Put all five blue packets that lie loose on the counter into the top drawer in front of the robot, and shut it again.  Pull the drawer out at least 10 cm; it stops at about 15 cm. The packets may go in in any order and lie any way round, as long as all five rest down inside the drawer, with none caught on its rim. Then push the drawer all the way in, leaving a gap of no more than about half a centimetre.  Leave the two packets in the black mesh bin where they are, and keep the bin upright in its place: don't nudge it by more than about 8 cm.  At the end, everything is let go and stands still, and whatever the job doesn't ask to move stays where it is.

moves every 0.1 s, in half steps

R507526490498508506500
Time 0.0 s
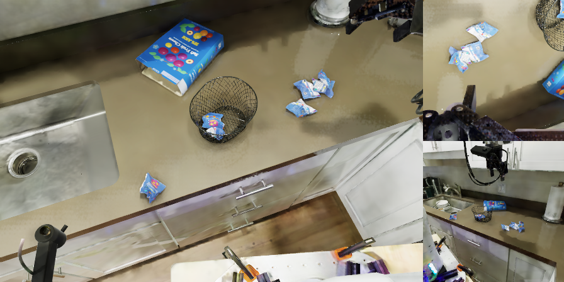C562 R574601357484595527402483502088e568542219

R513552483495516514500
R524594467491528526489
R532624460490540533489
R537642452490546537484
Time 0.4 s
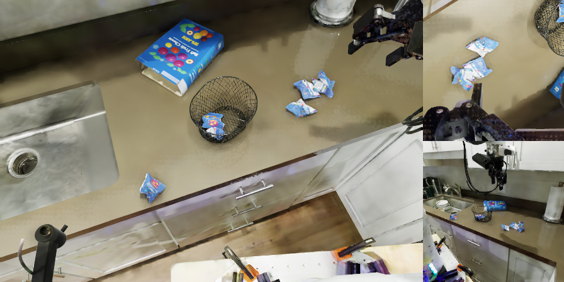C562 R578614353477594524405472515076e569542219

R537650448488550539493
R533646448488550539488
R531642450490548539494
R531638454490548539488
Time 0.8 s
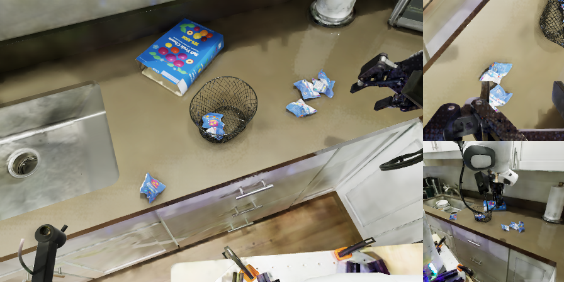C562 R584636345464590524419457539063e570542220

R531636454490548537493
R533638456488546537488
R535638456488544535493
R535640456488542535488
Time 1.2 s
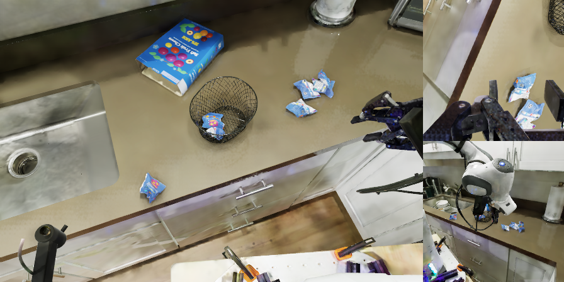C562 R588656337452583528441445559049e573541227

R534644458488542533493
R512650459488538529488
R496656458489534525493
R468650460489526517492
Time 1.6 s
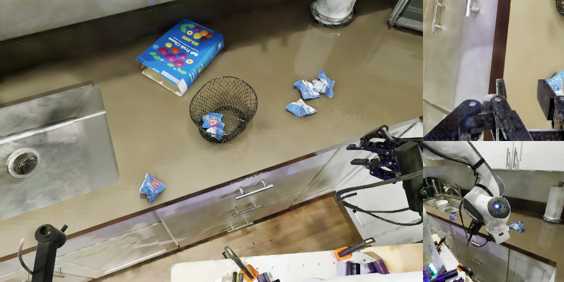C562 R589676331443574536466439571036e577539243

R450642461489518509500
R428630464490510503500
R410618465492504500500
R396610466
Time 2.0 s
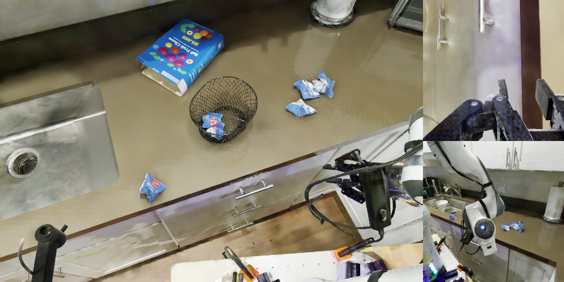C562 R577694326443573538474440576034e573541266

R388604466
R386602465498496498495
R386600465498496498495
R386602465500496498494
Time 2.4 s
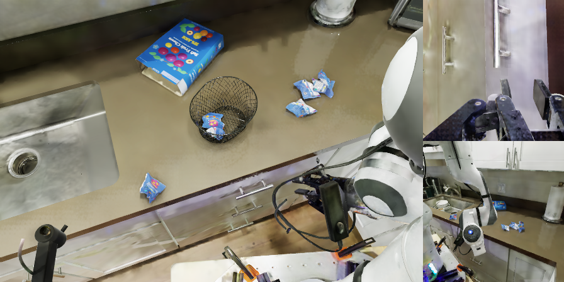C562 R562706323443573537474441576029e565546281

R386602465
R418580471
R449556479
R482530495
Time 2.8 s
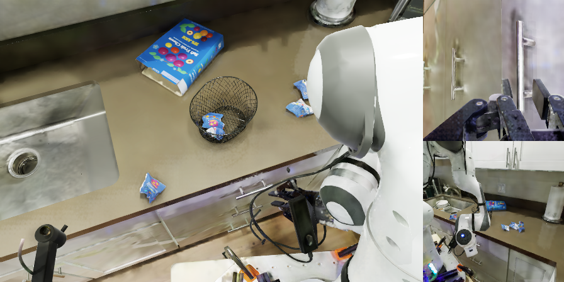C562 R546719317442574535472442577027e554556296

R498510506
R502500508
R500496506
R498494504
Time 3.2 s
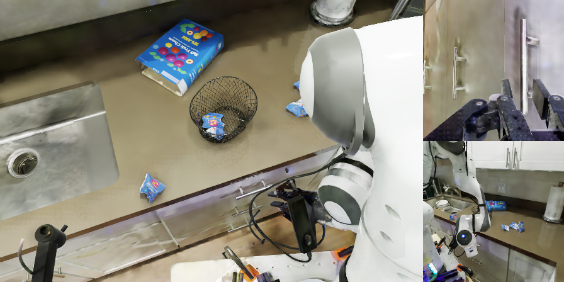C562 R547720318443574535472442577027e553557297

R498494504
R498496502
R498496500
R496496498
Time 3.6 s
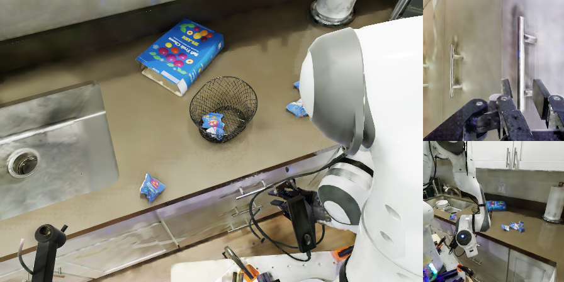C562 R547720318443574536472441576027e553557297

R498496496
R498496496
R498496498
R498496500
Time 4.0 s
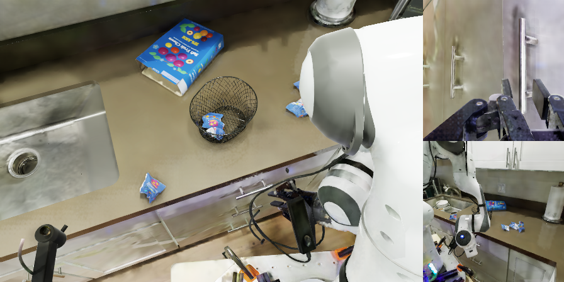C562 R546720318443574536472441576027e552557297

R498496502
R498496502
R477516525
R457536548
R447552553
R449570545496498498500
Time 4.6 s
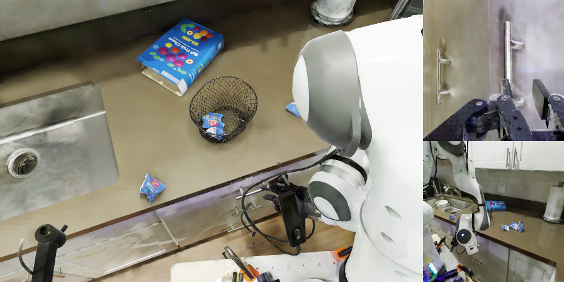C562 R541721324443572539474439575027e550559298

R458580532492498498500
R465582522492498498500
R479568513492498498500
R490554505492500498500
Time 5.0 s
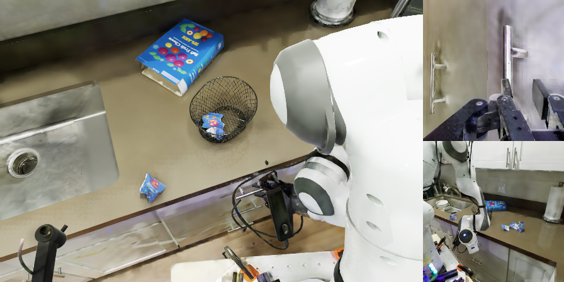C562 R536727327443572539474439575027e546564303

R492548506494500498500
R500500500500500500500
hold
hold
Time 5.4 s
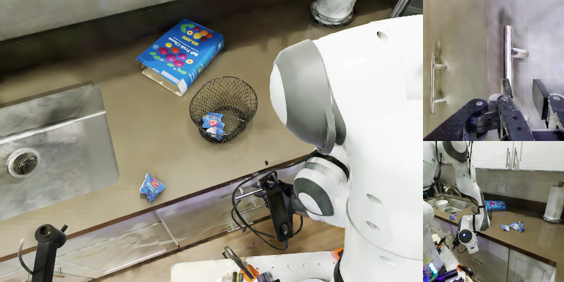C562 R536727327443572539474439575027e546564303

hold
R510508493496498500506
R519518485494498500506
R519518485494498500505
R517518485494498500500
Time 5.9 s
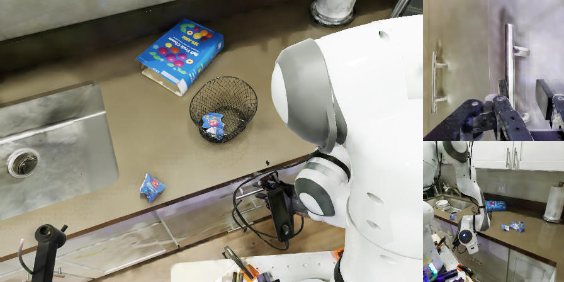C562 R537727327443573539474439575033e547564303

R515516487494498500500
R511516489494496500500
R509514488494496500500
R509514490494496500500
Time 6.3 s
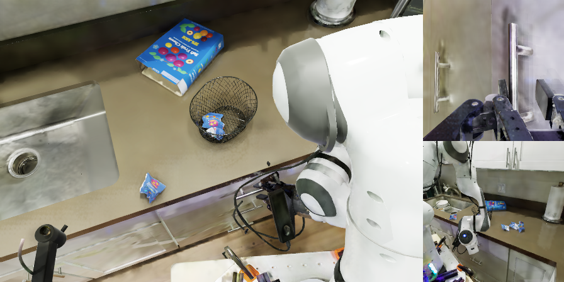C562 R537727326443573538474440575033e547564303

R510514493
R508512498
R504508502
R500504504
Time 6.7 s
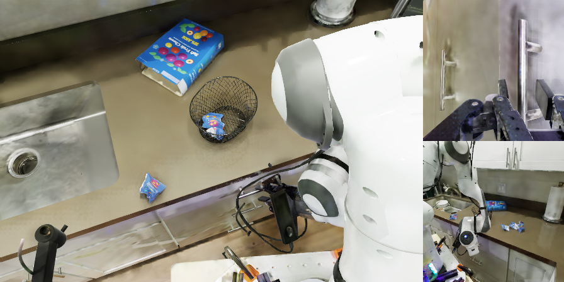C562 R539729325443574536472441576033e547565304

R498500504
hold
hold
hold
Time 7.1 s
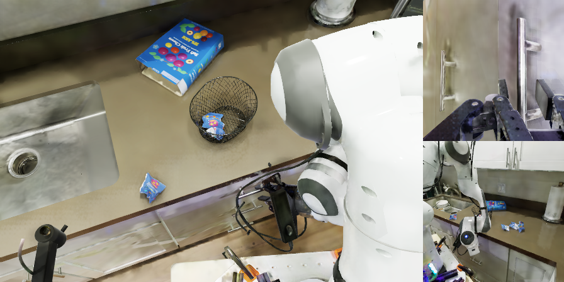C562 R539729325443574536473442576033e547566305

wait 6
R488508503502500498500
R477518509
R475522513
R477526513
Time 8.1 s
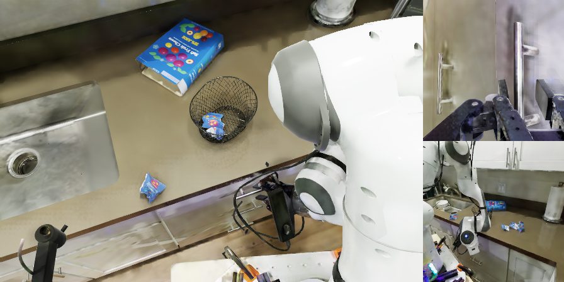C562 R537729326443573536473441576033e546566305

R483526509
R490524507
R494520506
R496518506
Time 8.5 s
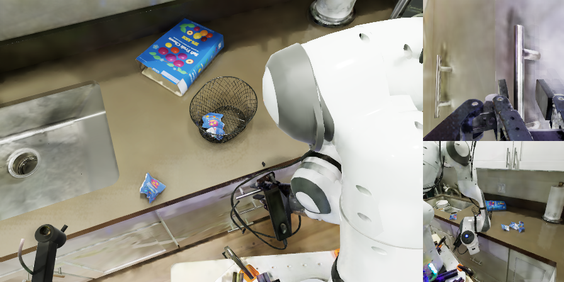C562 R535731327442573536472441576033e545567306

R496518506500504498467
R494518506500504498467
R494516504500504498470
R496516502500502498480
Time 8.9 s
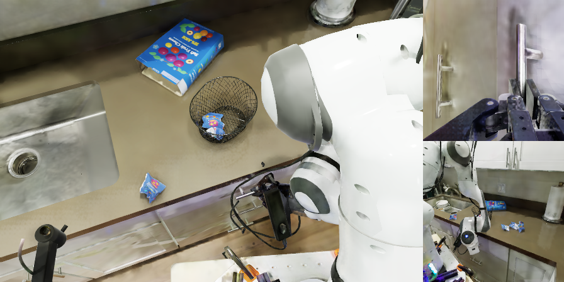C562 R535732327443574536472441576011e545568306

R494510506502502498489
R496510506502502498489
R496510506502502498488
R496510506
R496510506
R496510506
R496510506
R496510506
R496510506
R496510506
R496510506
R503510482496502496490
R512508457490502493490
R526508423484502491490
R538508392477502489490
R545506370471502486490
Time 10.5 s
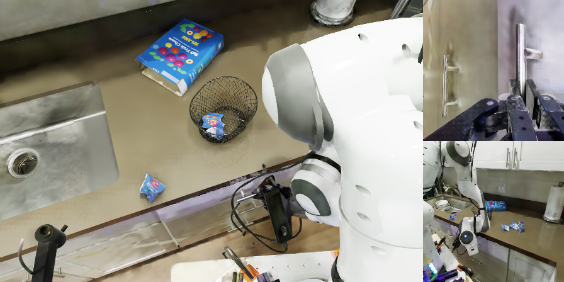C562 R536732325443575535472443577012e545568306

R550506357469502486490
R545506374473500488490
R536506398476498491490
R526504427482498493490
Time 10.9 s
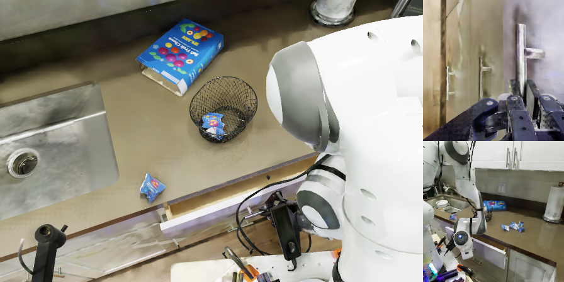C562 R541732311447580528471452583012e546566304

R517504453488498495490
R510504469490498495490
R507504476492498496490
R507504476492498496490
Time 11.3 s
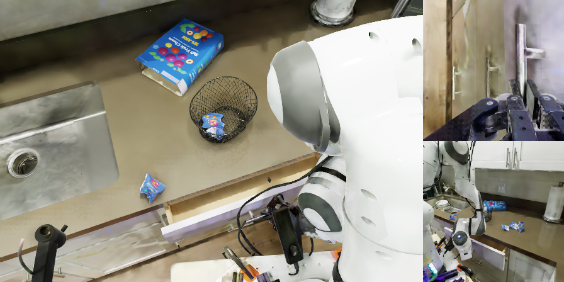C562 R542732308447581527471454584012e546565304

R507504476492498496490
R507504476492498496490
R507504478494498498490
R507504482
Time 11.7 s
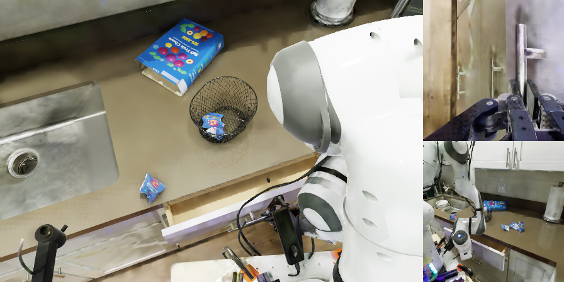C562 R542732307448582525470456584012e546565304

R505504486
R502504492
R502504494
R502504496
R502504496
R502504496
R502504496
R502504496
R502504496
R500504496
R500504496
R502504496
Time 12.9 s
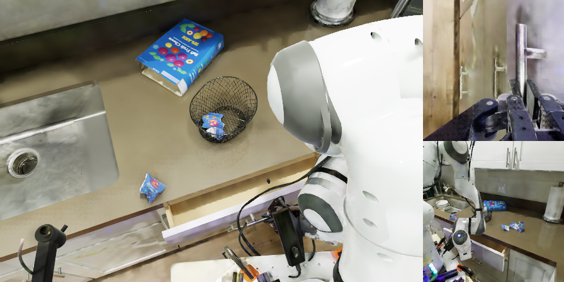C562 R543732306448582524470457585012e546565304

R500504496500500500514
R500506496500500500513
R502484498500500500513
R500460504502500502505
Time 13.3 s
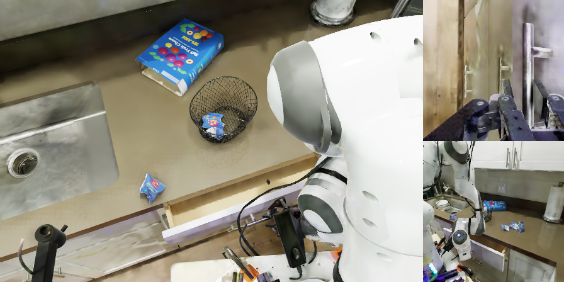C562 R544732304450583522469458585025e546565304

R499446512
R499434514
R503416518504502502500
R503402524
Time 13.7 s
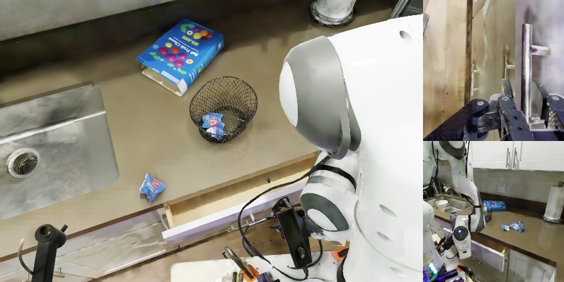C562 R546727302451585518466463587025e548558298

R506398538510488499500
R509396549516474497500
R519396559521450489500
R528398568525432483500
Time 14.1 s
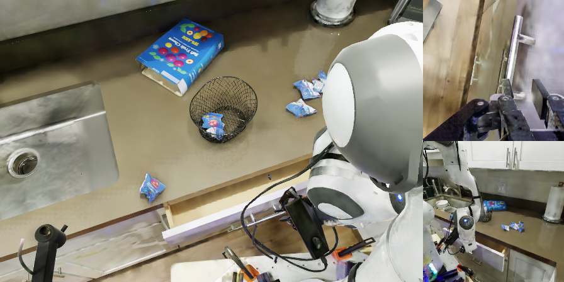C562 R552716306455589510448465578025e555548284

R538402576529420480500
R542406579533414480500
R549424583533416482500
R557442583533420486500
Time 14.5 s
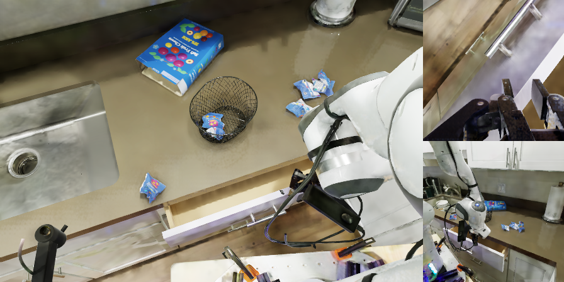C562 R561705317466594504415467542025e561542271

R569466588533424492500
R583486591532424494500
R595500592532424494500
R601512592528424494500
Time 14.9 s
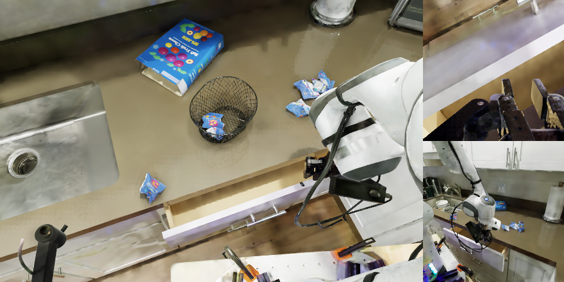C562 R571701328471595508405470508025e563542270

R595530588524426495500
R589544585520428495500
R565560562514444499500
R542570542508462502500
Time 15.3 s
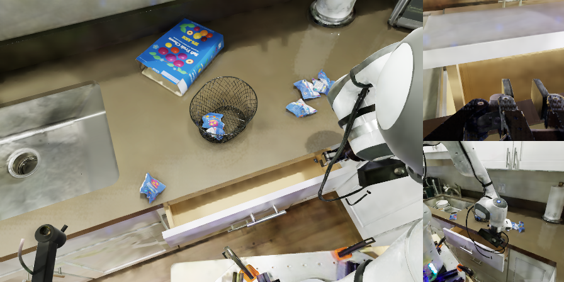C562 R586705340475596509407479471025e563547283

R515588521502478506500
R501598510500486506500
R498578500498490508500
R500556492496492506500
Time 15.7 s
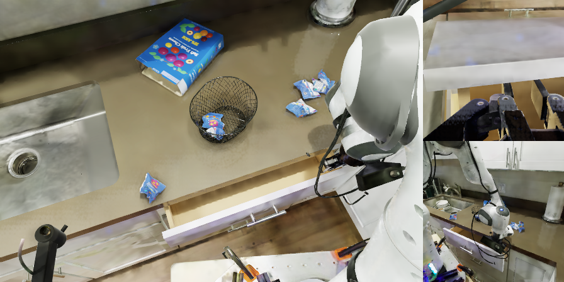C562 R588717339476597505408479466025e562554295

R507530486496496506500
R507510482498496506500
R510502467496498506500
R515500453492498506500
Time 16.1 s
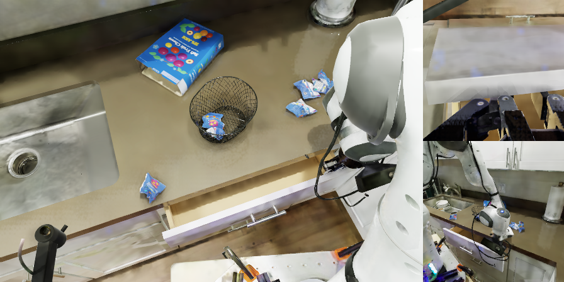C562 R589719339477597503409480465025e561556297

R524500423486498503500
R532498400480500501500
R530496398482500501500
R524494403484500501500
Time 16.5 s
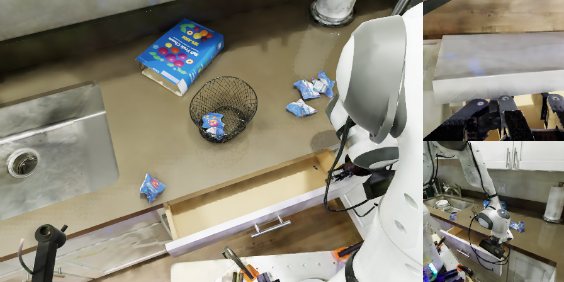C562 R594719329479598495408479466025e562556297

R512492431490502503500
R503490456494502504500
R495490478
R491490483
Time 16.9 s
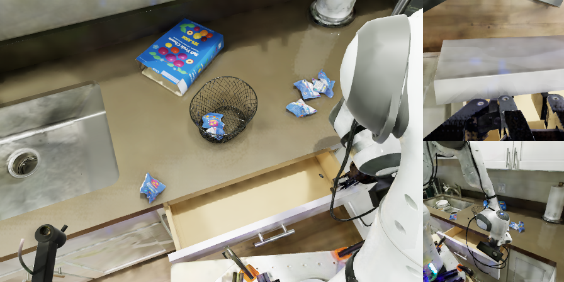C562 R596719324480598492408479467025e562555296

R491492483
R491492483500500506500
R493492486500500506500
R493492486500500506500
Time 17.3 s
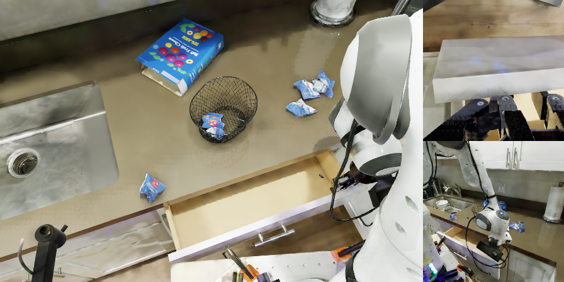C562 R595719324480598492408479467025e562555296

R493494486500500506500
R495498486
R495500486
R495500486
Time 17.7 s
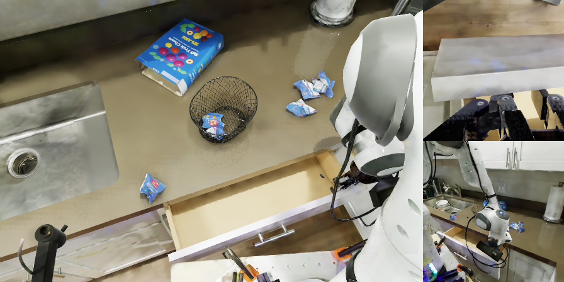C562 R595718324479598493408478467025e562554295

R497502486
R497502486
R497502486
R497502486
R497502486
R497502486
R497502486
R487488513
R476474543
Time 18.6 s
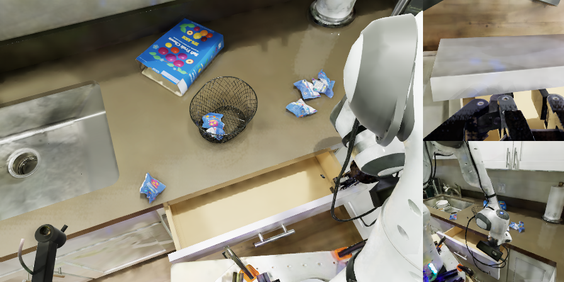C562 R595718324479597492408478467025e562554294

R473454551496500508500
R473436559497502510500
R476390561495502516500
R481350557493502522500
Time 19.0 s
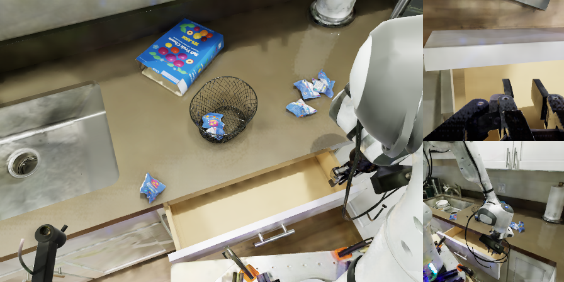C562 R592711327477596487409474468025e562551290

R482322571491512524500
R483310585493520522500
R486346597497530510509
R490390604498534500509
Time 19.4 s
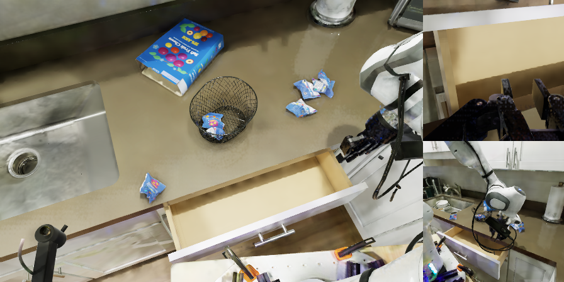C562 R591688335466593484410463477027e568543273

R493434630497548486519
R495462654495560478511
R498476672494568472520
R501486686496570468511
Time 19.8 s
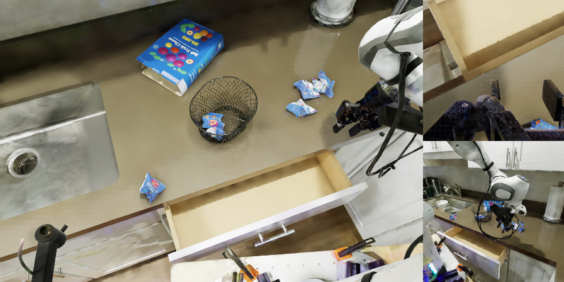C562 R590677353470595493405471508051e567542272

R503494690496572468520
R503498690496572468511
R503500690496572468520
R503502692498572468511
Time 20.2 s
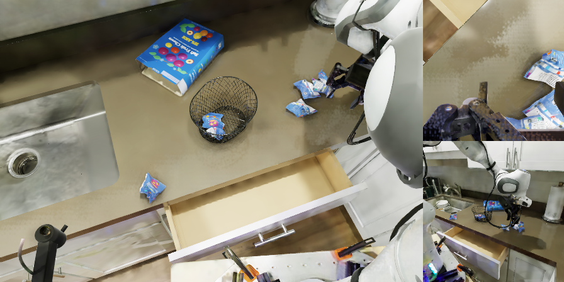C562 R590674373482598498410484540067e561546281

R501502690498570468520
R499504686496568468511
R498510646495548476511
R496514606495530484500
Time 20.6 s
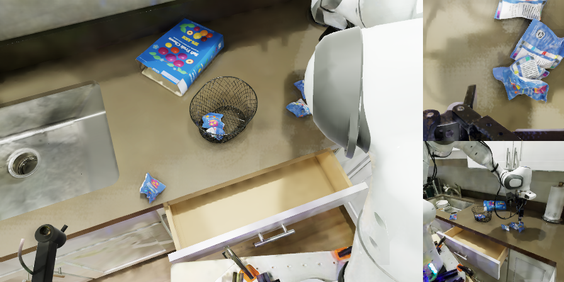C562 R591672395496600502428495569087e552554293

R496516566495514490500
R494514540496506496500
R488510527
R485508523
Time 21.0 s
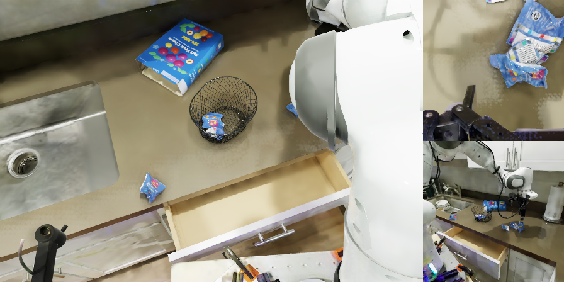C562 R593673400501600502433499574088e550558298

R481508523
R479510523
R481510521
R483512517
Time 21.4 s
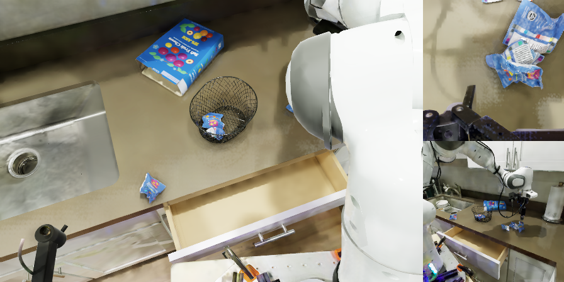C562 R592673402501600500433500574088e549560299

R487510511
R494506506
hold
R500496498
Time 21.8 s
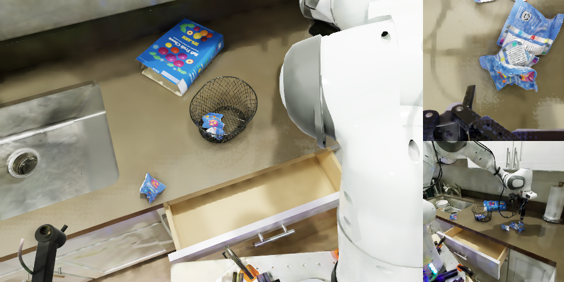C562 R590675403501600500432500574088e548561301

R500494496
R500494496
R500494496
R500494496
R500494496
R498494496
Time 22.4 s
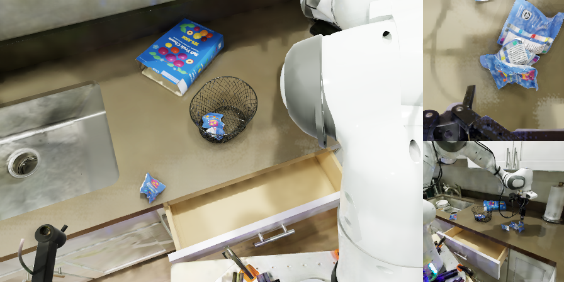C562 R591675403501600500433500574088e549561301

R498496496
R496498496
R498500496
R498502496
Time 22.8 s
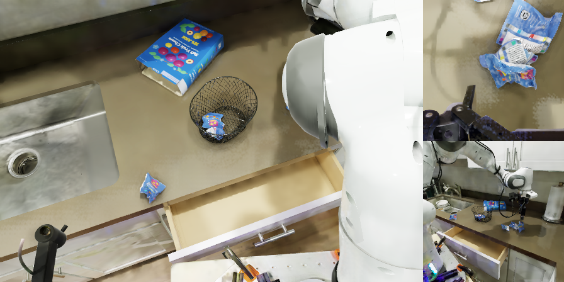C562 R591674403500600501433500574088e549561300

R498504496
R500504496
R504536502
R507566510498502500500
R509596513
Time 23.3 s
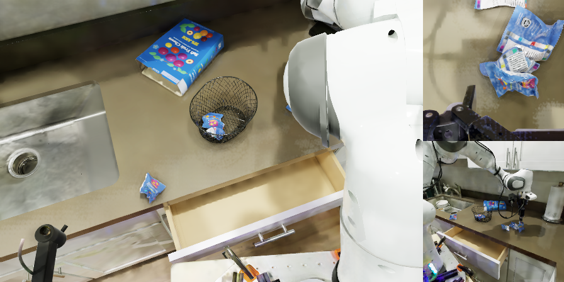C562 R589677402498600499433499574088e549562302

R515618517
R517612519502500494500
R517598519502498492500
R515566521502498492500
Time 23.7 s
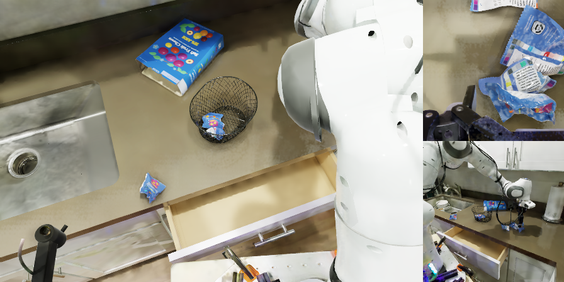C562 R590692401498600498434500575088e549567307

R513540521504496494500
R513522523504496496460
R515516523504498496460
R515514521504498496460
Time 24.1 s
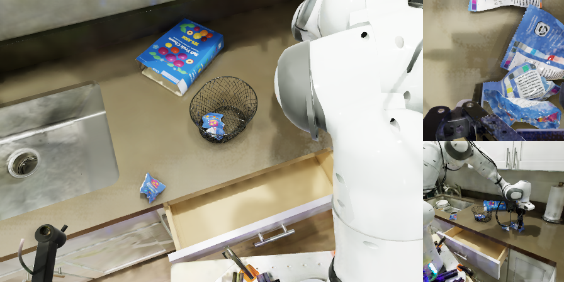C562 R589694402499600498434500575071e549569308

R515516521504498496460
R513516519504498496460
R513518517502496496460
R513518517502496496460
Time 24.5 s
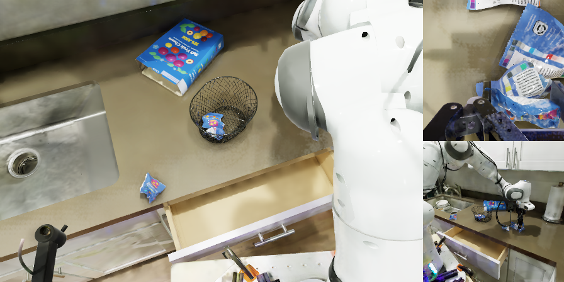C562 R590694402498600499434500575061e549569308

R513516517502496496460
R513516517
R511514513
R508512508
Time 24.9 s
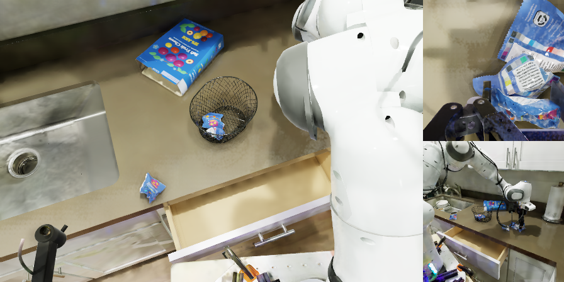C562 R591695404500600500433500574061e549570309

R504508502
R502506500
hold
hold
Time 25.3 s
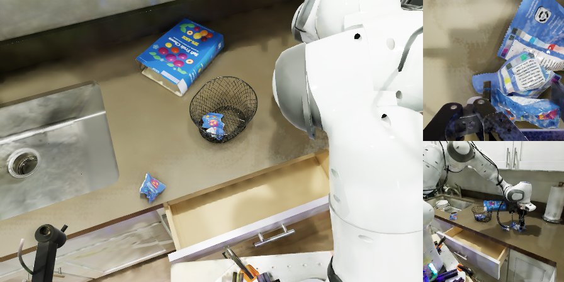C562 R591696405500600500433500574061e549571309

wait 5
R496466492
R495432488500496500490
R484416459498486498490
R472404430496474498490
R449418381492458500490
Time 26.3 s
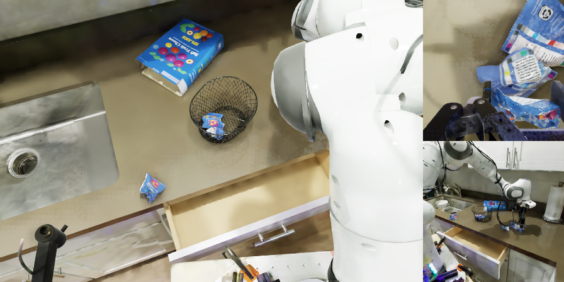C562 R591690403503600500427503569061e548567306

R433438340488446499490
R426458317488440499490
R423468309490436499490
R423474309492436502490
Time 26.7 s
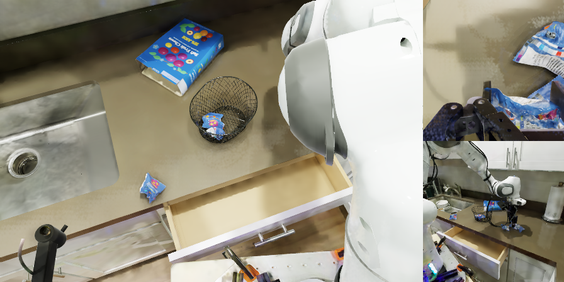C562 R584687385508600494413510548060e547556294

R425474313492436504490
R424474317492436504490
R424474321494434506490
R422474325496436508490
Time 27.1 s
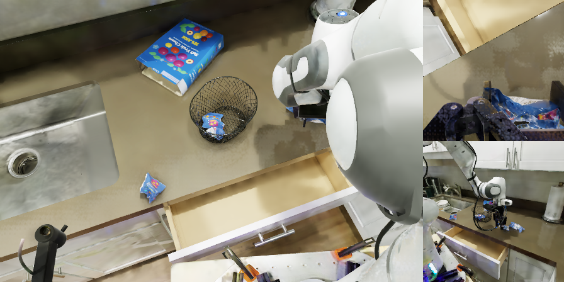C562 R576687361515598489403516515060e552545278

R420476327496438508490
R420478331498440508490
R417480335498442508490
R426500364501454510490
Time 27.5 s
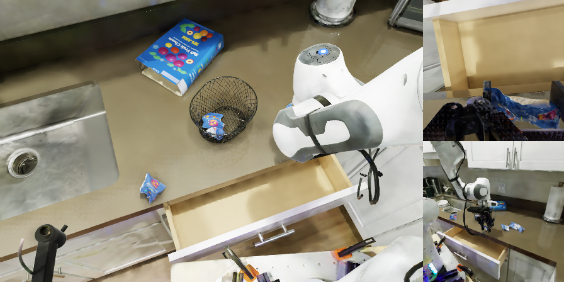C562 R566687335519597489404516476060e567539261

R442520391504464508490
R466546434508480506490
R480568467510490505490
R491602489512498503490
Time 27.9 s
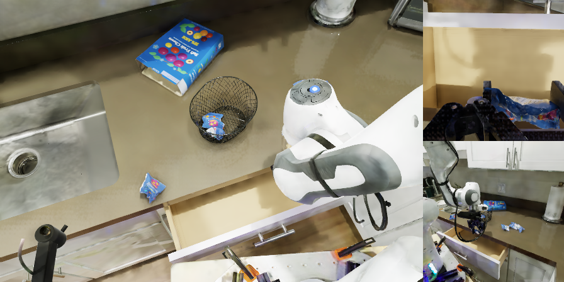C562 R559694324515599493407512464060e568540260

R502630502512502501490
R510650507510502499490
R514660509508500494490
R514662509506498494490
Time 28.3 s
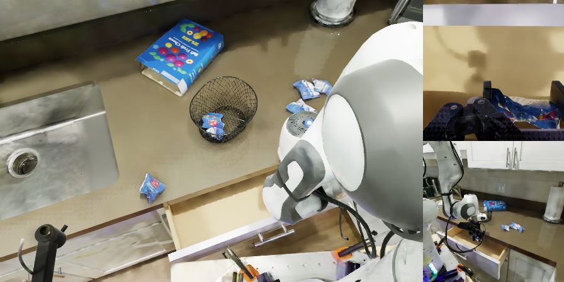C562 R558710324513599499407512466060e551545278

R509658511506498496490
R505630514
R503602516
R497576516
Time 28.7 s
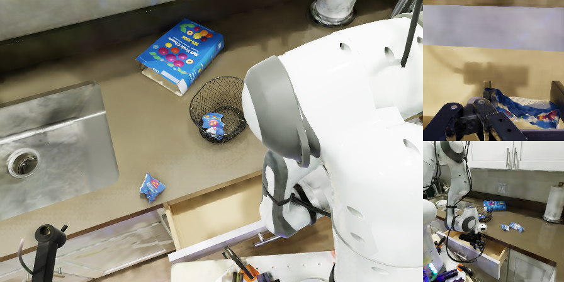C562 R561733323516599500408515464060e538566302

R491560518
R487536515502506502490
R487516513502506504490
R487504513504506504514
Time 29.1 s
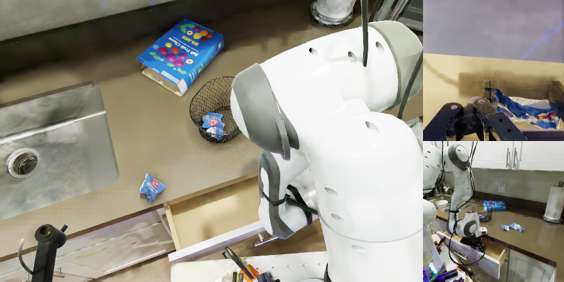C562 R561739324516599500408515463060e536574307

R487496511504508504514
R487494509504508504514
R488492507502506504508
R488492507502506504500
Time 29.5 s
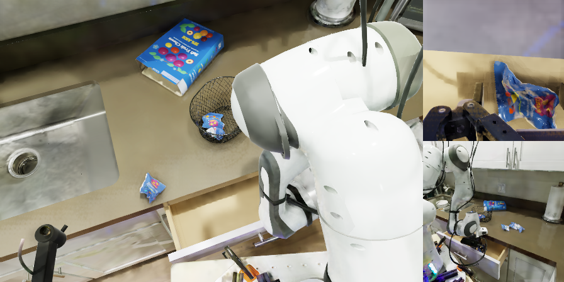C562 R561740324516599501408515463074e536574308

R488492505502506504500
R488492505502506504500
R488492505502506502500
R490492503
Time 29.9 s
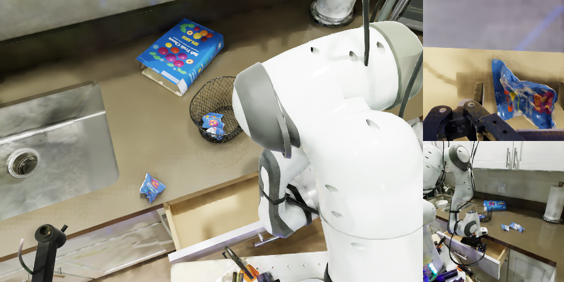C562 R560740325515599501407514465074e536574308

R492492502
R494492500
R496492500
R498492498
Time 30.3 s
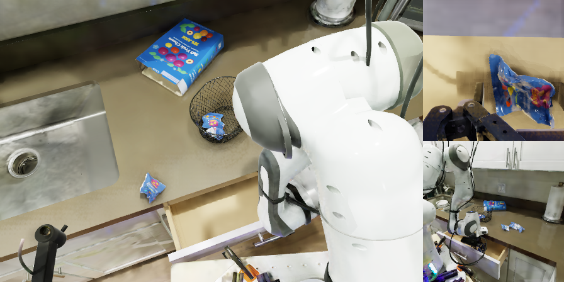C562 R559739326515599502407514467074e536574308

R500494494
R500496492
R502498492
R502500496
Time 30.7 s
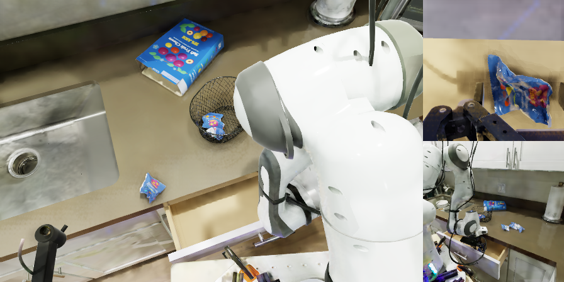C562 R559739325514599501407514466074e537573307

hold
hold
hold
hold
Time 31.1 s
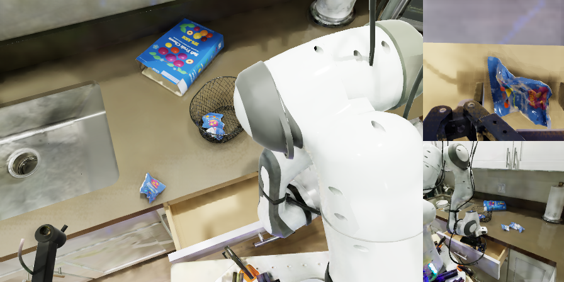C562 R559739325514599501407514466074e537573307

hold
hold
R502464502
R502428502
R512374503498500502500
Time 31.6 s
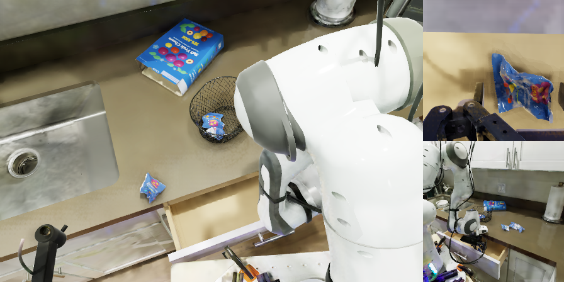C562 R560735326516599501407515467074e538568303

R518330503496500506500
R540312506489500511500
R556306509485498519500
R569306518485498523500
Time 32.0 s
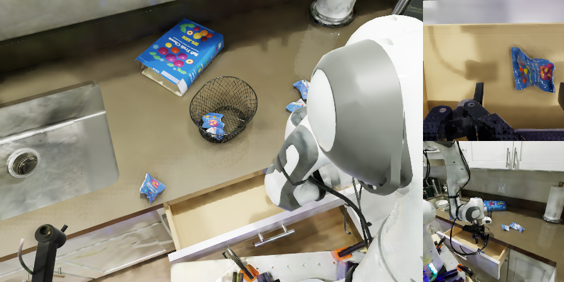C562 R566713327514599492406511468074e553549283

R581308525485498525500
R576328542487488523500
R567348562489478521500
R549396583495466518500
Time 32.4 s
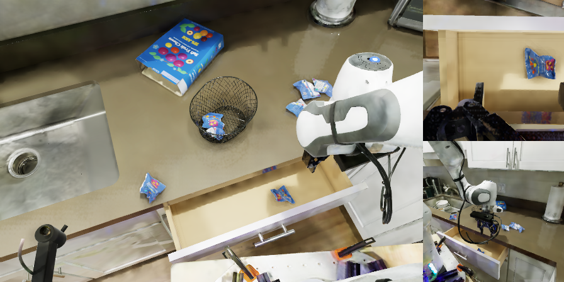C562 R577689331506599484406500465074e567539260

R538440598499456514500
R533478628503438510505
R533502654506424508505
R534516670506416506507
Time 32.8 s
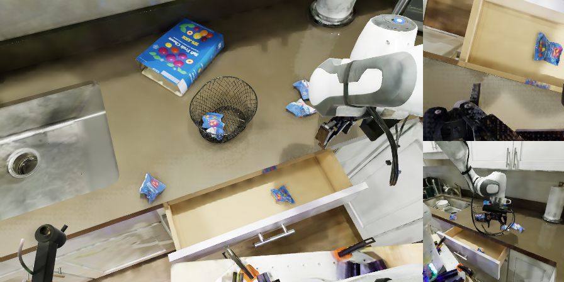C562 R582678347503599488422495437079e567540262

R536524680506414506500
R532528682506414506500
R532530682506414506500
R534530680506414506500
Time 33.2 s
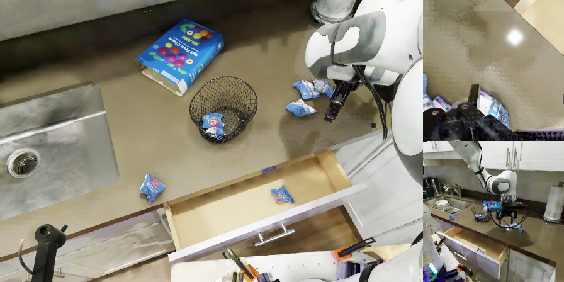C562 R586677370504600494455496411082e563544278

R534530680508414508500
R532530678508416508506
R530530676505418510506
R522532637504438508505
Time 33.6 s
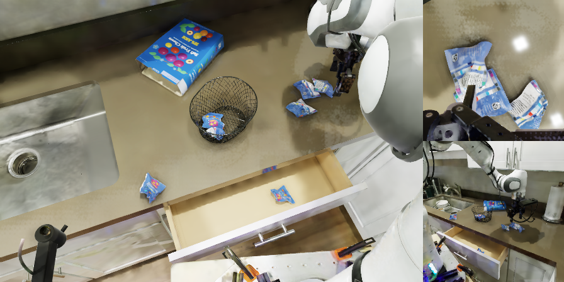C562 R590676392504600498493498400088e564552291

R514534603504456508500
R506538566502474508500
R500534542502484508500
R496532530502490508500
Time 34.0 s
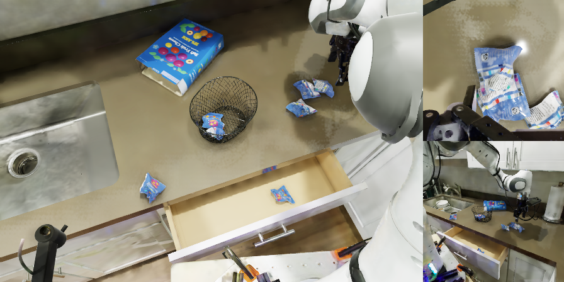C562 R592677399503600498506498400088e565556297

R497528524504494506500
R495528522504494506500
R497528520504494506500
R499526518502496506500
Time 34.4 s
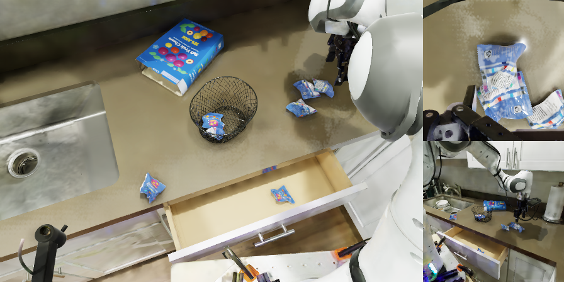C562 R591679400501600498508498400088e565557298

R503522516
R503514512
R501504510
R498498504
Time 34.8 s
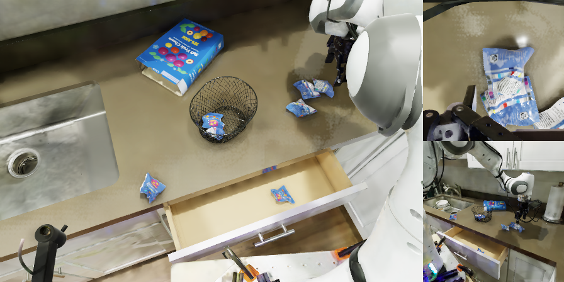C562 R592682402500600499508499400088e566559301

R496494500
R498494498
R498496496
R498496494
R498496494
R498496494
R498496494
R498496494
R498496494
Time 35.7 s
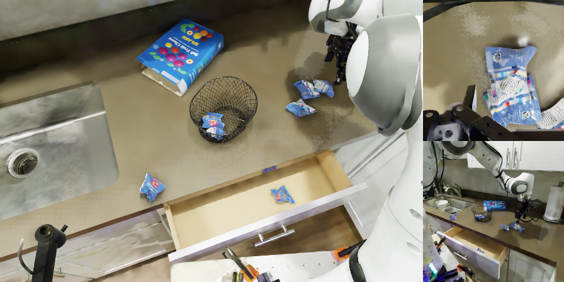C562 R592681403500600499509499400088e566559301

R498498494
R498498494
R498500494
R502532498500496498500
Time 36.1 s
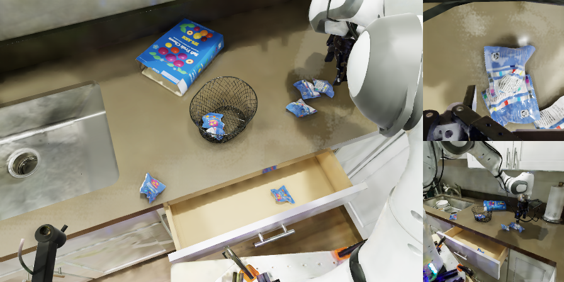C562 R592681402500600499509499400088e566559300

R506564502500490498500
R508596506500490498500
R507618510500490500500
R507612514500494500500
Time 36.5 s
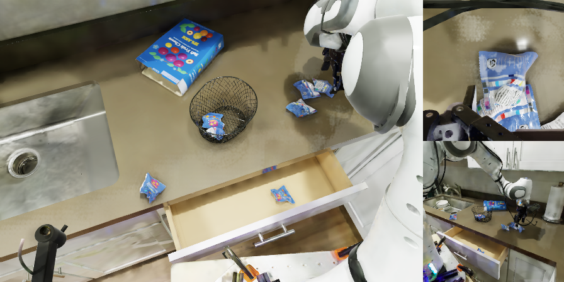C562 R592689401501600499511499401088e566561303

R509594517
R509564517
R507538520
R505522522
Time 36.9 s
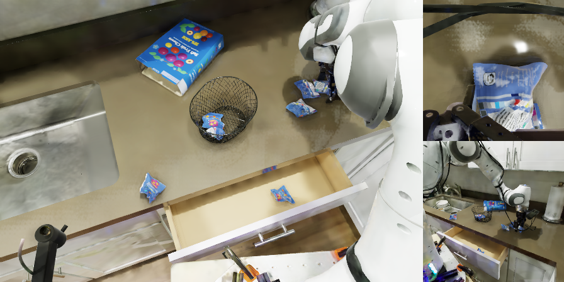C562 R592700400501600499512499401088e566566307

R505518522
R505520522502496502460
R507522520502496502460
R507522520502496502460
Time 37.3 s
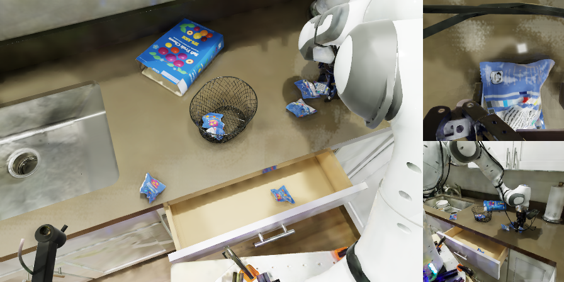C562 R592700401501600500512499401070e566566307

R507522518500496502460
R505520518500498502460
R505522514500498502460
R505522514500498502460
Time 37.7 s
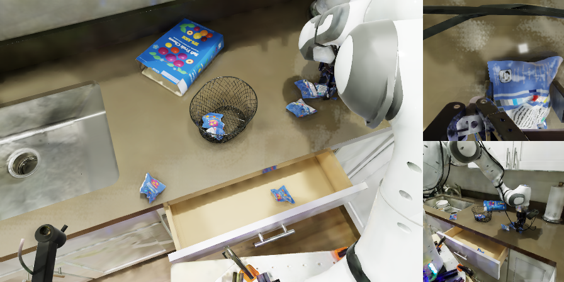C562 R592700401501600500512500401057e567567308

R505522514500498502460
R505520512
R504520508
R504520506
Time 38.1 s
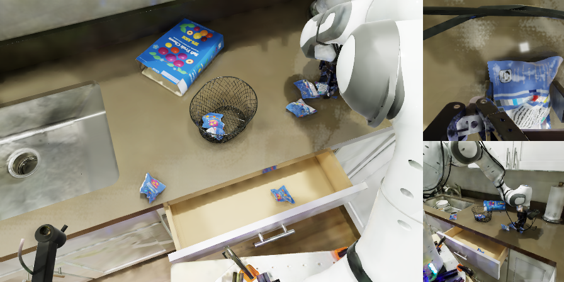C562 R592700402500600500513500401057e568567308

R502520504
R502520502
R502520502
R502520502
R502520500
R502520500
R502520500
R502520500
R502520500
R500486500
R500450500
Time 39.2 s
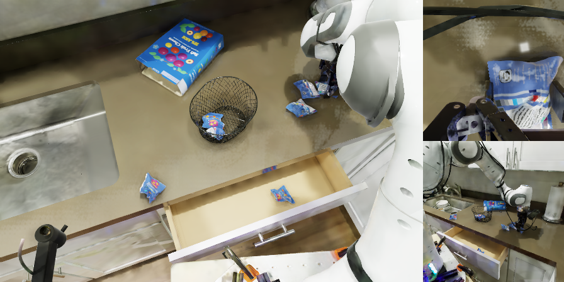C562 R593700403500600501513501401057e568567308

R491414479498508498490
R480380457498518498490
R466388424496530498490
R454408395496540496490
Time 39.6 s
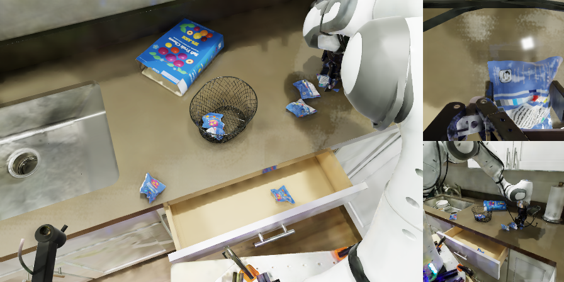C562 R590691402499600501505501400057e567562303

R436438350494554496490
R422460317494568494490
R419470307496572492490
R417472305498574492490
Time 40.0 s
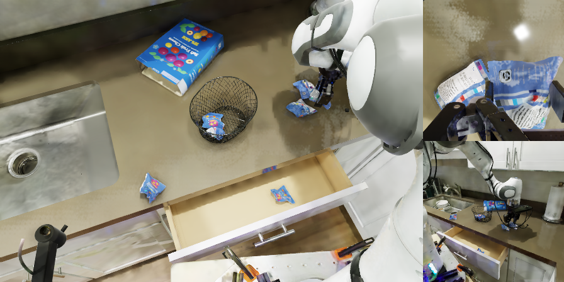C562 R580689383501600497475497403057e562552292

R419470309500572494490
R423468313502572496490
R424468317504572496490
R424468321504572496490
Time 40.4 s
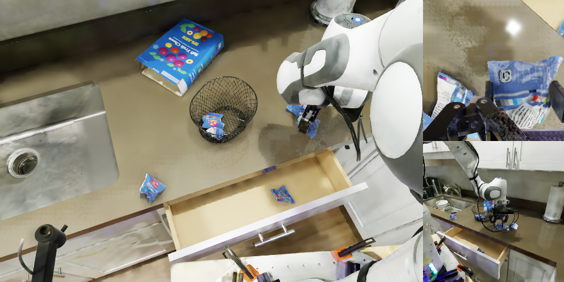C562 R569689360502600495443497418057e561544277

R422470323504572496490
R420472325506572496490
R418474327506572496490
R416476327506572498490
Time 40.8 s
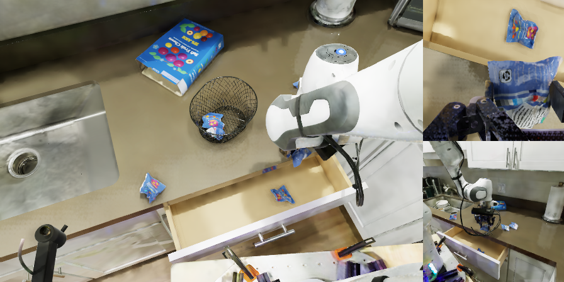C562 R558688338503600492418498443057e562539262

R424498351508560498490
R433522376508548498490
R449556413508532498490
R457582441506522500490
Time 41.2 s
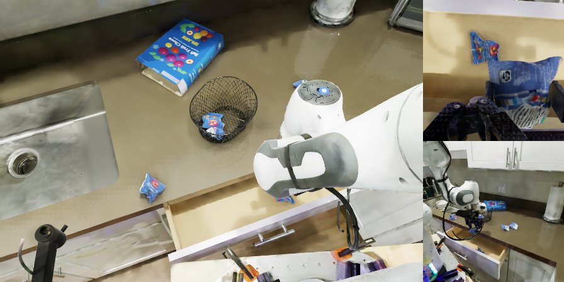C562 R549693322502600495408500462057e562538255

R460610464504514500490
R459634476502510500490
R457650480500506498490
R457658482
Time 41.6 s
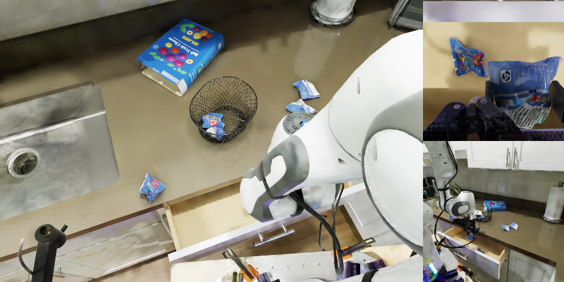C562 R544707319501600497406500466057e555542271

R463660488
R470660494
R482632499
R490606501
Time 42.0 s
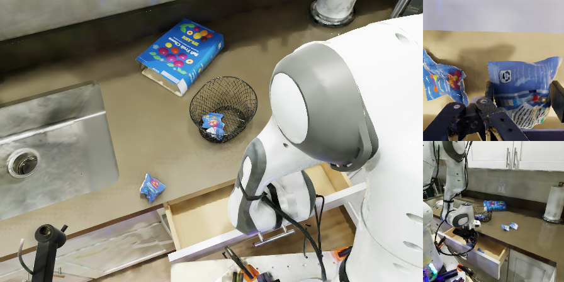C562 R539731317502600496407500464057e544561299

R494578504
R496560506502506500490
R496534506502506500490
R496514502
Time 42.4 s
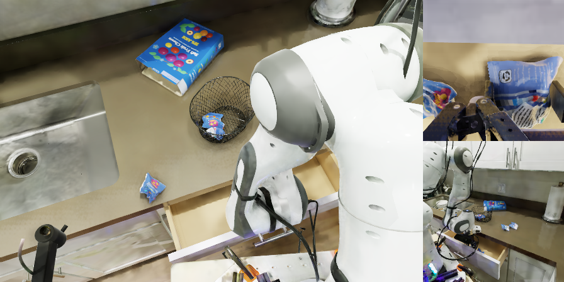C562 R539742317502600496407500464057e541573309

R498500502502504502514
R498492500502504502514
R498492500502504500514
R498492500502504500508
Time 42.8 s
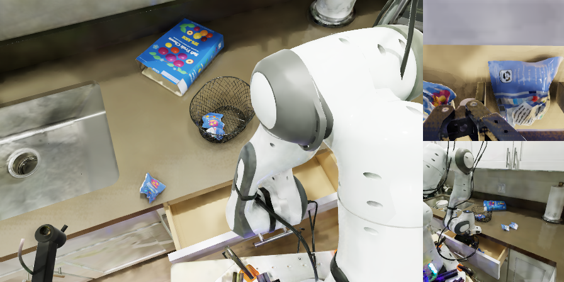C562 R539742318502600496406500465071e542574310

R498490498
R498490498
R498492496
R498492494
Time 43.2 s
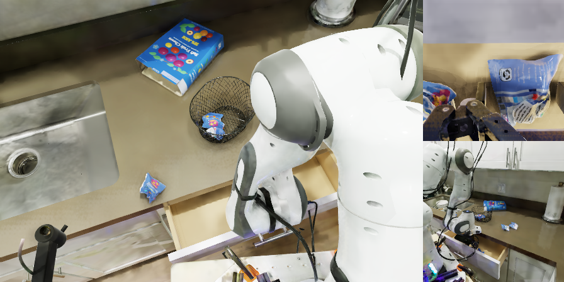C562 R539742318502600496406500467070e541574310

R498492494
R498492496
R500492498
R500492500
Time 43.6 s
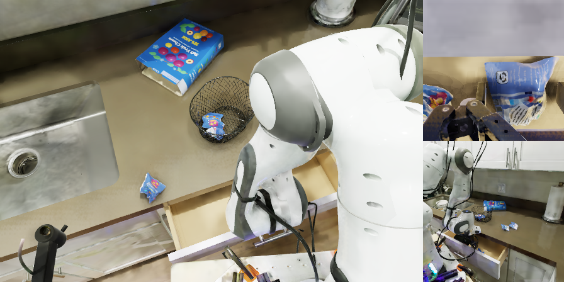C562 R538742317501600496406500467070e541574309

R502494502
R504496502
R504498502
R504500500
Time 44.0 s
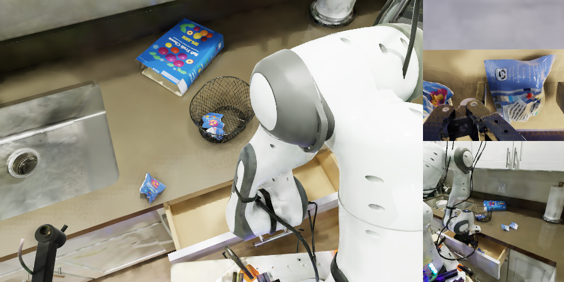C562 R538741318501600497406500466070e541573309

R504502500
hold
hold
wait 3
R500468498
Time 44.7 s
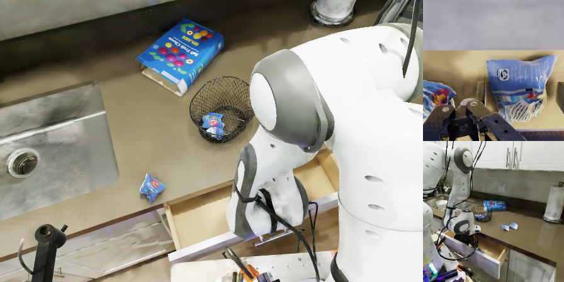C562 R539741318502600497406500466070e541572308

R500436498
R500378498
R500330498
R500296496498500506500
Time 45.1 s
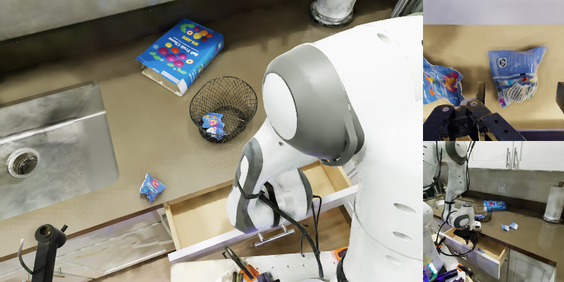C562 R538729318502600494406500466070e544560297

R500276492497502510500
R502272498499504512500
R509268517505502512500
R517292547511510513500
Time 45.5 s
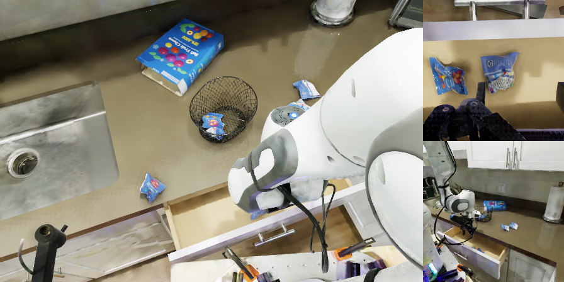C562 R538706314500599485405495469070e554542269

R522318567515518511500
R532372576514528507500
R539426580508538502500
R552468611504554498505
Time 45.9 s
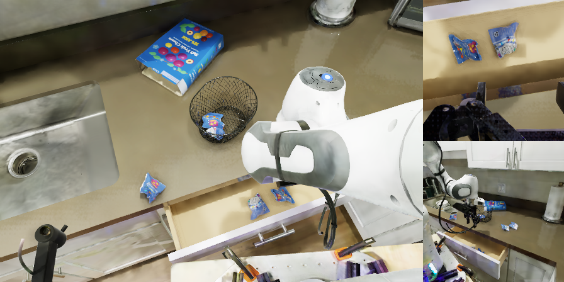C562 R543682324495600494402494484071e560538243

R562492640500568496505
R569504656498574496506
R569514664496574496500
R567520664496572496500
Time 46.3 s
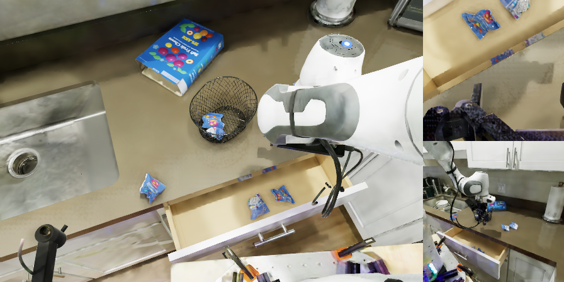C562 R553679343496600498402496520077e560538253

R563522662496572496500
R563522662496572498505
R563520662498572498505
R565520662498572498506
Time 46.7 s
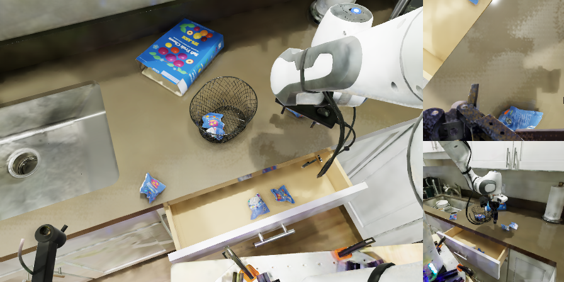C562 R562679363497600499416498555082e562541270

R567520660498572496500
R567522660498572496500
R567524660498572498500
R563526658498570498500
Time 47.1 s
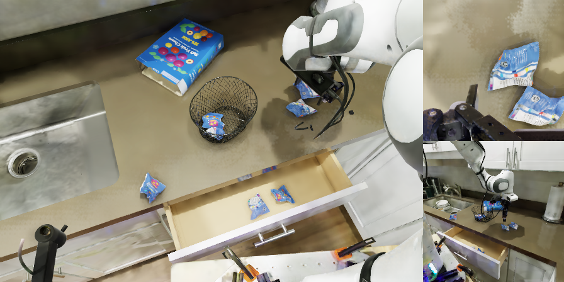C562 R572678383499600501442499582084e564547283

R561528654498568498500
R541528619498548498500
R523530585496530500500
R507530552496516500500
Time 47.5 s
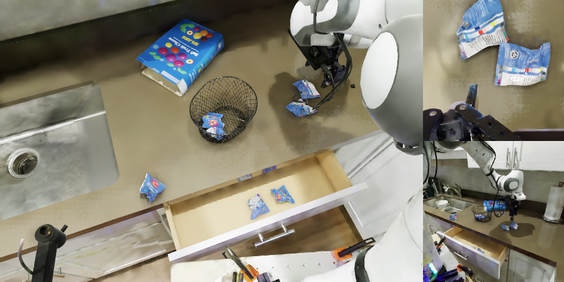C562 R579678397501600500464500593084e565554294

R500526532498508502500
R499522522
R499520516
R499520512
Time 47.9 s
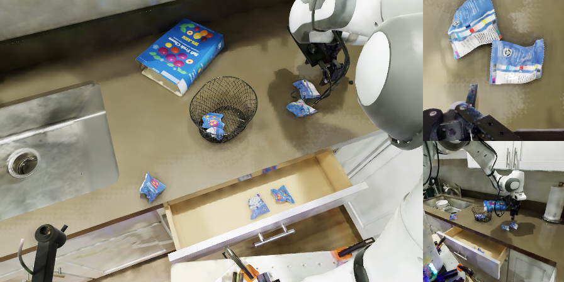C562 R579679399501600500466500594084e565555296

R499522512
R499520512
R499516510
R498510508
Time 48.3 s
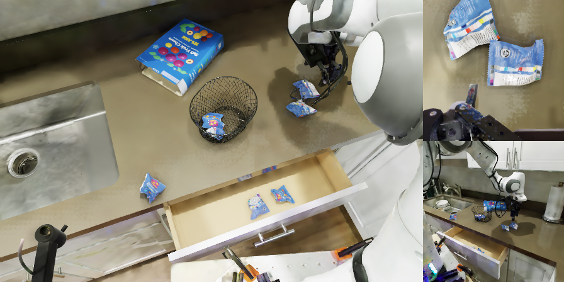C562 R579681400501600500466501594084e565557297

R498502504
hold
R500494498
R500496498
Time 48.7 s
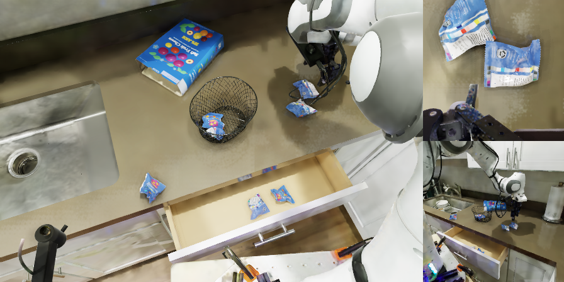C562 R579682401500600500467500594084e565557298

R500496496
R500496496
R500496496
R500496496
R500496496
R500498496
R496528492
R493560490
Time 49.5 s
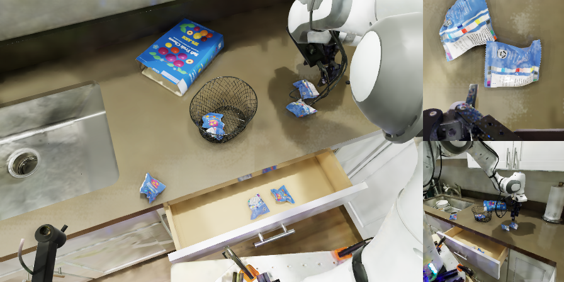C562 R579682401500600499466501594084e566558299

R492592492
R492616500
R492608506
R491592510
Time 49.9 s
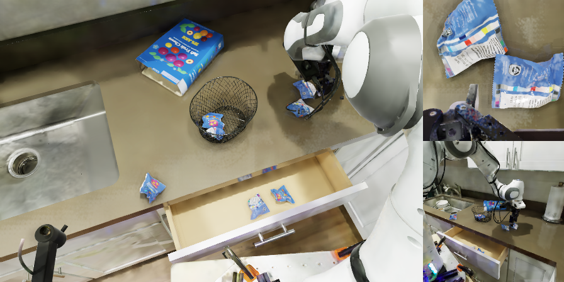C562 R579695398500600498467502594084e566561303

R491562512
R493538514
R493524514
R493520516
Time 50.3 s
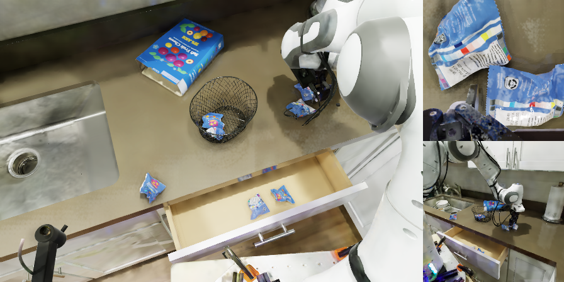C562 R578700398500600498467502594084e566564305

R493520516504498500460
R493522516504498500460
R493522516504500500460
R493520516504500500460
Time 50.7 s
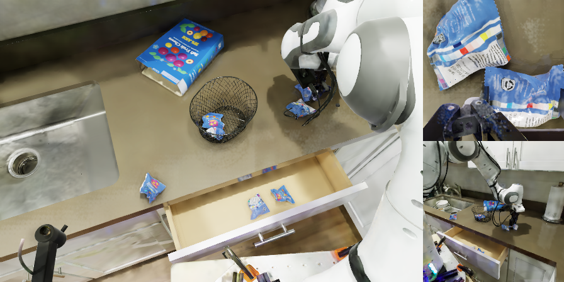C562 R578700398500600498466501594064e566564305

R493520514504500500460
R495520514504500500460
R495520514504500500460
R495520514
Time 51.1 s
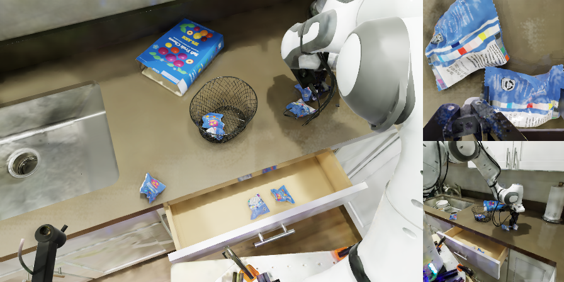C562 R578701399500600499466501594064e566564305

R495518512
R495518510
R496516508
R496516506
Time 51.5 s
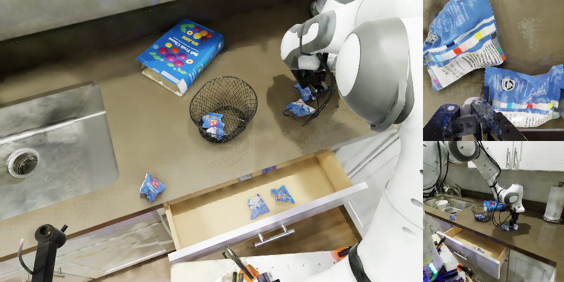C562 R578701399500600500466500594064e566564306

R496516504
R496516504
R496516504
R496516504
R496516504
R496516504
R496516504
R496516504
R496482504
R496448504
R490394493498494500490
R487344475496488500490
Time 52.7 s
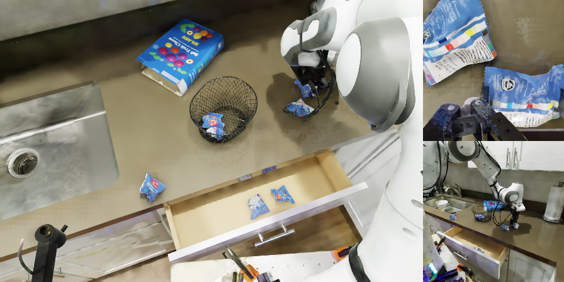C562 R578699401500600501466499594064e566564305

R481350451494480502490
R478374431494476502490
R466420388492458502490
R454458351492444502490
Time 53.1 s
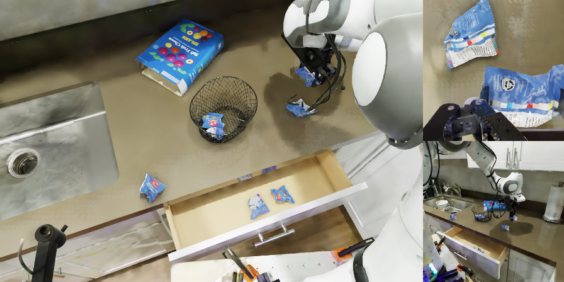C562 R573682397497600500451498587064e565555295

R444476327490432503490
R442478316492426504490
R444474319496424504490
R448470323498426504490
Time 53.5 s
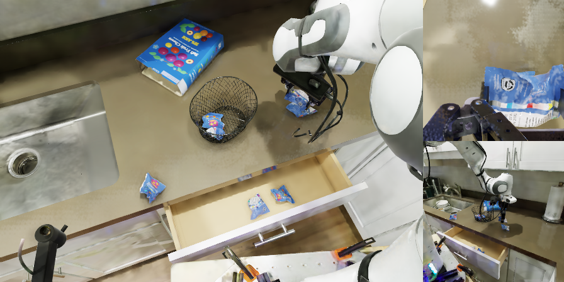C562 R563683376496600494423501563064e563547284

R450468325498426504490
R450470327498428506490
R450470331500428506490
R447472333500428506490
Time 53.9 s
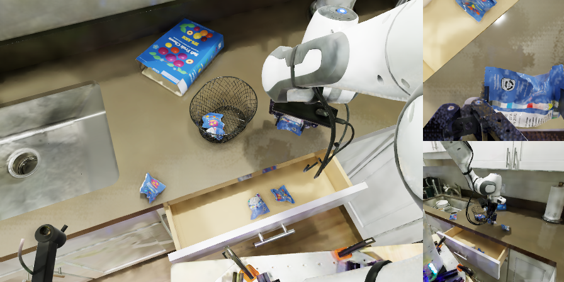C562 R554682354495599489405499530064e561542270

R447474335500426506490
R447474337500426506490
R447476339502428506490
R447478341502428506490
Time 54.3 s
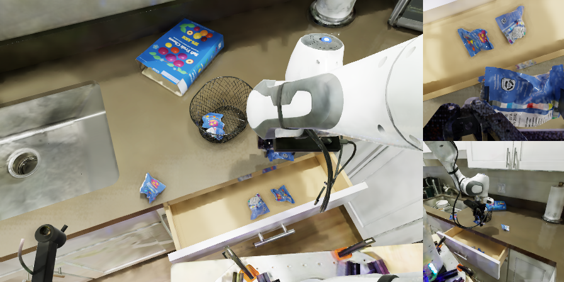C562 R545682333496599484400495492064e560538256

R450500361504440504490
R453520383504452504490
R455552419508470502490
R455578445508484502490
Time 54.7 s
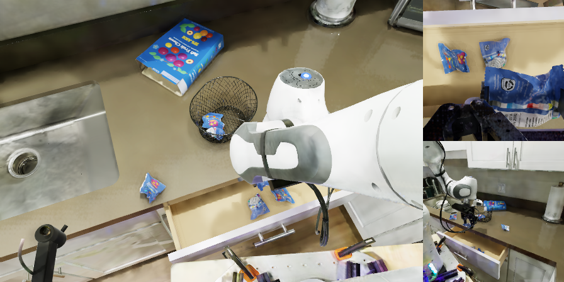C562 R537686319497599485405493470064e559538247

R454602461508492502490
R450620471506496502490
R447632475504498500490
R445636477504498500490
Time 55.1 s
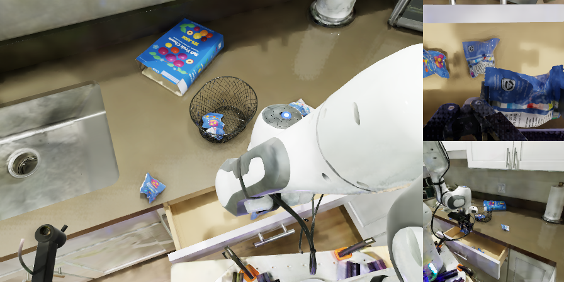C562 R529703314496600491406493467064e553541265

R441640479504498502490
R437640482
R443640487502500502490
R450642493
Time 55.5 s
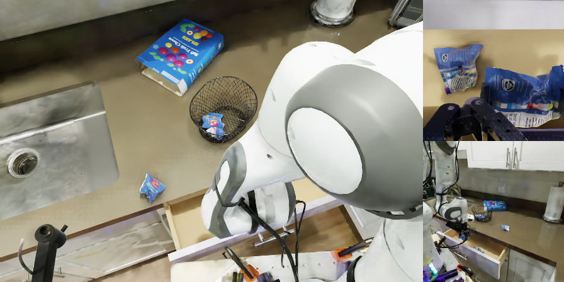C562 R522720311496600494406494466064e544552287

R464620496
R476598501
R486576505
R492560508
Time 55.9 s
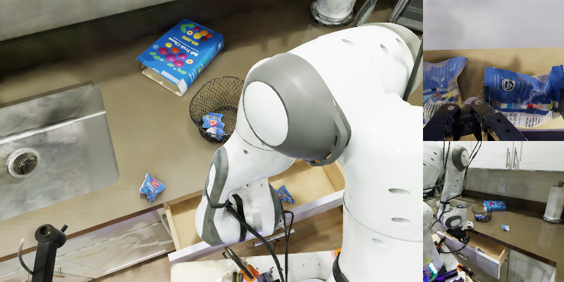C562 R518737309495600493406493467064e537569304

R497536510
R499518510
R501504510502498500514
R501496510502498500514
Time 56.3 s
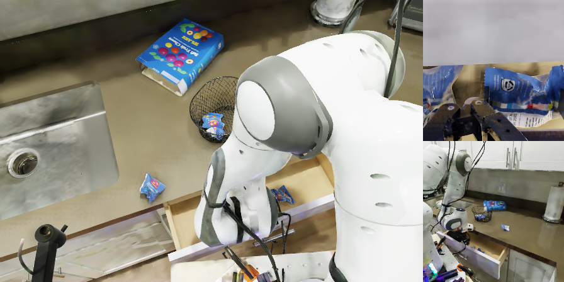C562 R518742310495600493406493468067e536575308

R502494508502496500514
R502494506502496500508
R502494506
R502494504
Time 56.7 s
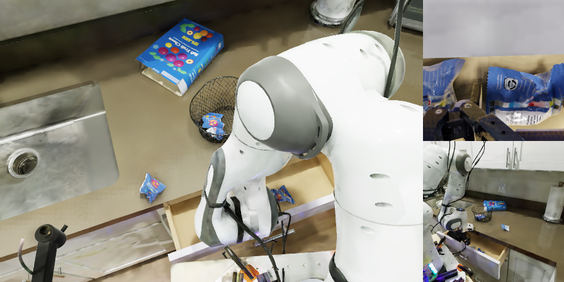C562 R518742310495600494406493467078e536575308

R502494502
R500494502
R500494500
R500494500
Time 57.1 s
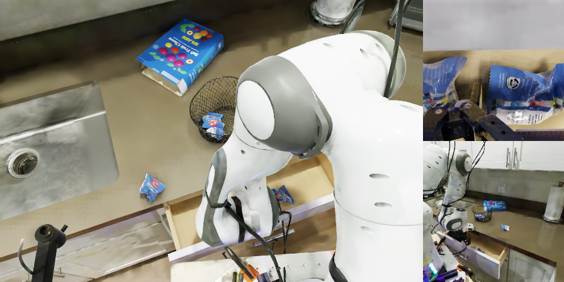C562 R518742310495600494406493466078e536575308

R500492500
R500492500
R500494498
R500494496
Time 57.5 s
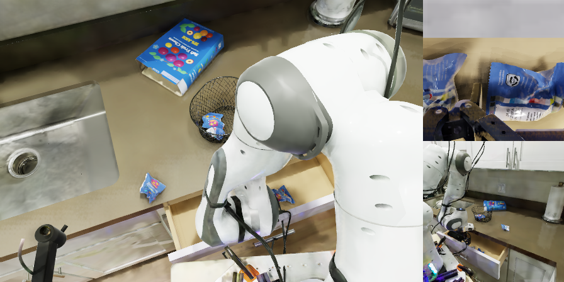C562 R518741311495600494406493465078e536574308

R502496494
R502498494
R500498496
hold
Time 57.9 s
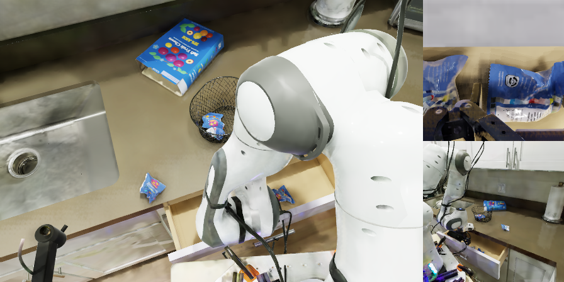C562 R518741311495600494406493465078e536574308

hold
hold
hold
hold
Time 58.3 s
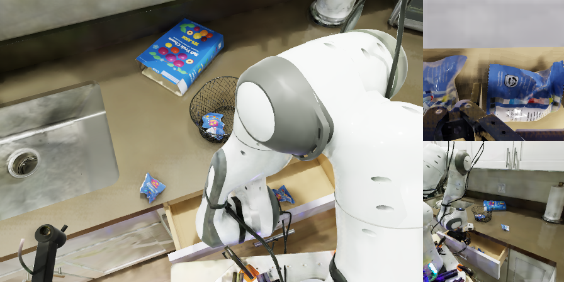C562 R518741310495600494406493466078e536574307

hold
hold
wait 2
R500468500
R500434500
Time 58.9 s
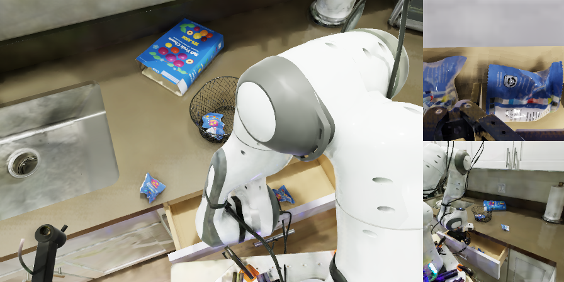C562 R518741310495600494406493466078e536573307

R502378498
R502330496
R502296492502502494500
R507278490505502490500
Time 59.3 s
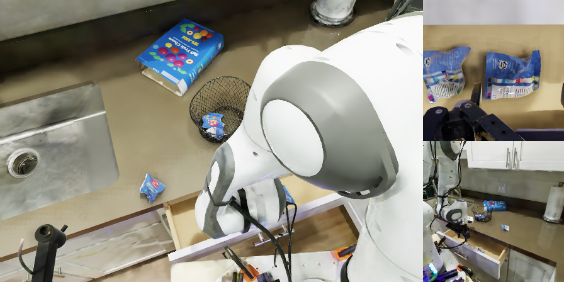C562 R519722310498599490406494467078e541555288

R498272496509502490500
R482264507514502495500
R455288521518508501500
R438316533520512503500
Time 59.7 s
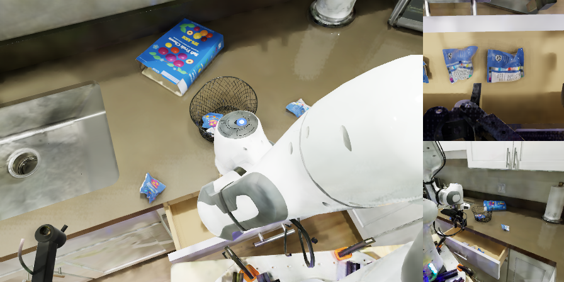C562 R517694309504599491405501469078e554539257

R418374527516518503500
R403430520510522501500
R364474524506530500506
R332498532504538500506
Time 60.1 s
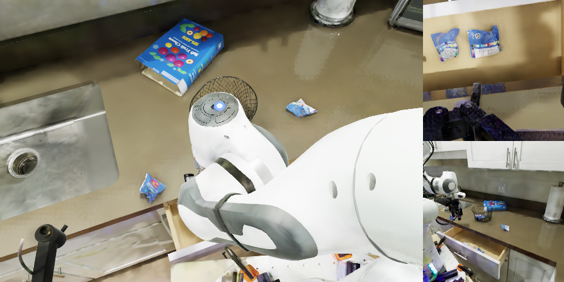C562 R506680310502600497402501479078e562538244

R312512537502540502508
R303520539498540502500
R309526539498538500500
R317528542498538500500
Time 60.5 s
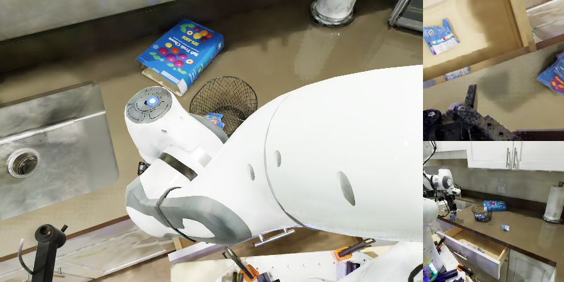C562 R478677313500600501400500503086e550539254

R362530534498528500500
R404530527496518500500
R445528521496508500500
R469522516
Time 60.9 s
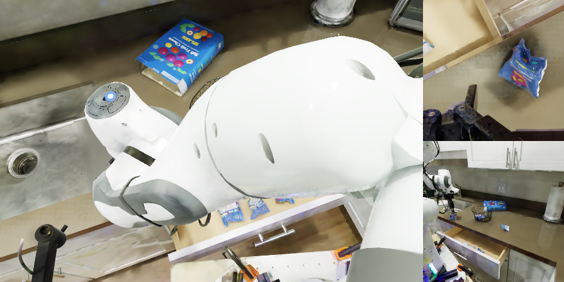C562 R466679316500600501401500513086e542542261

R479518513
R483516511
R483516511
R483516511
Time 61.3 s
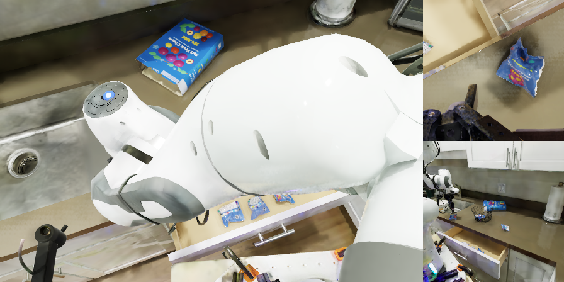C562 R465679316500600500401500513086e541542262

R485516509
R488514507
R494510506
R498504504
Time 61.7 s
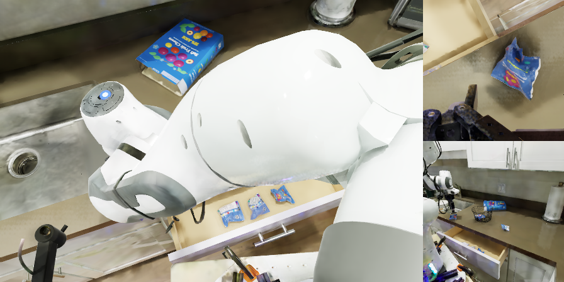C562 R463681317501600499401501513086e539543265

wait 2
R500496500
R502496500
R502496500
R502496500
R502496500
R502496500
R502496498
R504498498
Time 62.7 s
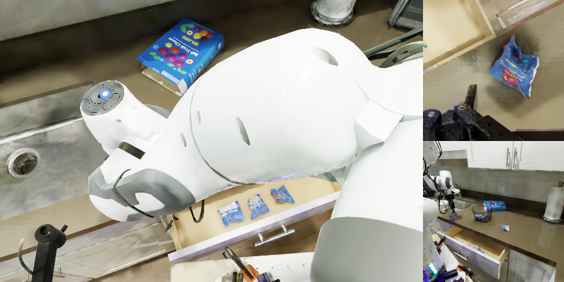C562 R462681318500600499401500513086e539544265

R504498498
R504500498
R504516498500516500500
R502534500500534500500
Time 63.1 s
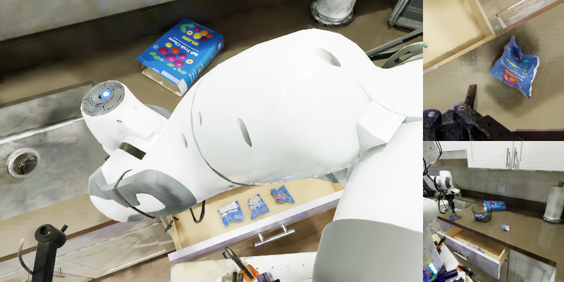C562 R463681317500600500401500514086e539543265

R498564500500546500500
R496590502500552500500
R494602504498538500500
R492604504498524498500
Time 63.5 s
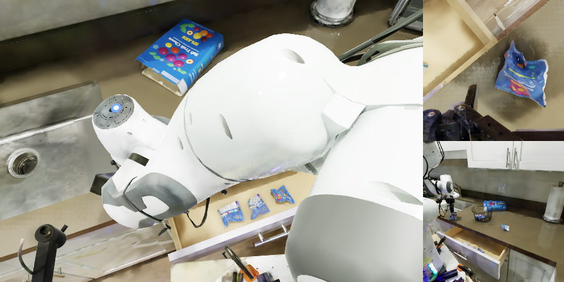C562 R464690317499600500406499535086e536546269

R490586503498512498500
R488568503498508498500
R486546505500506498500
R484532507
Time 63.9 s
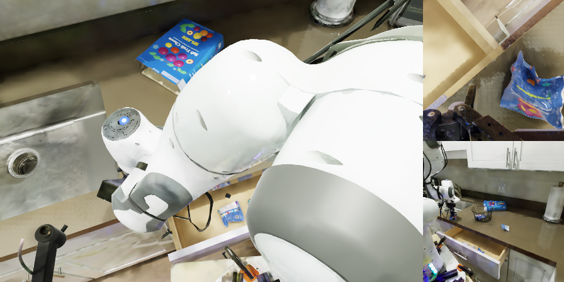C562 R464699316499600499407499537086e532549274

R485524509
R486522507
R488522507500504498460
R488524507500504498460
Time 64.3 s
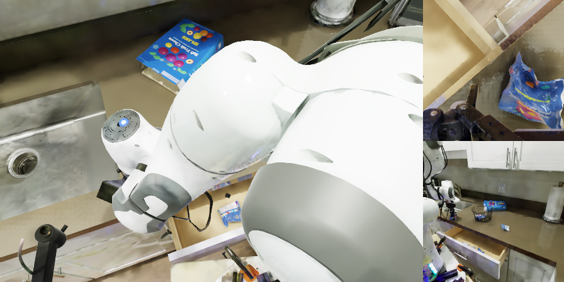C562 R464700317499600500407499537078e531550274

R490524507500506498460
R490522507500506498460
R490520507500504498460
R490520505500504498460
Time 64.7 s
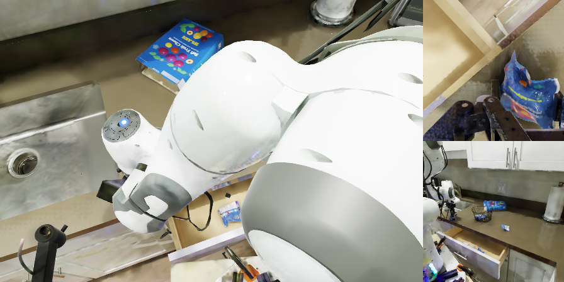C562 R464700317499600500407499538046e531550274

R492518504498504498460e479516513
R490518503498504498460
R490518503498504498460
R490518503
R490518503
R490518503
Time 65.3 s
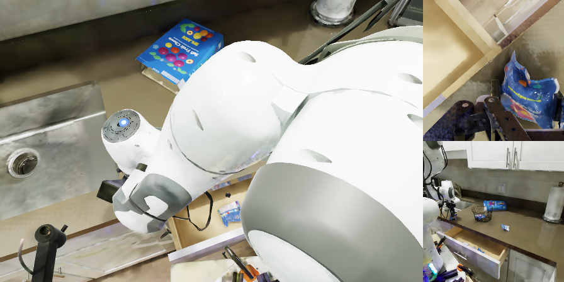C562 R464700317499600500407499537046e531550274

R492518504
R492518502
R496518502
R496518500
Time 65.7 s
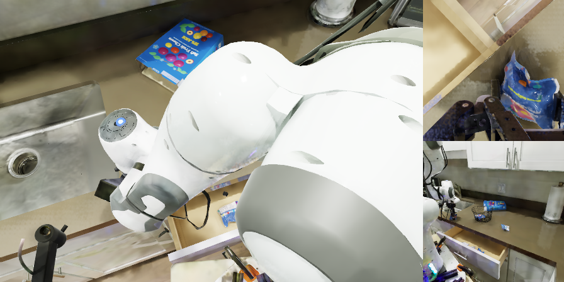C562 R463700318499600501408499538046e530550274

R498518498
R498518498
R498518498
R500518498
R500518498
R500518498
R500518498
R500516498
R500484498
R500450498
R515412487498490500490
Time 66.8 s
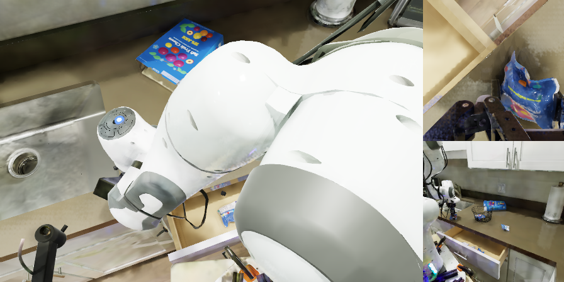C562 R462699318500600500408500540046e530550274

R529376476498476500490
R550382461498462500490
R571402452498454500490
R606436428498434500490
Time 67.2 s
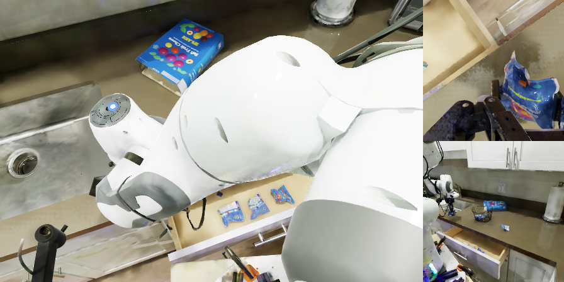C562 R464688315500600498403500524046e537545267

R633462411496416500490
R646482406496408500490
R645492412498408502490
R618508439502430504490
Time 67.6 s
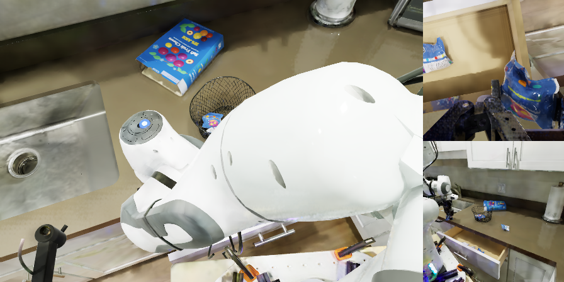C562 R480689302503600493402502483046e544541259

R590522461504452504490
R569556486506472504490
R558586503506482504490
R553612517504488504490
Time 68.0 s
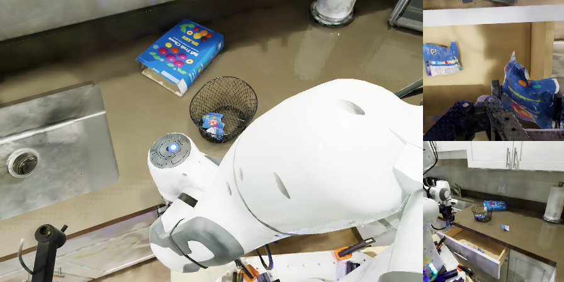C562 R488696299502600495405500470046e545541258

R549630521502492502490
R545636523502494502490
R539638522
R525634517
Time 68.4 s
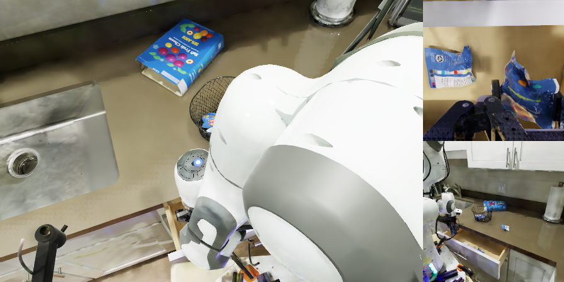C562 R497715302502600496405500468046e533550276

R511628513
R500604508
R492580504
R488558503
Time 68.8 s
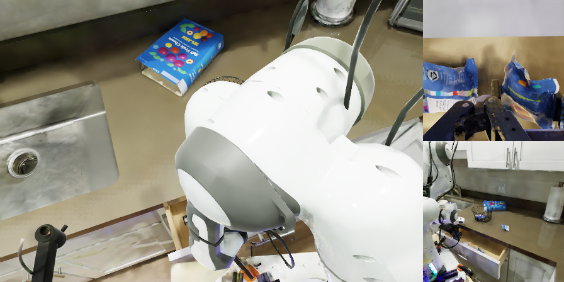C562 R500736303503600495405501467045e518566288

R486542503
R486520503
R488502501
R488490501502498504514
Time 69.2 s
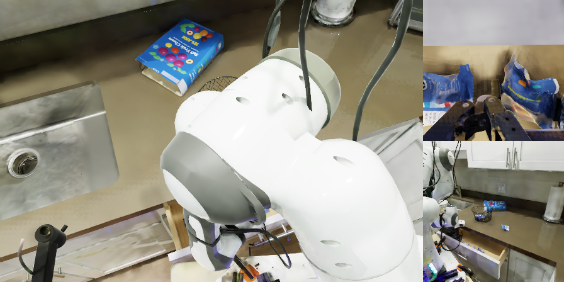C562 R499742303503600495406501467045e514572291

R500500500500500500514
R500500500500500500514
R500498500500500500509
R494496498
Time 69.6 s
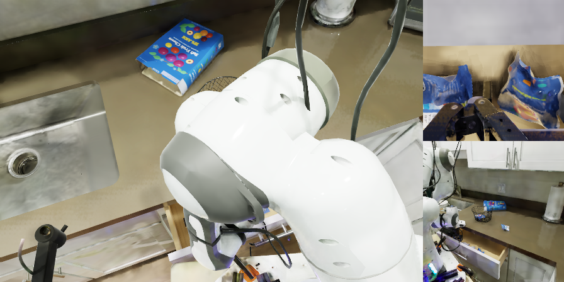C562 R500742304503600495405502467060e514573291

R494496498
R494496498
R494496498500500502522
R494498498500500502522
R494498498500500502520
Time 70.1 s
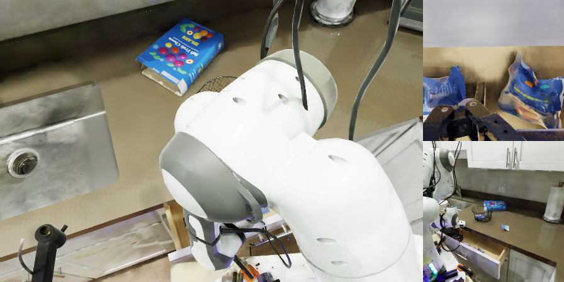C562 R500743304503600495405502467071e514573292

R494494498500500502510
R494488498
R494486498
R496488496
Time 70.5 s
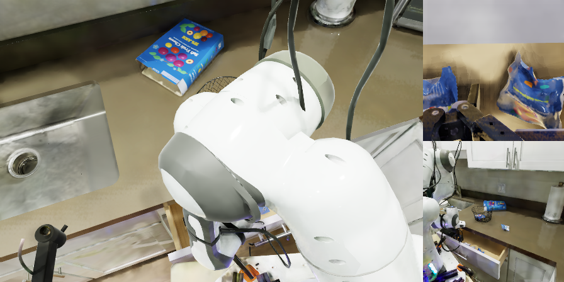C562 R500743304503600495405501467082e513574292

R496488496
R498488496
R500488496
R504490496
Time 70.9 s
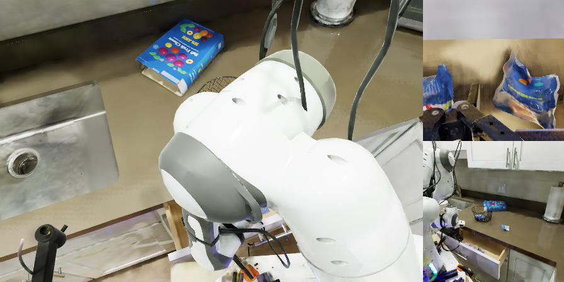C562 R499743304502600496406501467082e514574292

R506494496
R506496498
R504500500
hold
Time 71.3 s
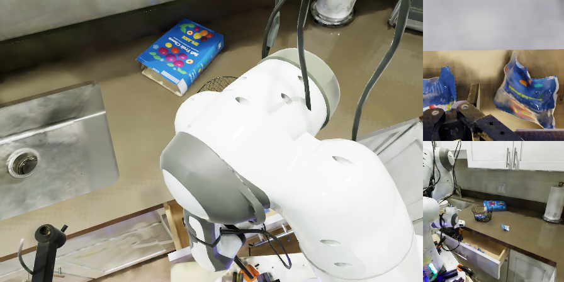C562 R499742303502600496405501467082e514573291

hold
hold
hold
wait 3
R500468500
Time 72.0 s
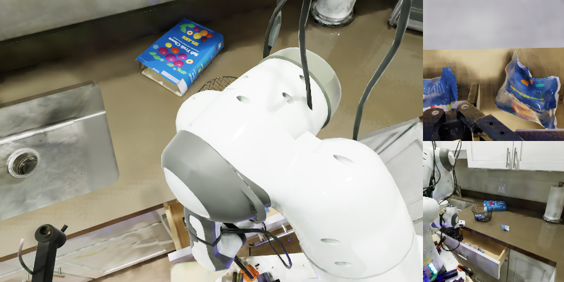C562 R500742303502600495405501468082e515571291

R500434500
R502376500
R508328500
R526296501496500500500
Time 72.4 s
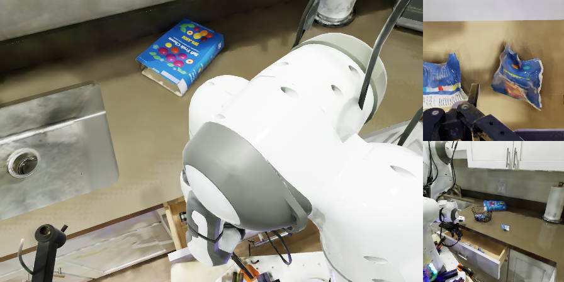C562 R498729304503600493405501468082e524561285

R546280505492498498500
R563284512490496497500
R575292516490496497500
R578320529492492500500
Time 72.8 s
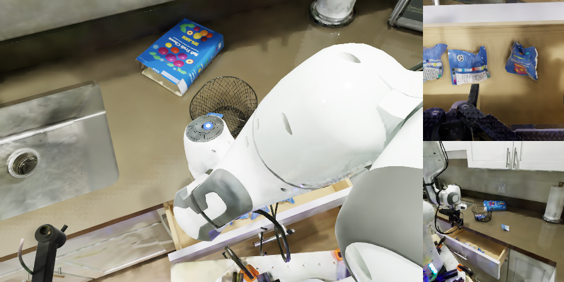C562 R506699307506599486405501468082e547542265

R576342538496490502500
R575390558500486506500
R574432572502486508500
R586468603503482510500
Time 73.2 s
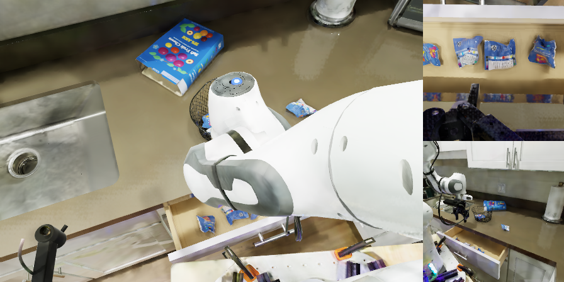C562 R519682315507599486407501464082e556538247

R599490628506478508500
R604500646506476508500
R599504656508476508500
R593510660507474510500
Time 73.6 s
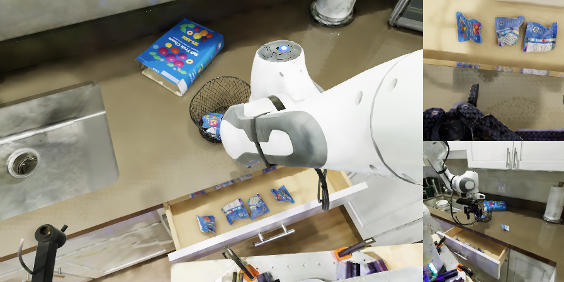C562 R535679331506599489410500457082e559538250

R591516661508474508500
R591518663510474509505
R593520668510474507505
R596520670510474507506
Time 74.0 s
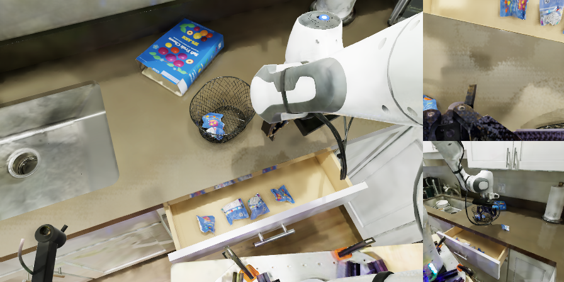C562 R553678353503600493415499447086e561540264

R598520672510474507500
R597522668510476507500
R593522664510476507500
R563524628508482506500
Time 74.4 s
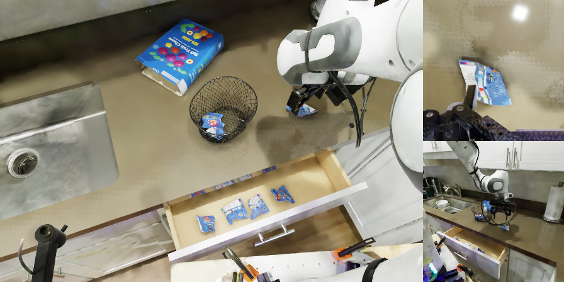C562 R569678373502600498421501439087e563544277

R533524592504486506500
R505522556502490506500
R490518535502492506500
R487514525502494504500
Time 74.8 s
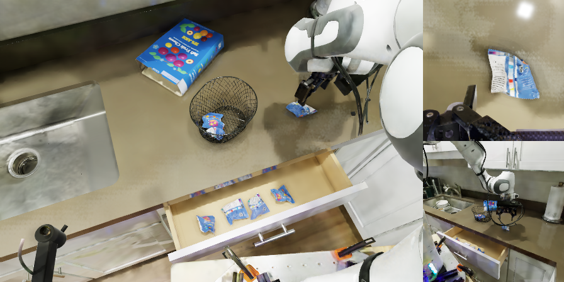C562 R573679380502600499423500436087e564547283

R487512521502496504500
R487512519502496504500
R487512519502496504500
R489512517
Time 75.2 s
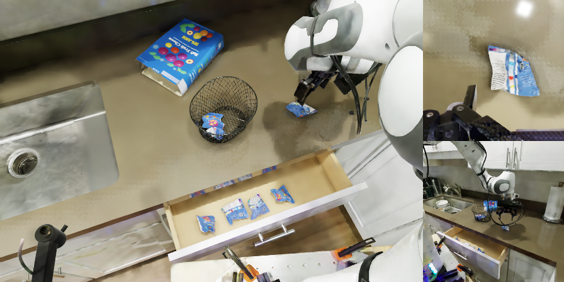C562 R573680381500600499424500435087e564547284

R491510514
R495508510
R500504506
R504500502
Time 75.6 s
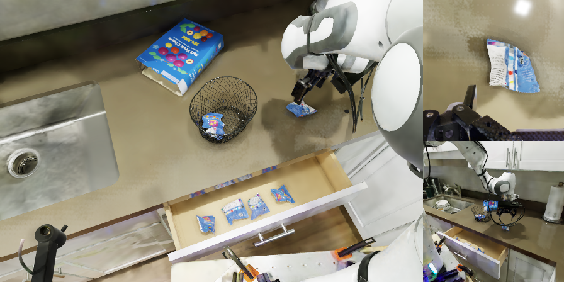C562 R571681383499600499424499434087e564548285

R504498500
R504498500
hold
hold
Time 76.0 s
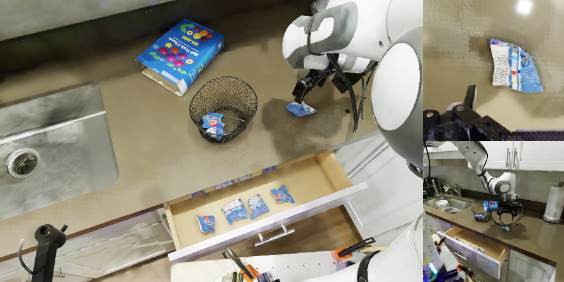C562 R572681383500600500424500435087e564548286

R498498496
R498498496
R498498496
R500498496
R500498496
R498530492
R495562488
R495594490
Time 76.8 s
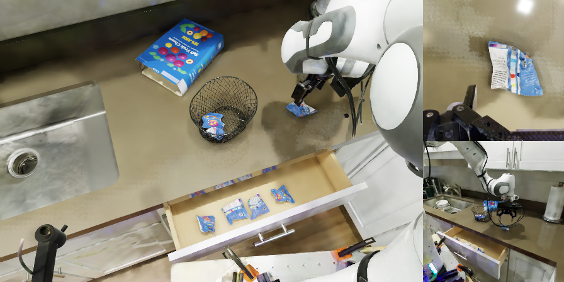C562 R572683382500600500424500435087e564548286

R494614494
R496604500
R496586506
R493554510
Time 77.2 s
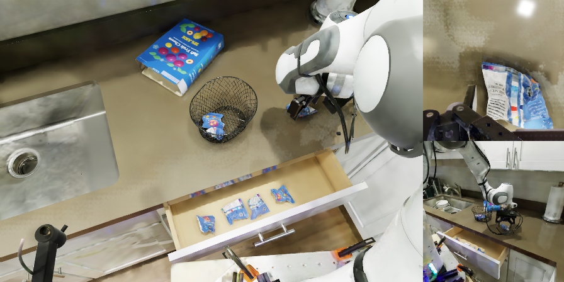C562 R572699380501600500424500435087e564554294

R493530512
R491516514
R493510516
R491512514500500502460
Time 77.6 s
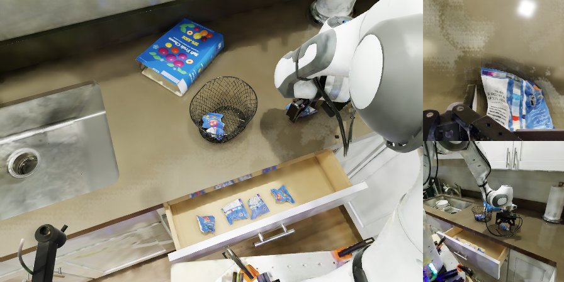C562 R572701380501600500424500435086e563555296

R491514514500500502460
R491514514498500502460
R491512514498500502460
R493514512498500502460
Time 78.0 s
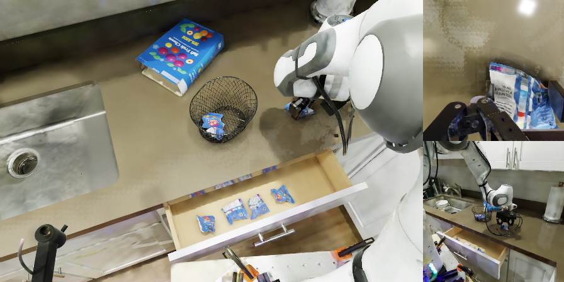C562 R572700381500600501424501435054e563555295

R496520506498500502460
R498520504498500502460
R498520504498500502460
R498520504498500502460
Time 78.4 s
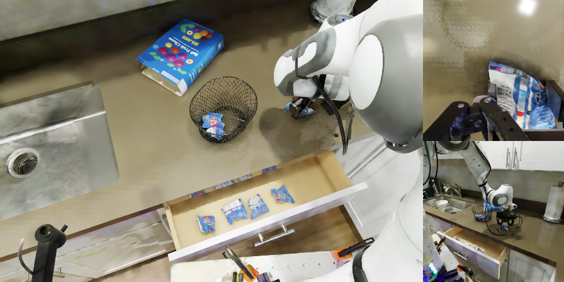C562 R571700381500600501424501435052e563555295

R498520504
R498520504
R498520504
R498520504
R498520504
R498520504
R498486504
R498450504
R507414480496506500490
R517382455496510500490
R531394420494518500490
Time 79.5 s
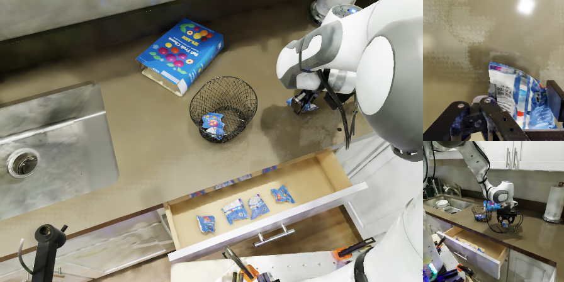C562 R572695381500600500424500435052e564552292

R540420388494524498490
R555454341494534498490
R565476309492540496490
R570484298492542494490
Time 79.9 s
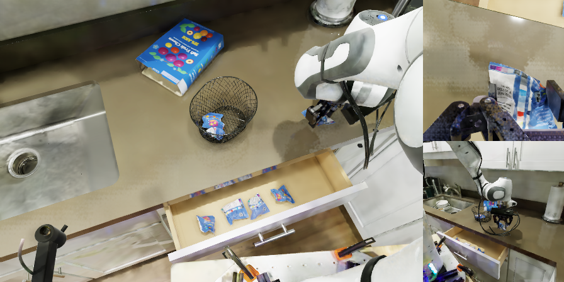C562 R581687361500600496414498448052e565544277

R569484304496542494490
R547502338500534494490
R527522371502528496490
R503550418504518496490
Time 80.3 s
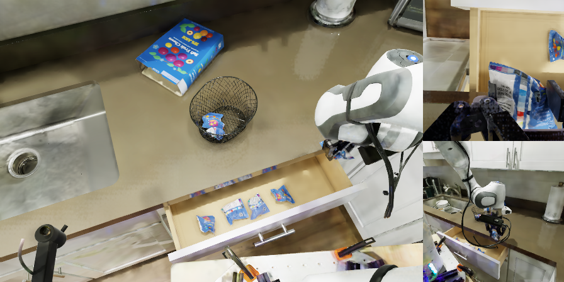C562 R588690338500600494407498463052e567540265

R489570453502512496490
R475602477502508496490
R466630492502506498490
R460650498
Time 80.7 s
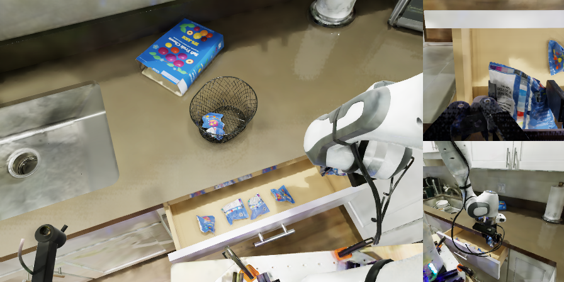C562 R585703332501600497406500467052e568544274

R458662500
R466664502
R473664508
R485636515
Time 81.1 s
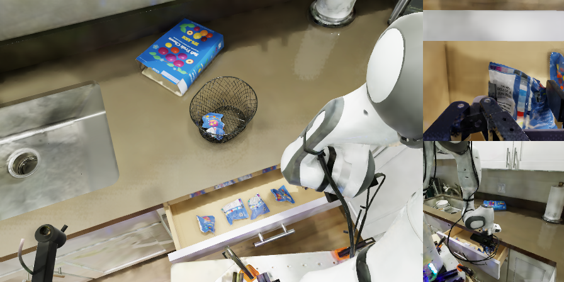C562 R580722330502600496406501466052e568555295

R491610518
R495588520
R493572522
R491548520
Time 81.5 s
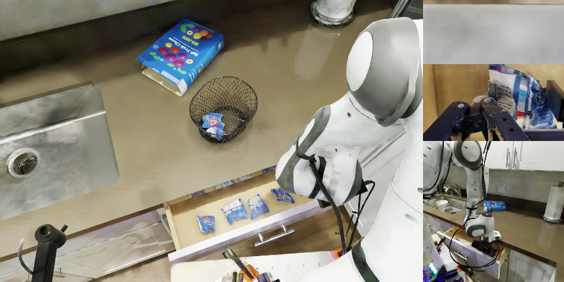C562 R580737330503600495406501466052e571568308

R489528517
R489516515502502504514
R489508515502502504514
R489504513502502504514
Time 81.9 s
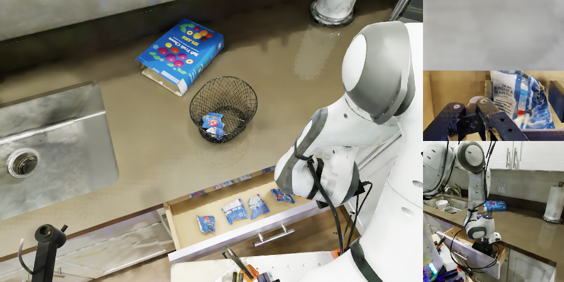C562 R580740331503600495406501466061e571572311

R489502513502502504508
R489502511
R487502511
R487502509
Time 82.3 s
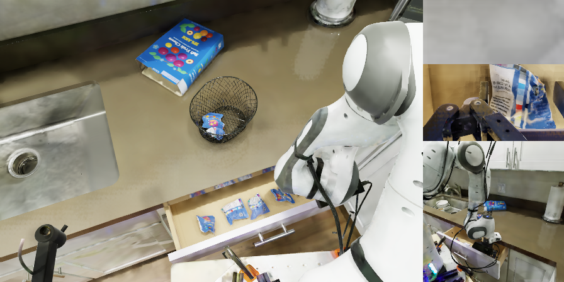C562 R580740331503600496406501466065e571572311

R489504509
R494504506
R496504502
hold
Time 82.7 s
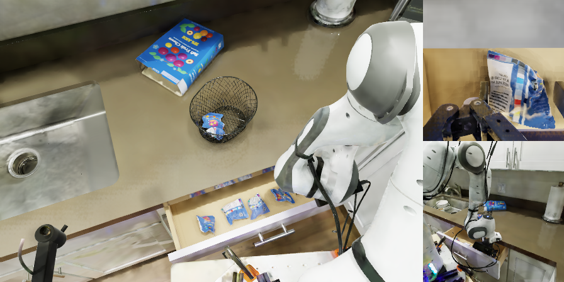C562 R579741332501600496406500466065e573572311

hold
hold
hold
hold
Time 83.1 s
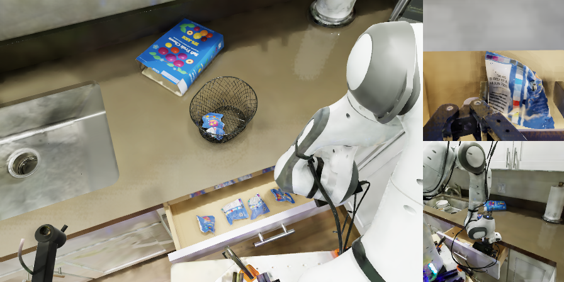C562 R579741332501600496406500467065e573571310

hold
R500462500
R502426498
R508366496
R513312491
R525282479498500502500
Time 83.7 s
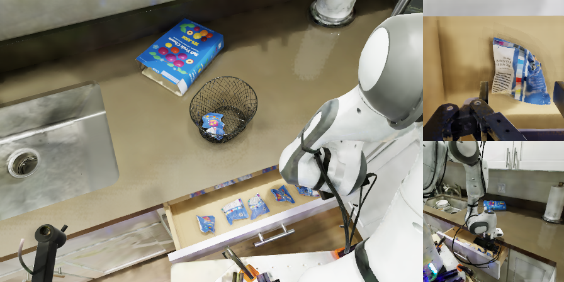C562 R581729335501600496406500467065e572562301

R532272468498500506500
R531322452497500512487
R533378440495498518487
R555436415492496532467
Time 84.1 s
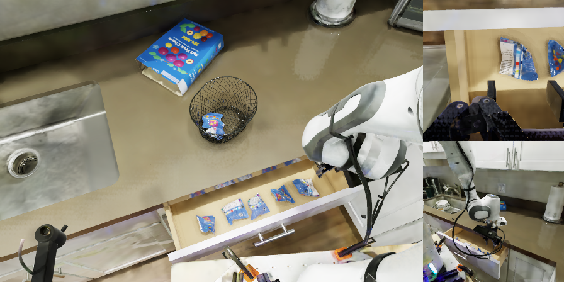C562 R586706333497600495405496469053e570544277

R572474402490496543477
R590496393489496555460
R602504394488496561461
R580518430495496550467
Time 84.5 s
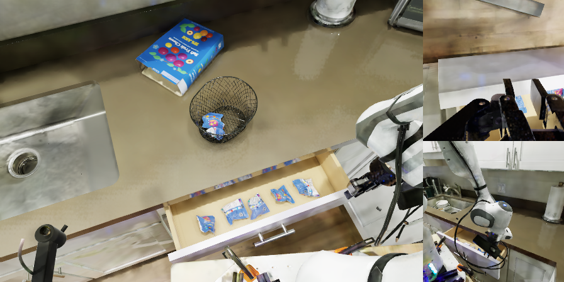C562 R600703314472595487410469471018e577544272

R552538469500496536477
R516564503505496524487
R491582520507494516500
R480590533509494513500
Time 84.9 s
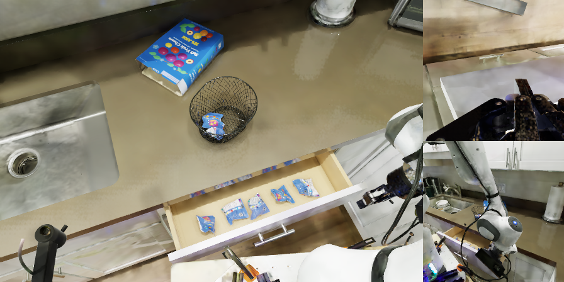C562 R605711310461591487414459471000e586549279

R484594539514494509500
R490568537514496507500
R496544532512496505500
R498520534512498503500
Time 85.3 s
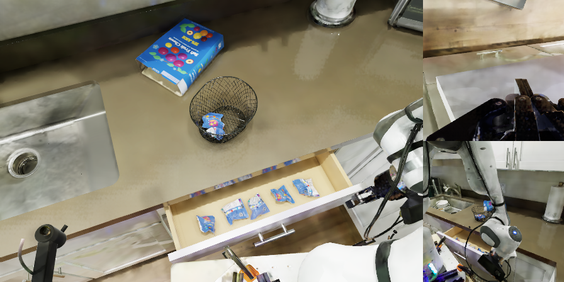C562 R603721314458590489415457469000e591556288

R498506540514498503500
R494500542518498503500
R492500542520498505500
R482502561531498510500
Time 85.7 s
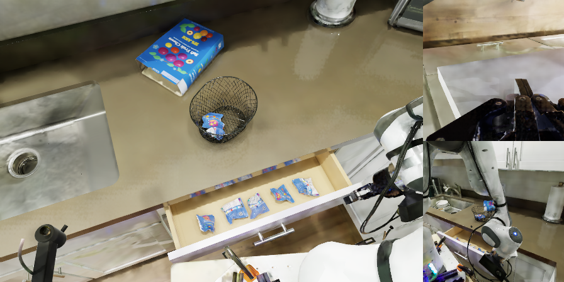C562 R602721317456590493416457467000e593557288

R475504587545498513500
R466506612557498517500
R459506630565498520500
R456506636567496522500
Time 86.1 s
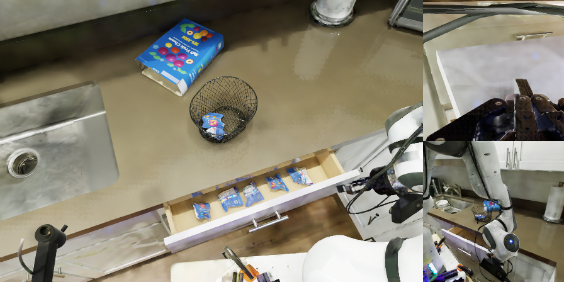C562 R599722326451586512418459459000e598558287

R456506638565496522500
R463506614551498519500e545546519
R473504593537498514500e531538520
R477504579530498508500
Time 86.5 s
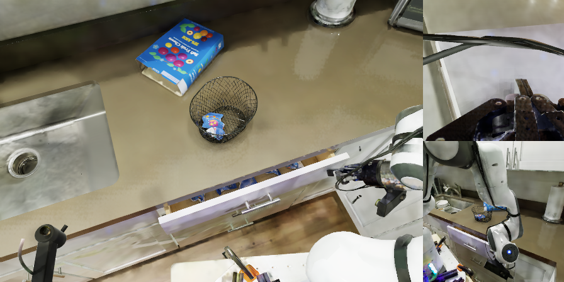C562 R594723341443576532422463449000e606564288

R478500575526498505500
R478496573522498505500
R478494571518498505500
R480492565516500503500
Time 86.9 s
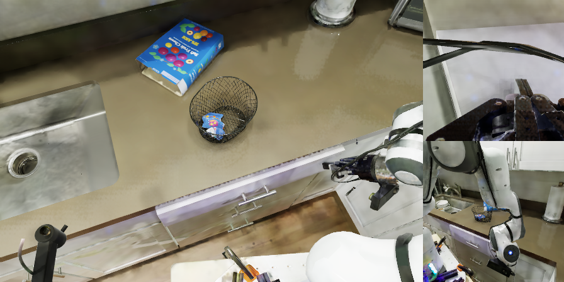C562 R591724347442573535423465446000e607567290

R483492559514500503500
R483492555512500503500
R485492555510500501500
R487492547510500501500
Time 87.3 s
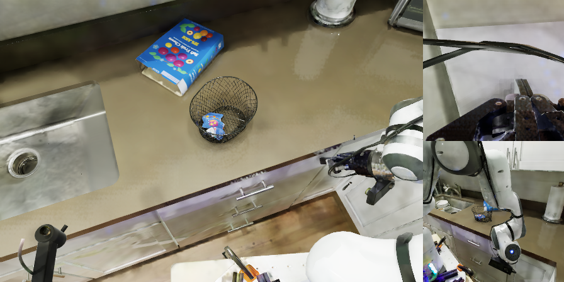C562 R590724351441572536424465446000e608568291

R490492541508500500500
R490492535508500500500
R490492535508502500500
R490492535508502500500
R490492535508502500500
R490492535508502500500
R490492535508500500500
R490492535508500500500
R490492535508500500500
R490492535508500500500
R490492535508500500500
R490492535508500500500
R502486508508500500500
R511480481508500500500
R518458457508500500500
R526434435508500500500
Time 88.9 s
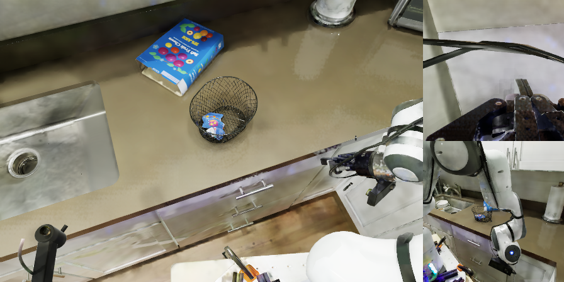C562 R591724349441572537423464446000e608567290

R524412427508500498500
R520396431508498498500
R509402446508496498500
R500416460506496498500
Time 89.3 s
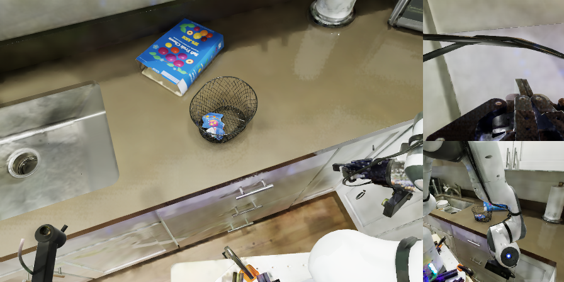C562 R596716341441571539423465446000e605561283

R491442475504496498540
R487462485502498500540
R486474491502498500540
R488480493502498500540
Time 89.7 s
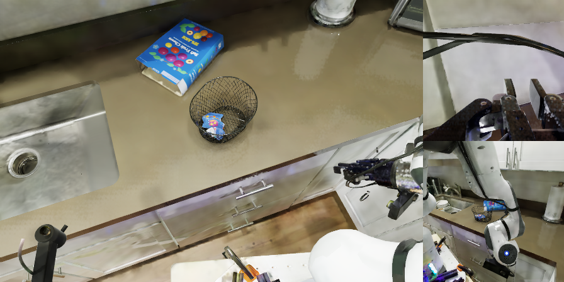C562 R596711339441571539423466446025e602556280

R490480497502498500540
R492480498504498500540
R492480500504498500540
R494480500502498500540
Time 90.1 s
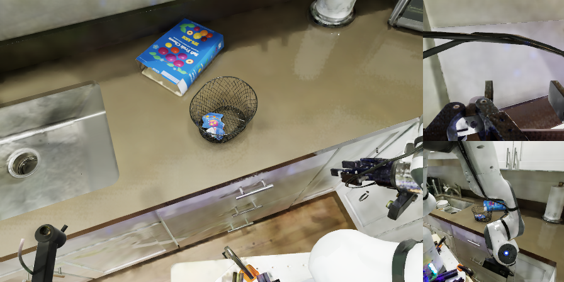C562 R595710339441571539424466445057e602556279

R496484498502498500531
R498490498502500498522
R498496498500500498512
hold
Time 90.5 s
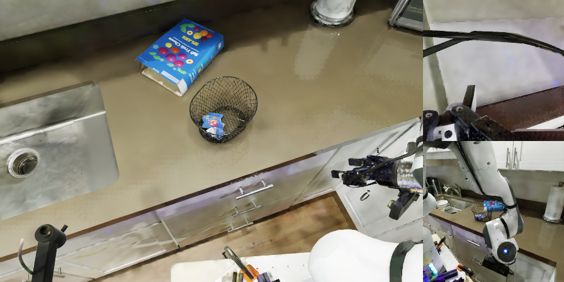C562 R595708338441571539424467444088e600554278

hold
R502504502
R504504504
R504504504
R502504504
R502504504
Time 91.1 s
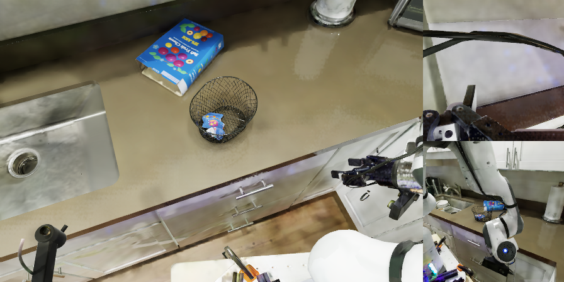C562 R594708338441571539424467444088e599554278

R502504504
R502504502
R502504502
R502504502
R502504502
R502504502
R502504502
R502504502
R502504502
R502504502
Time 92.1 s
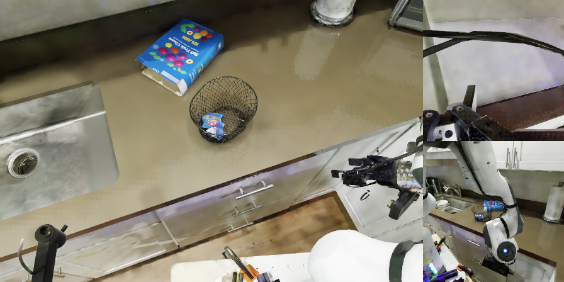C562 R595708338441571539423467445088e599554278

R500504500
hold
hold
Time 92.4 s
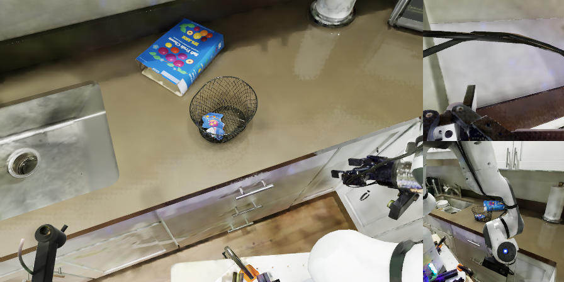C562 R595708338441571539423467445088e600554279

done
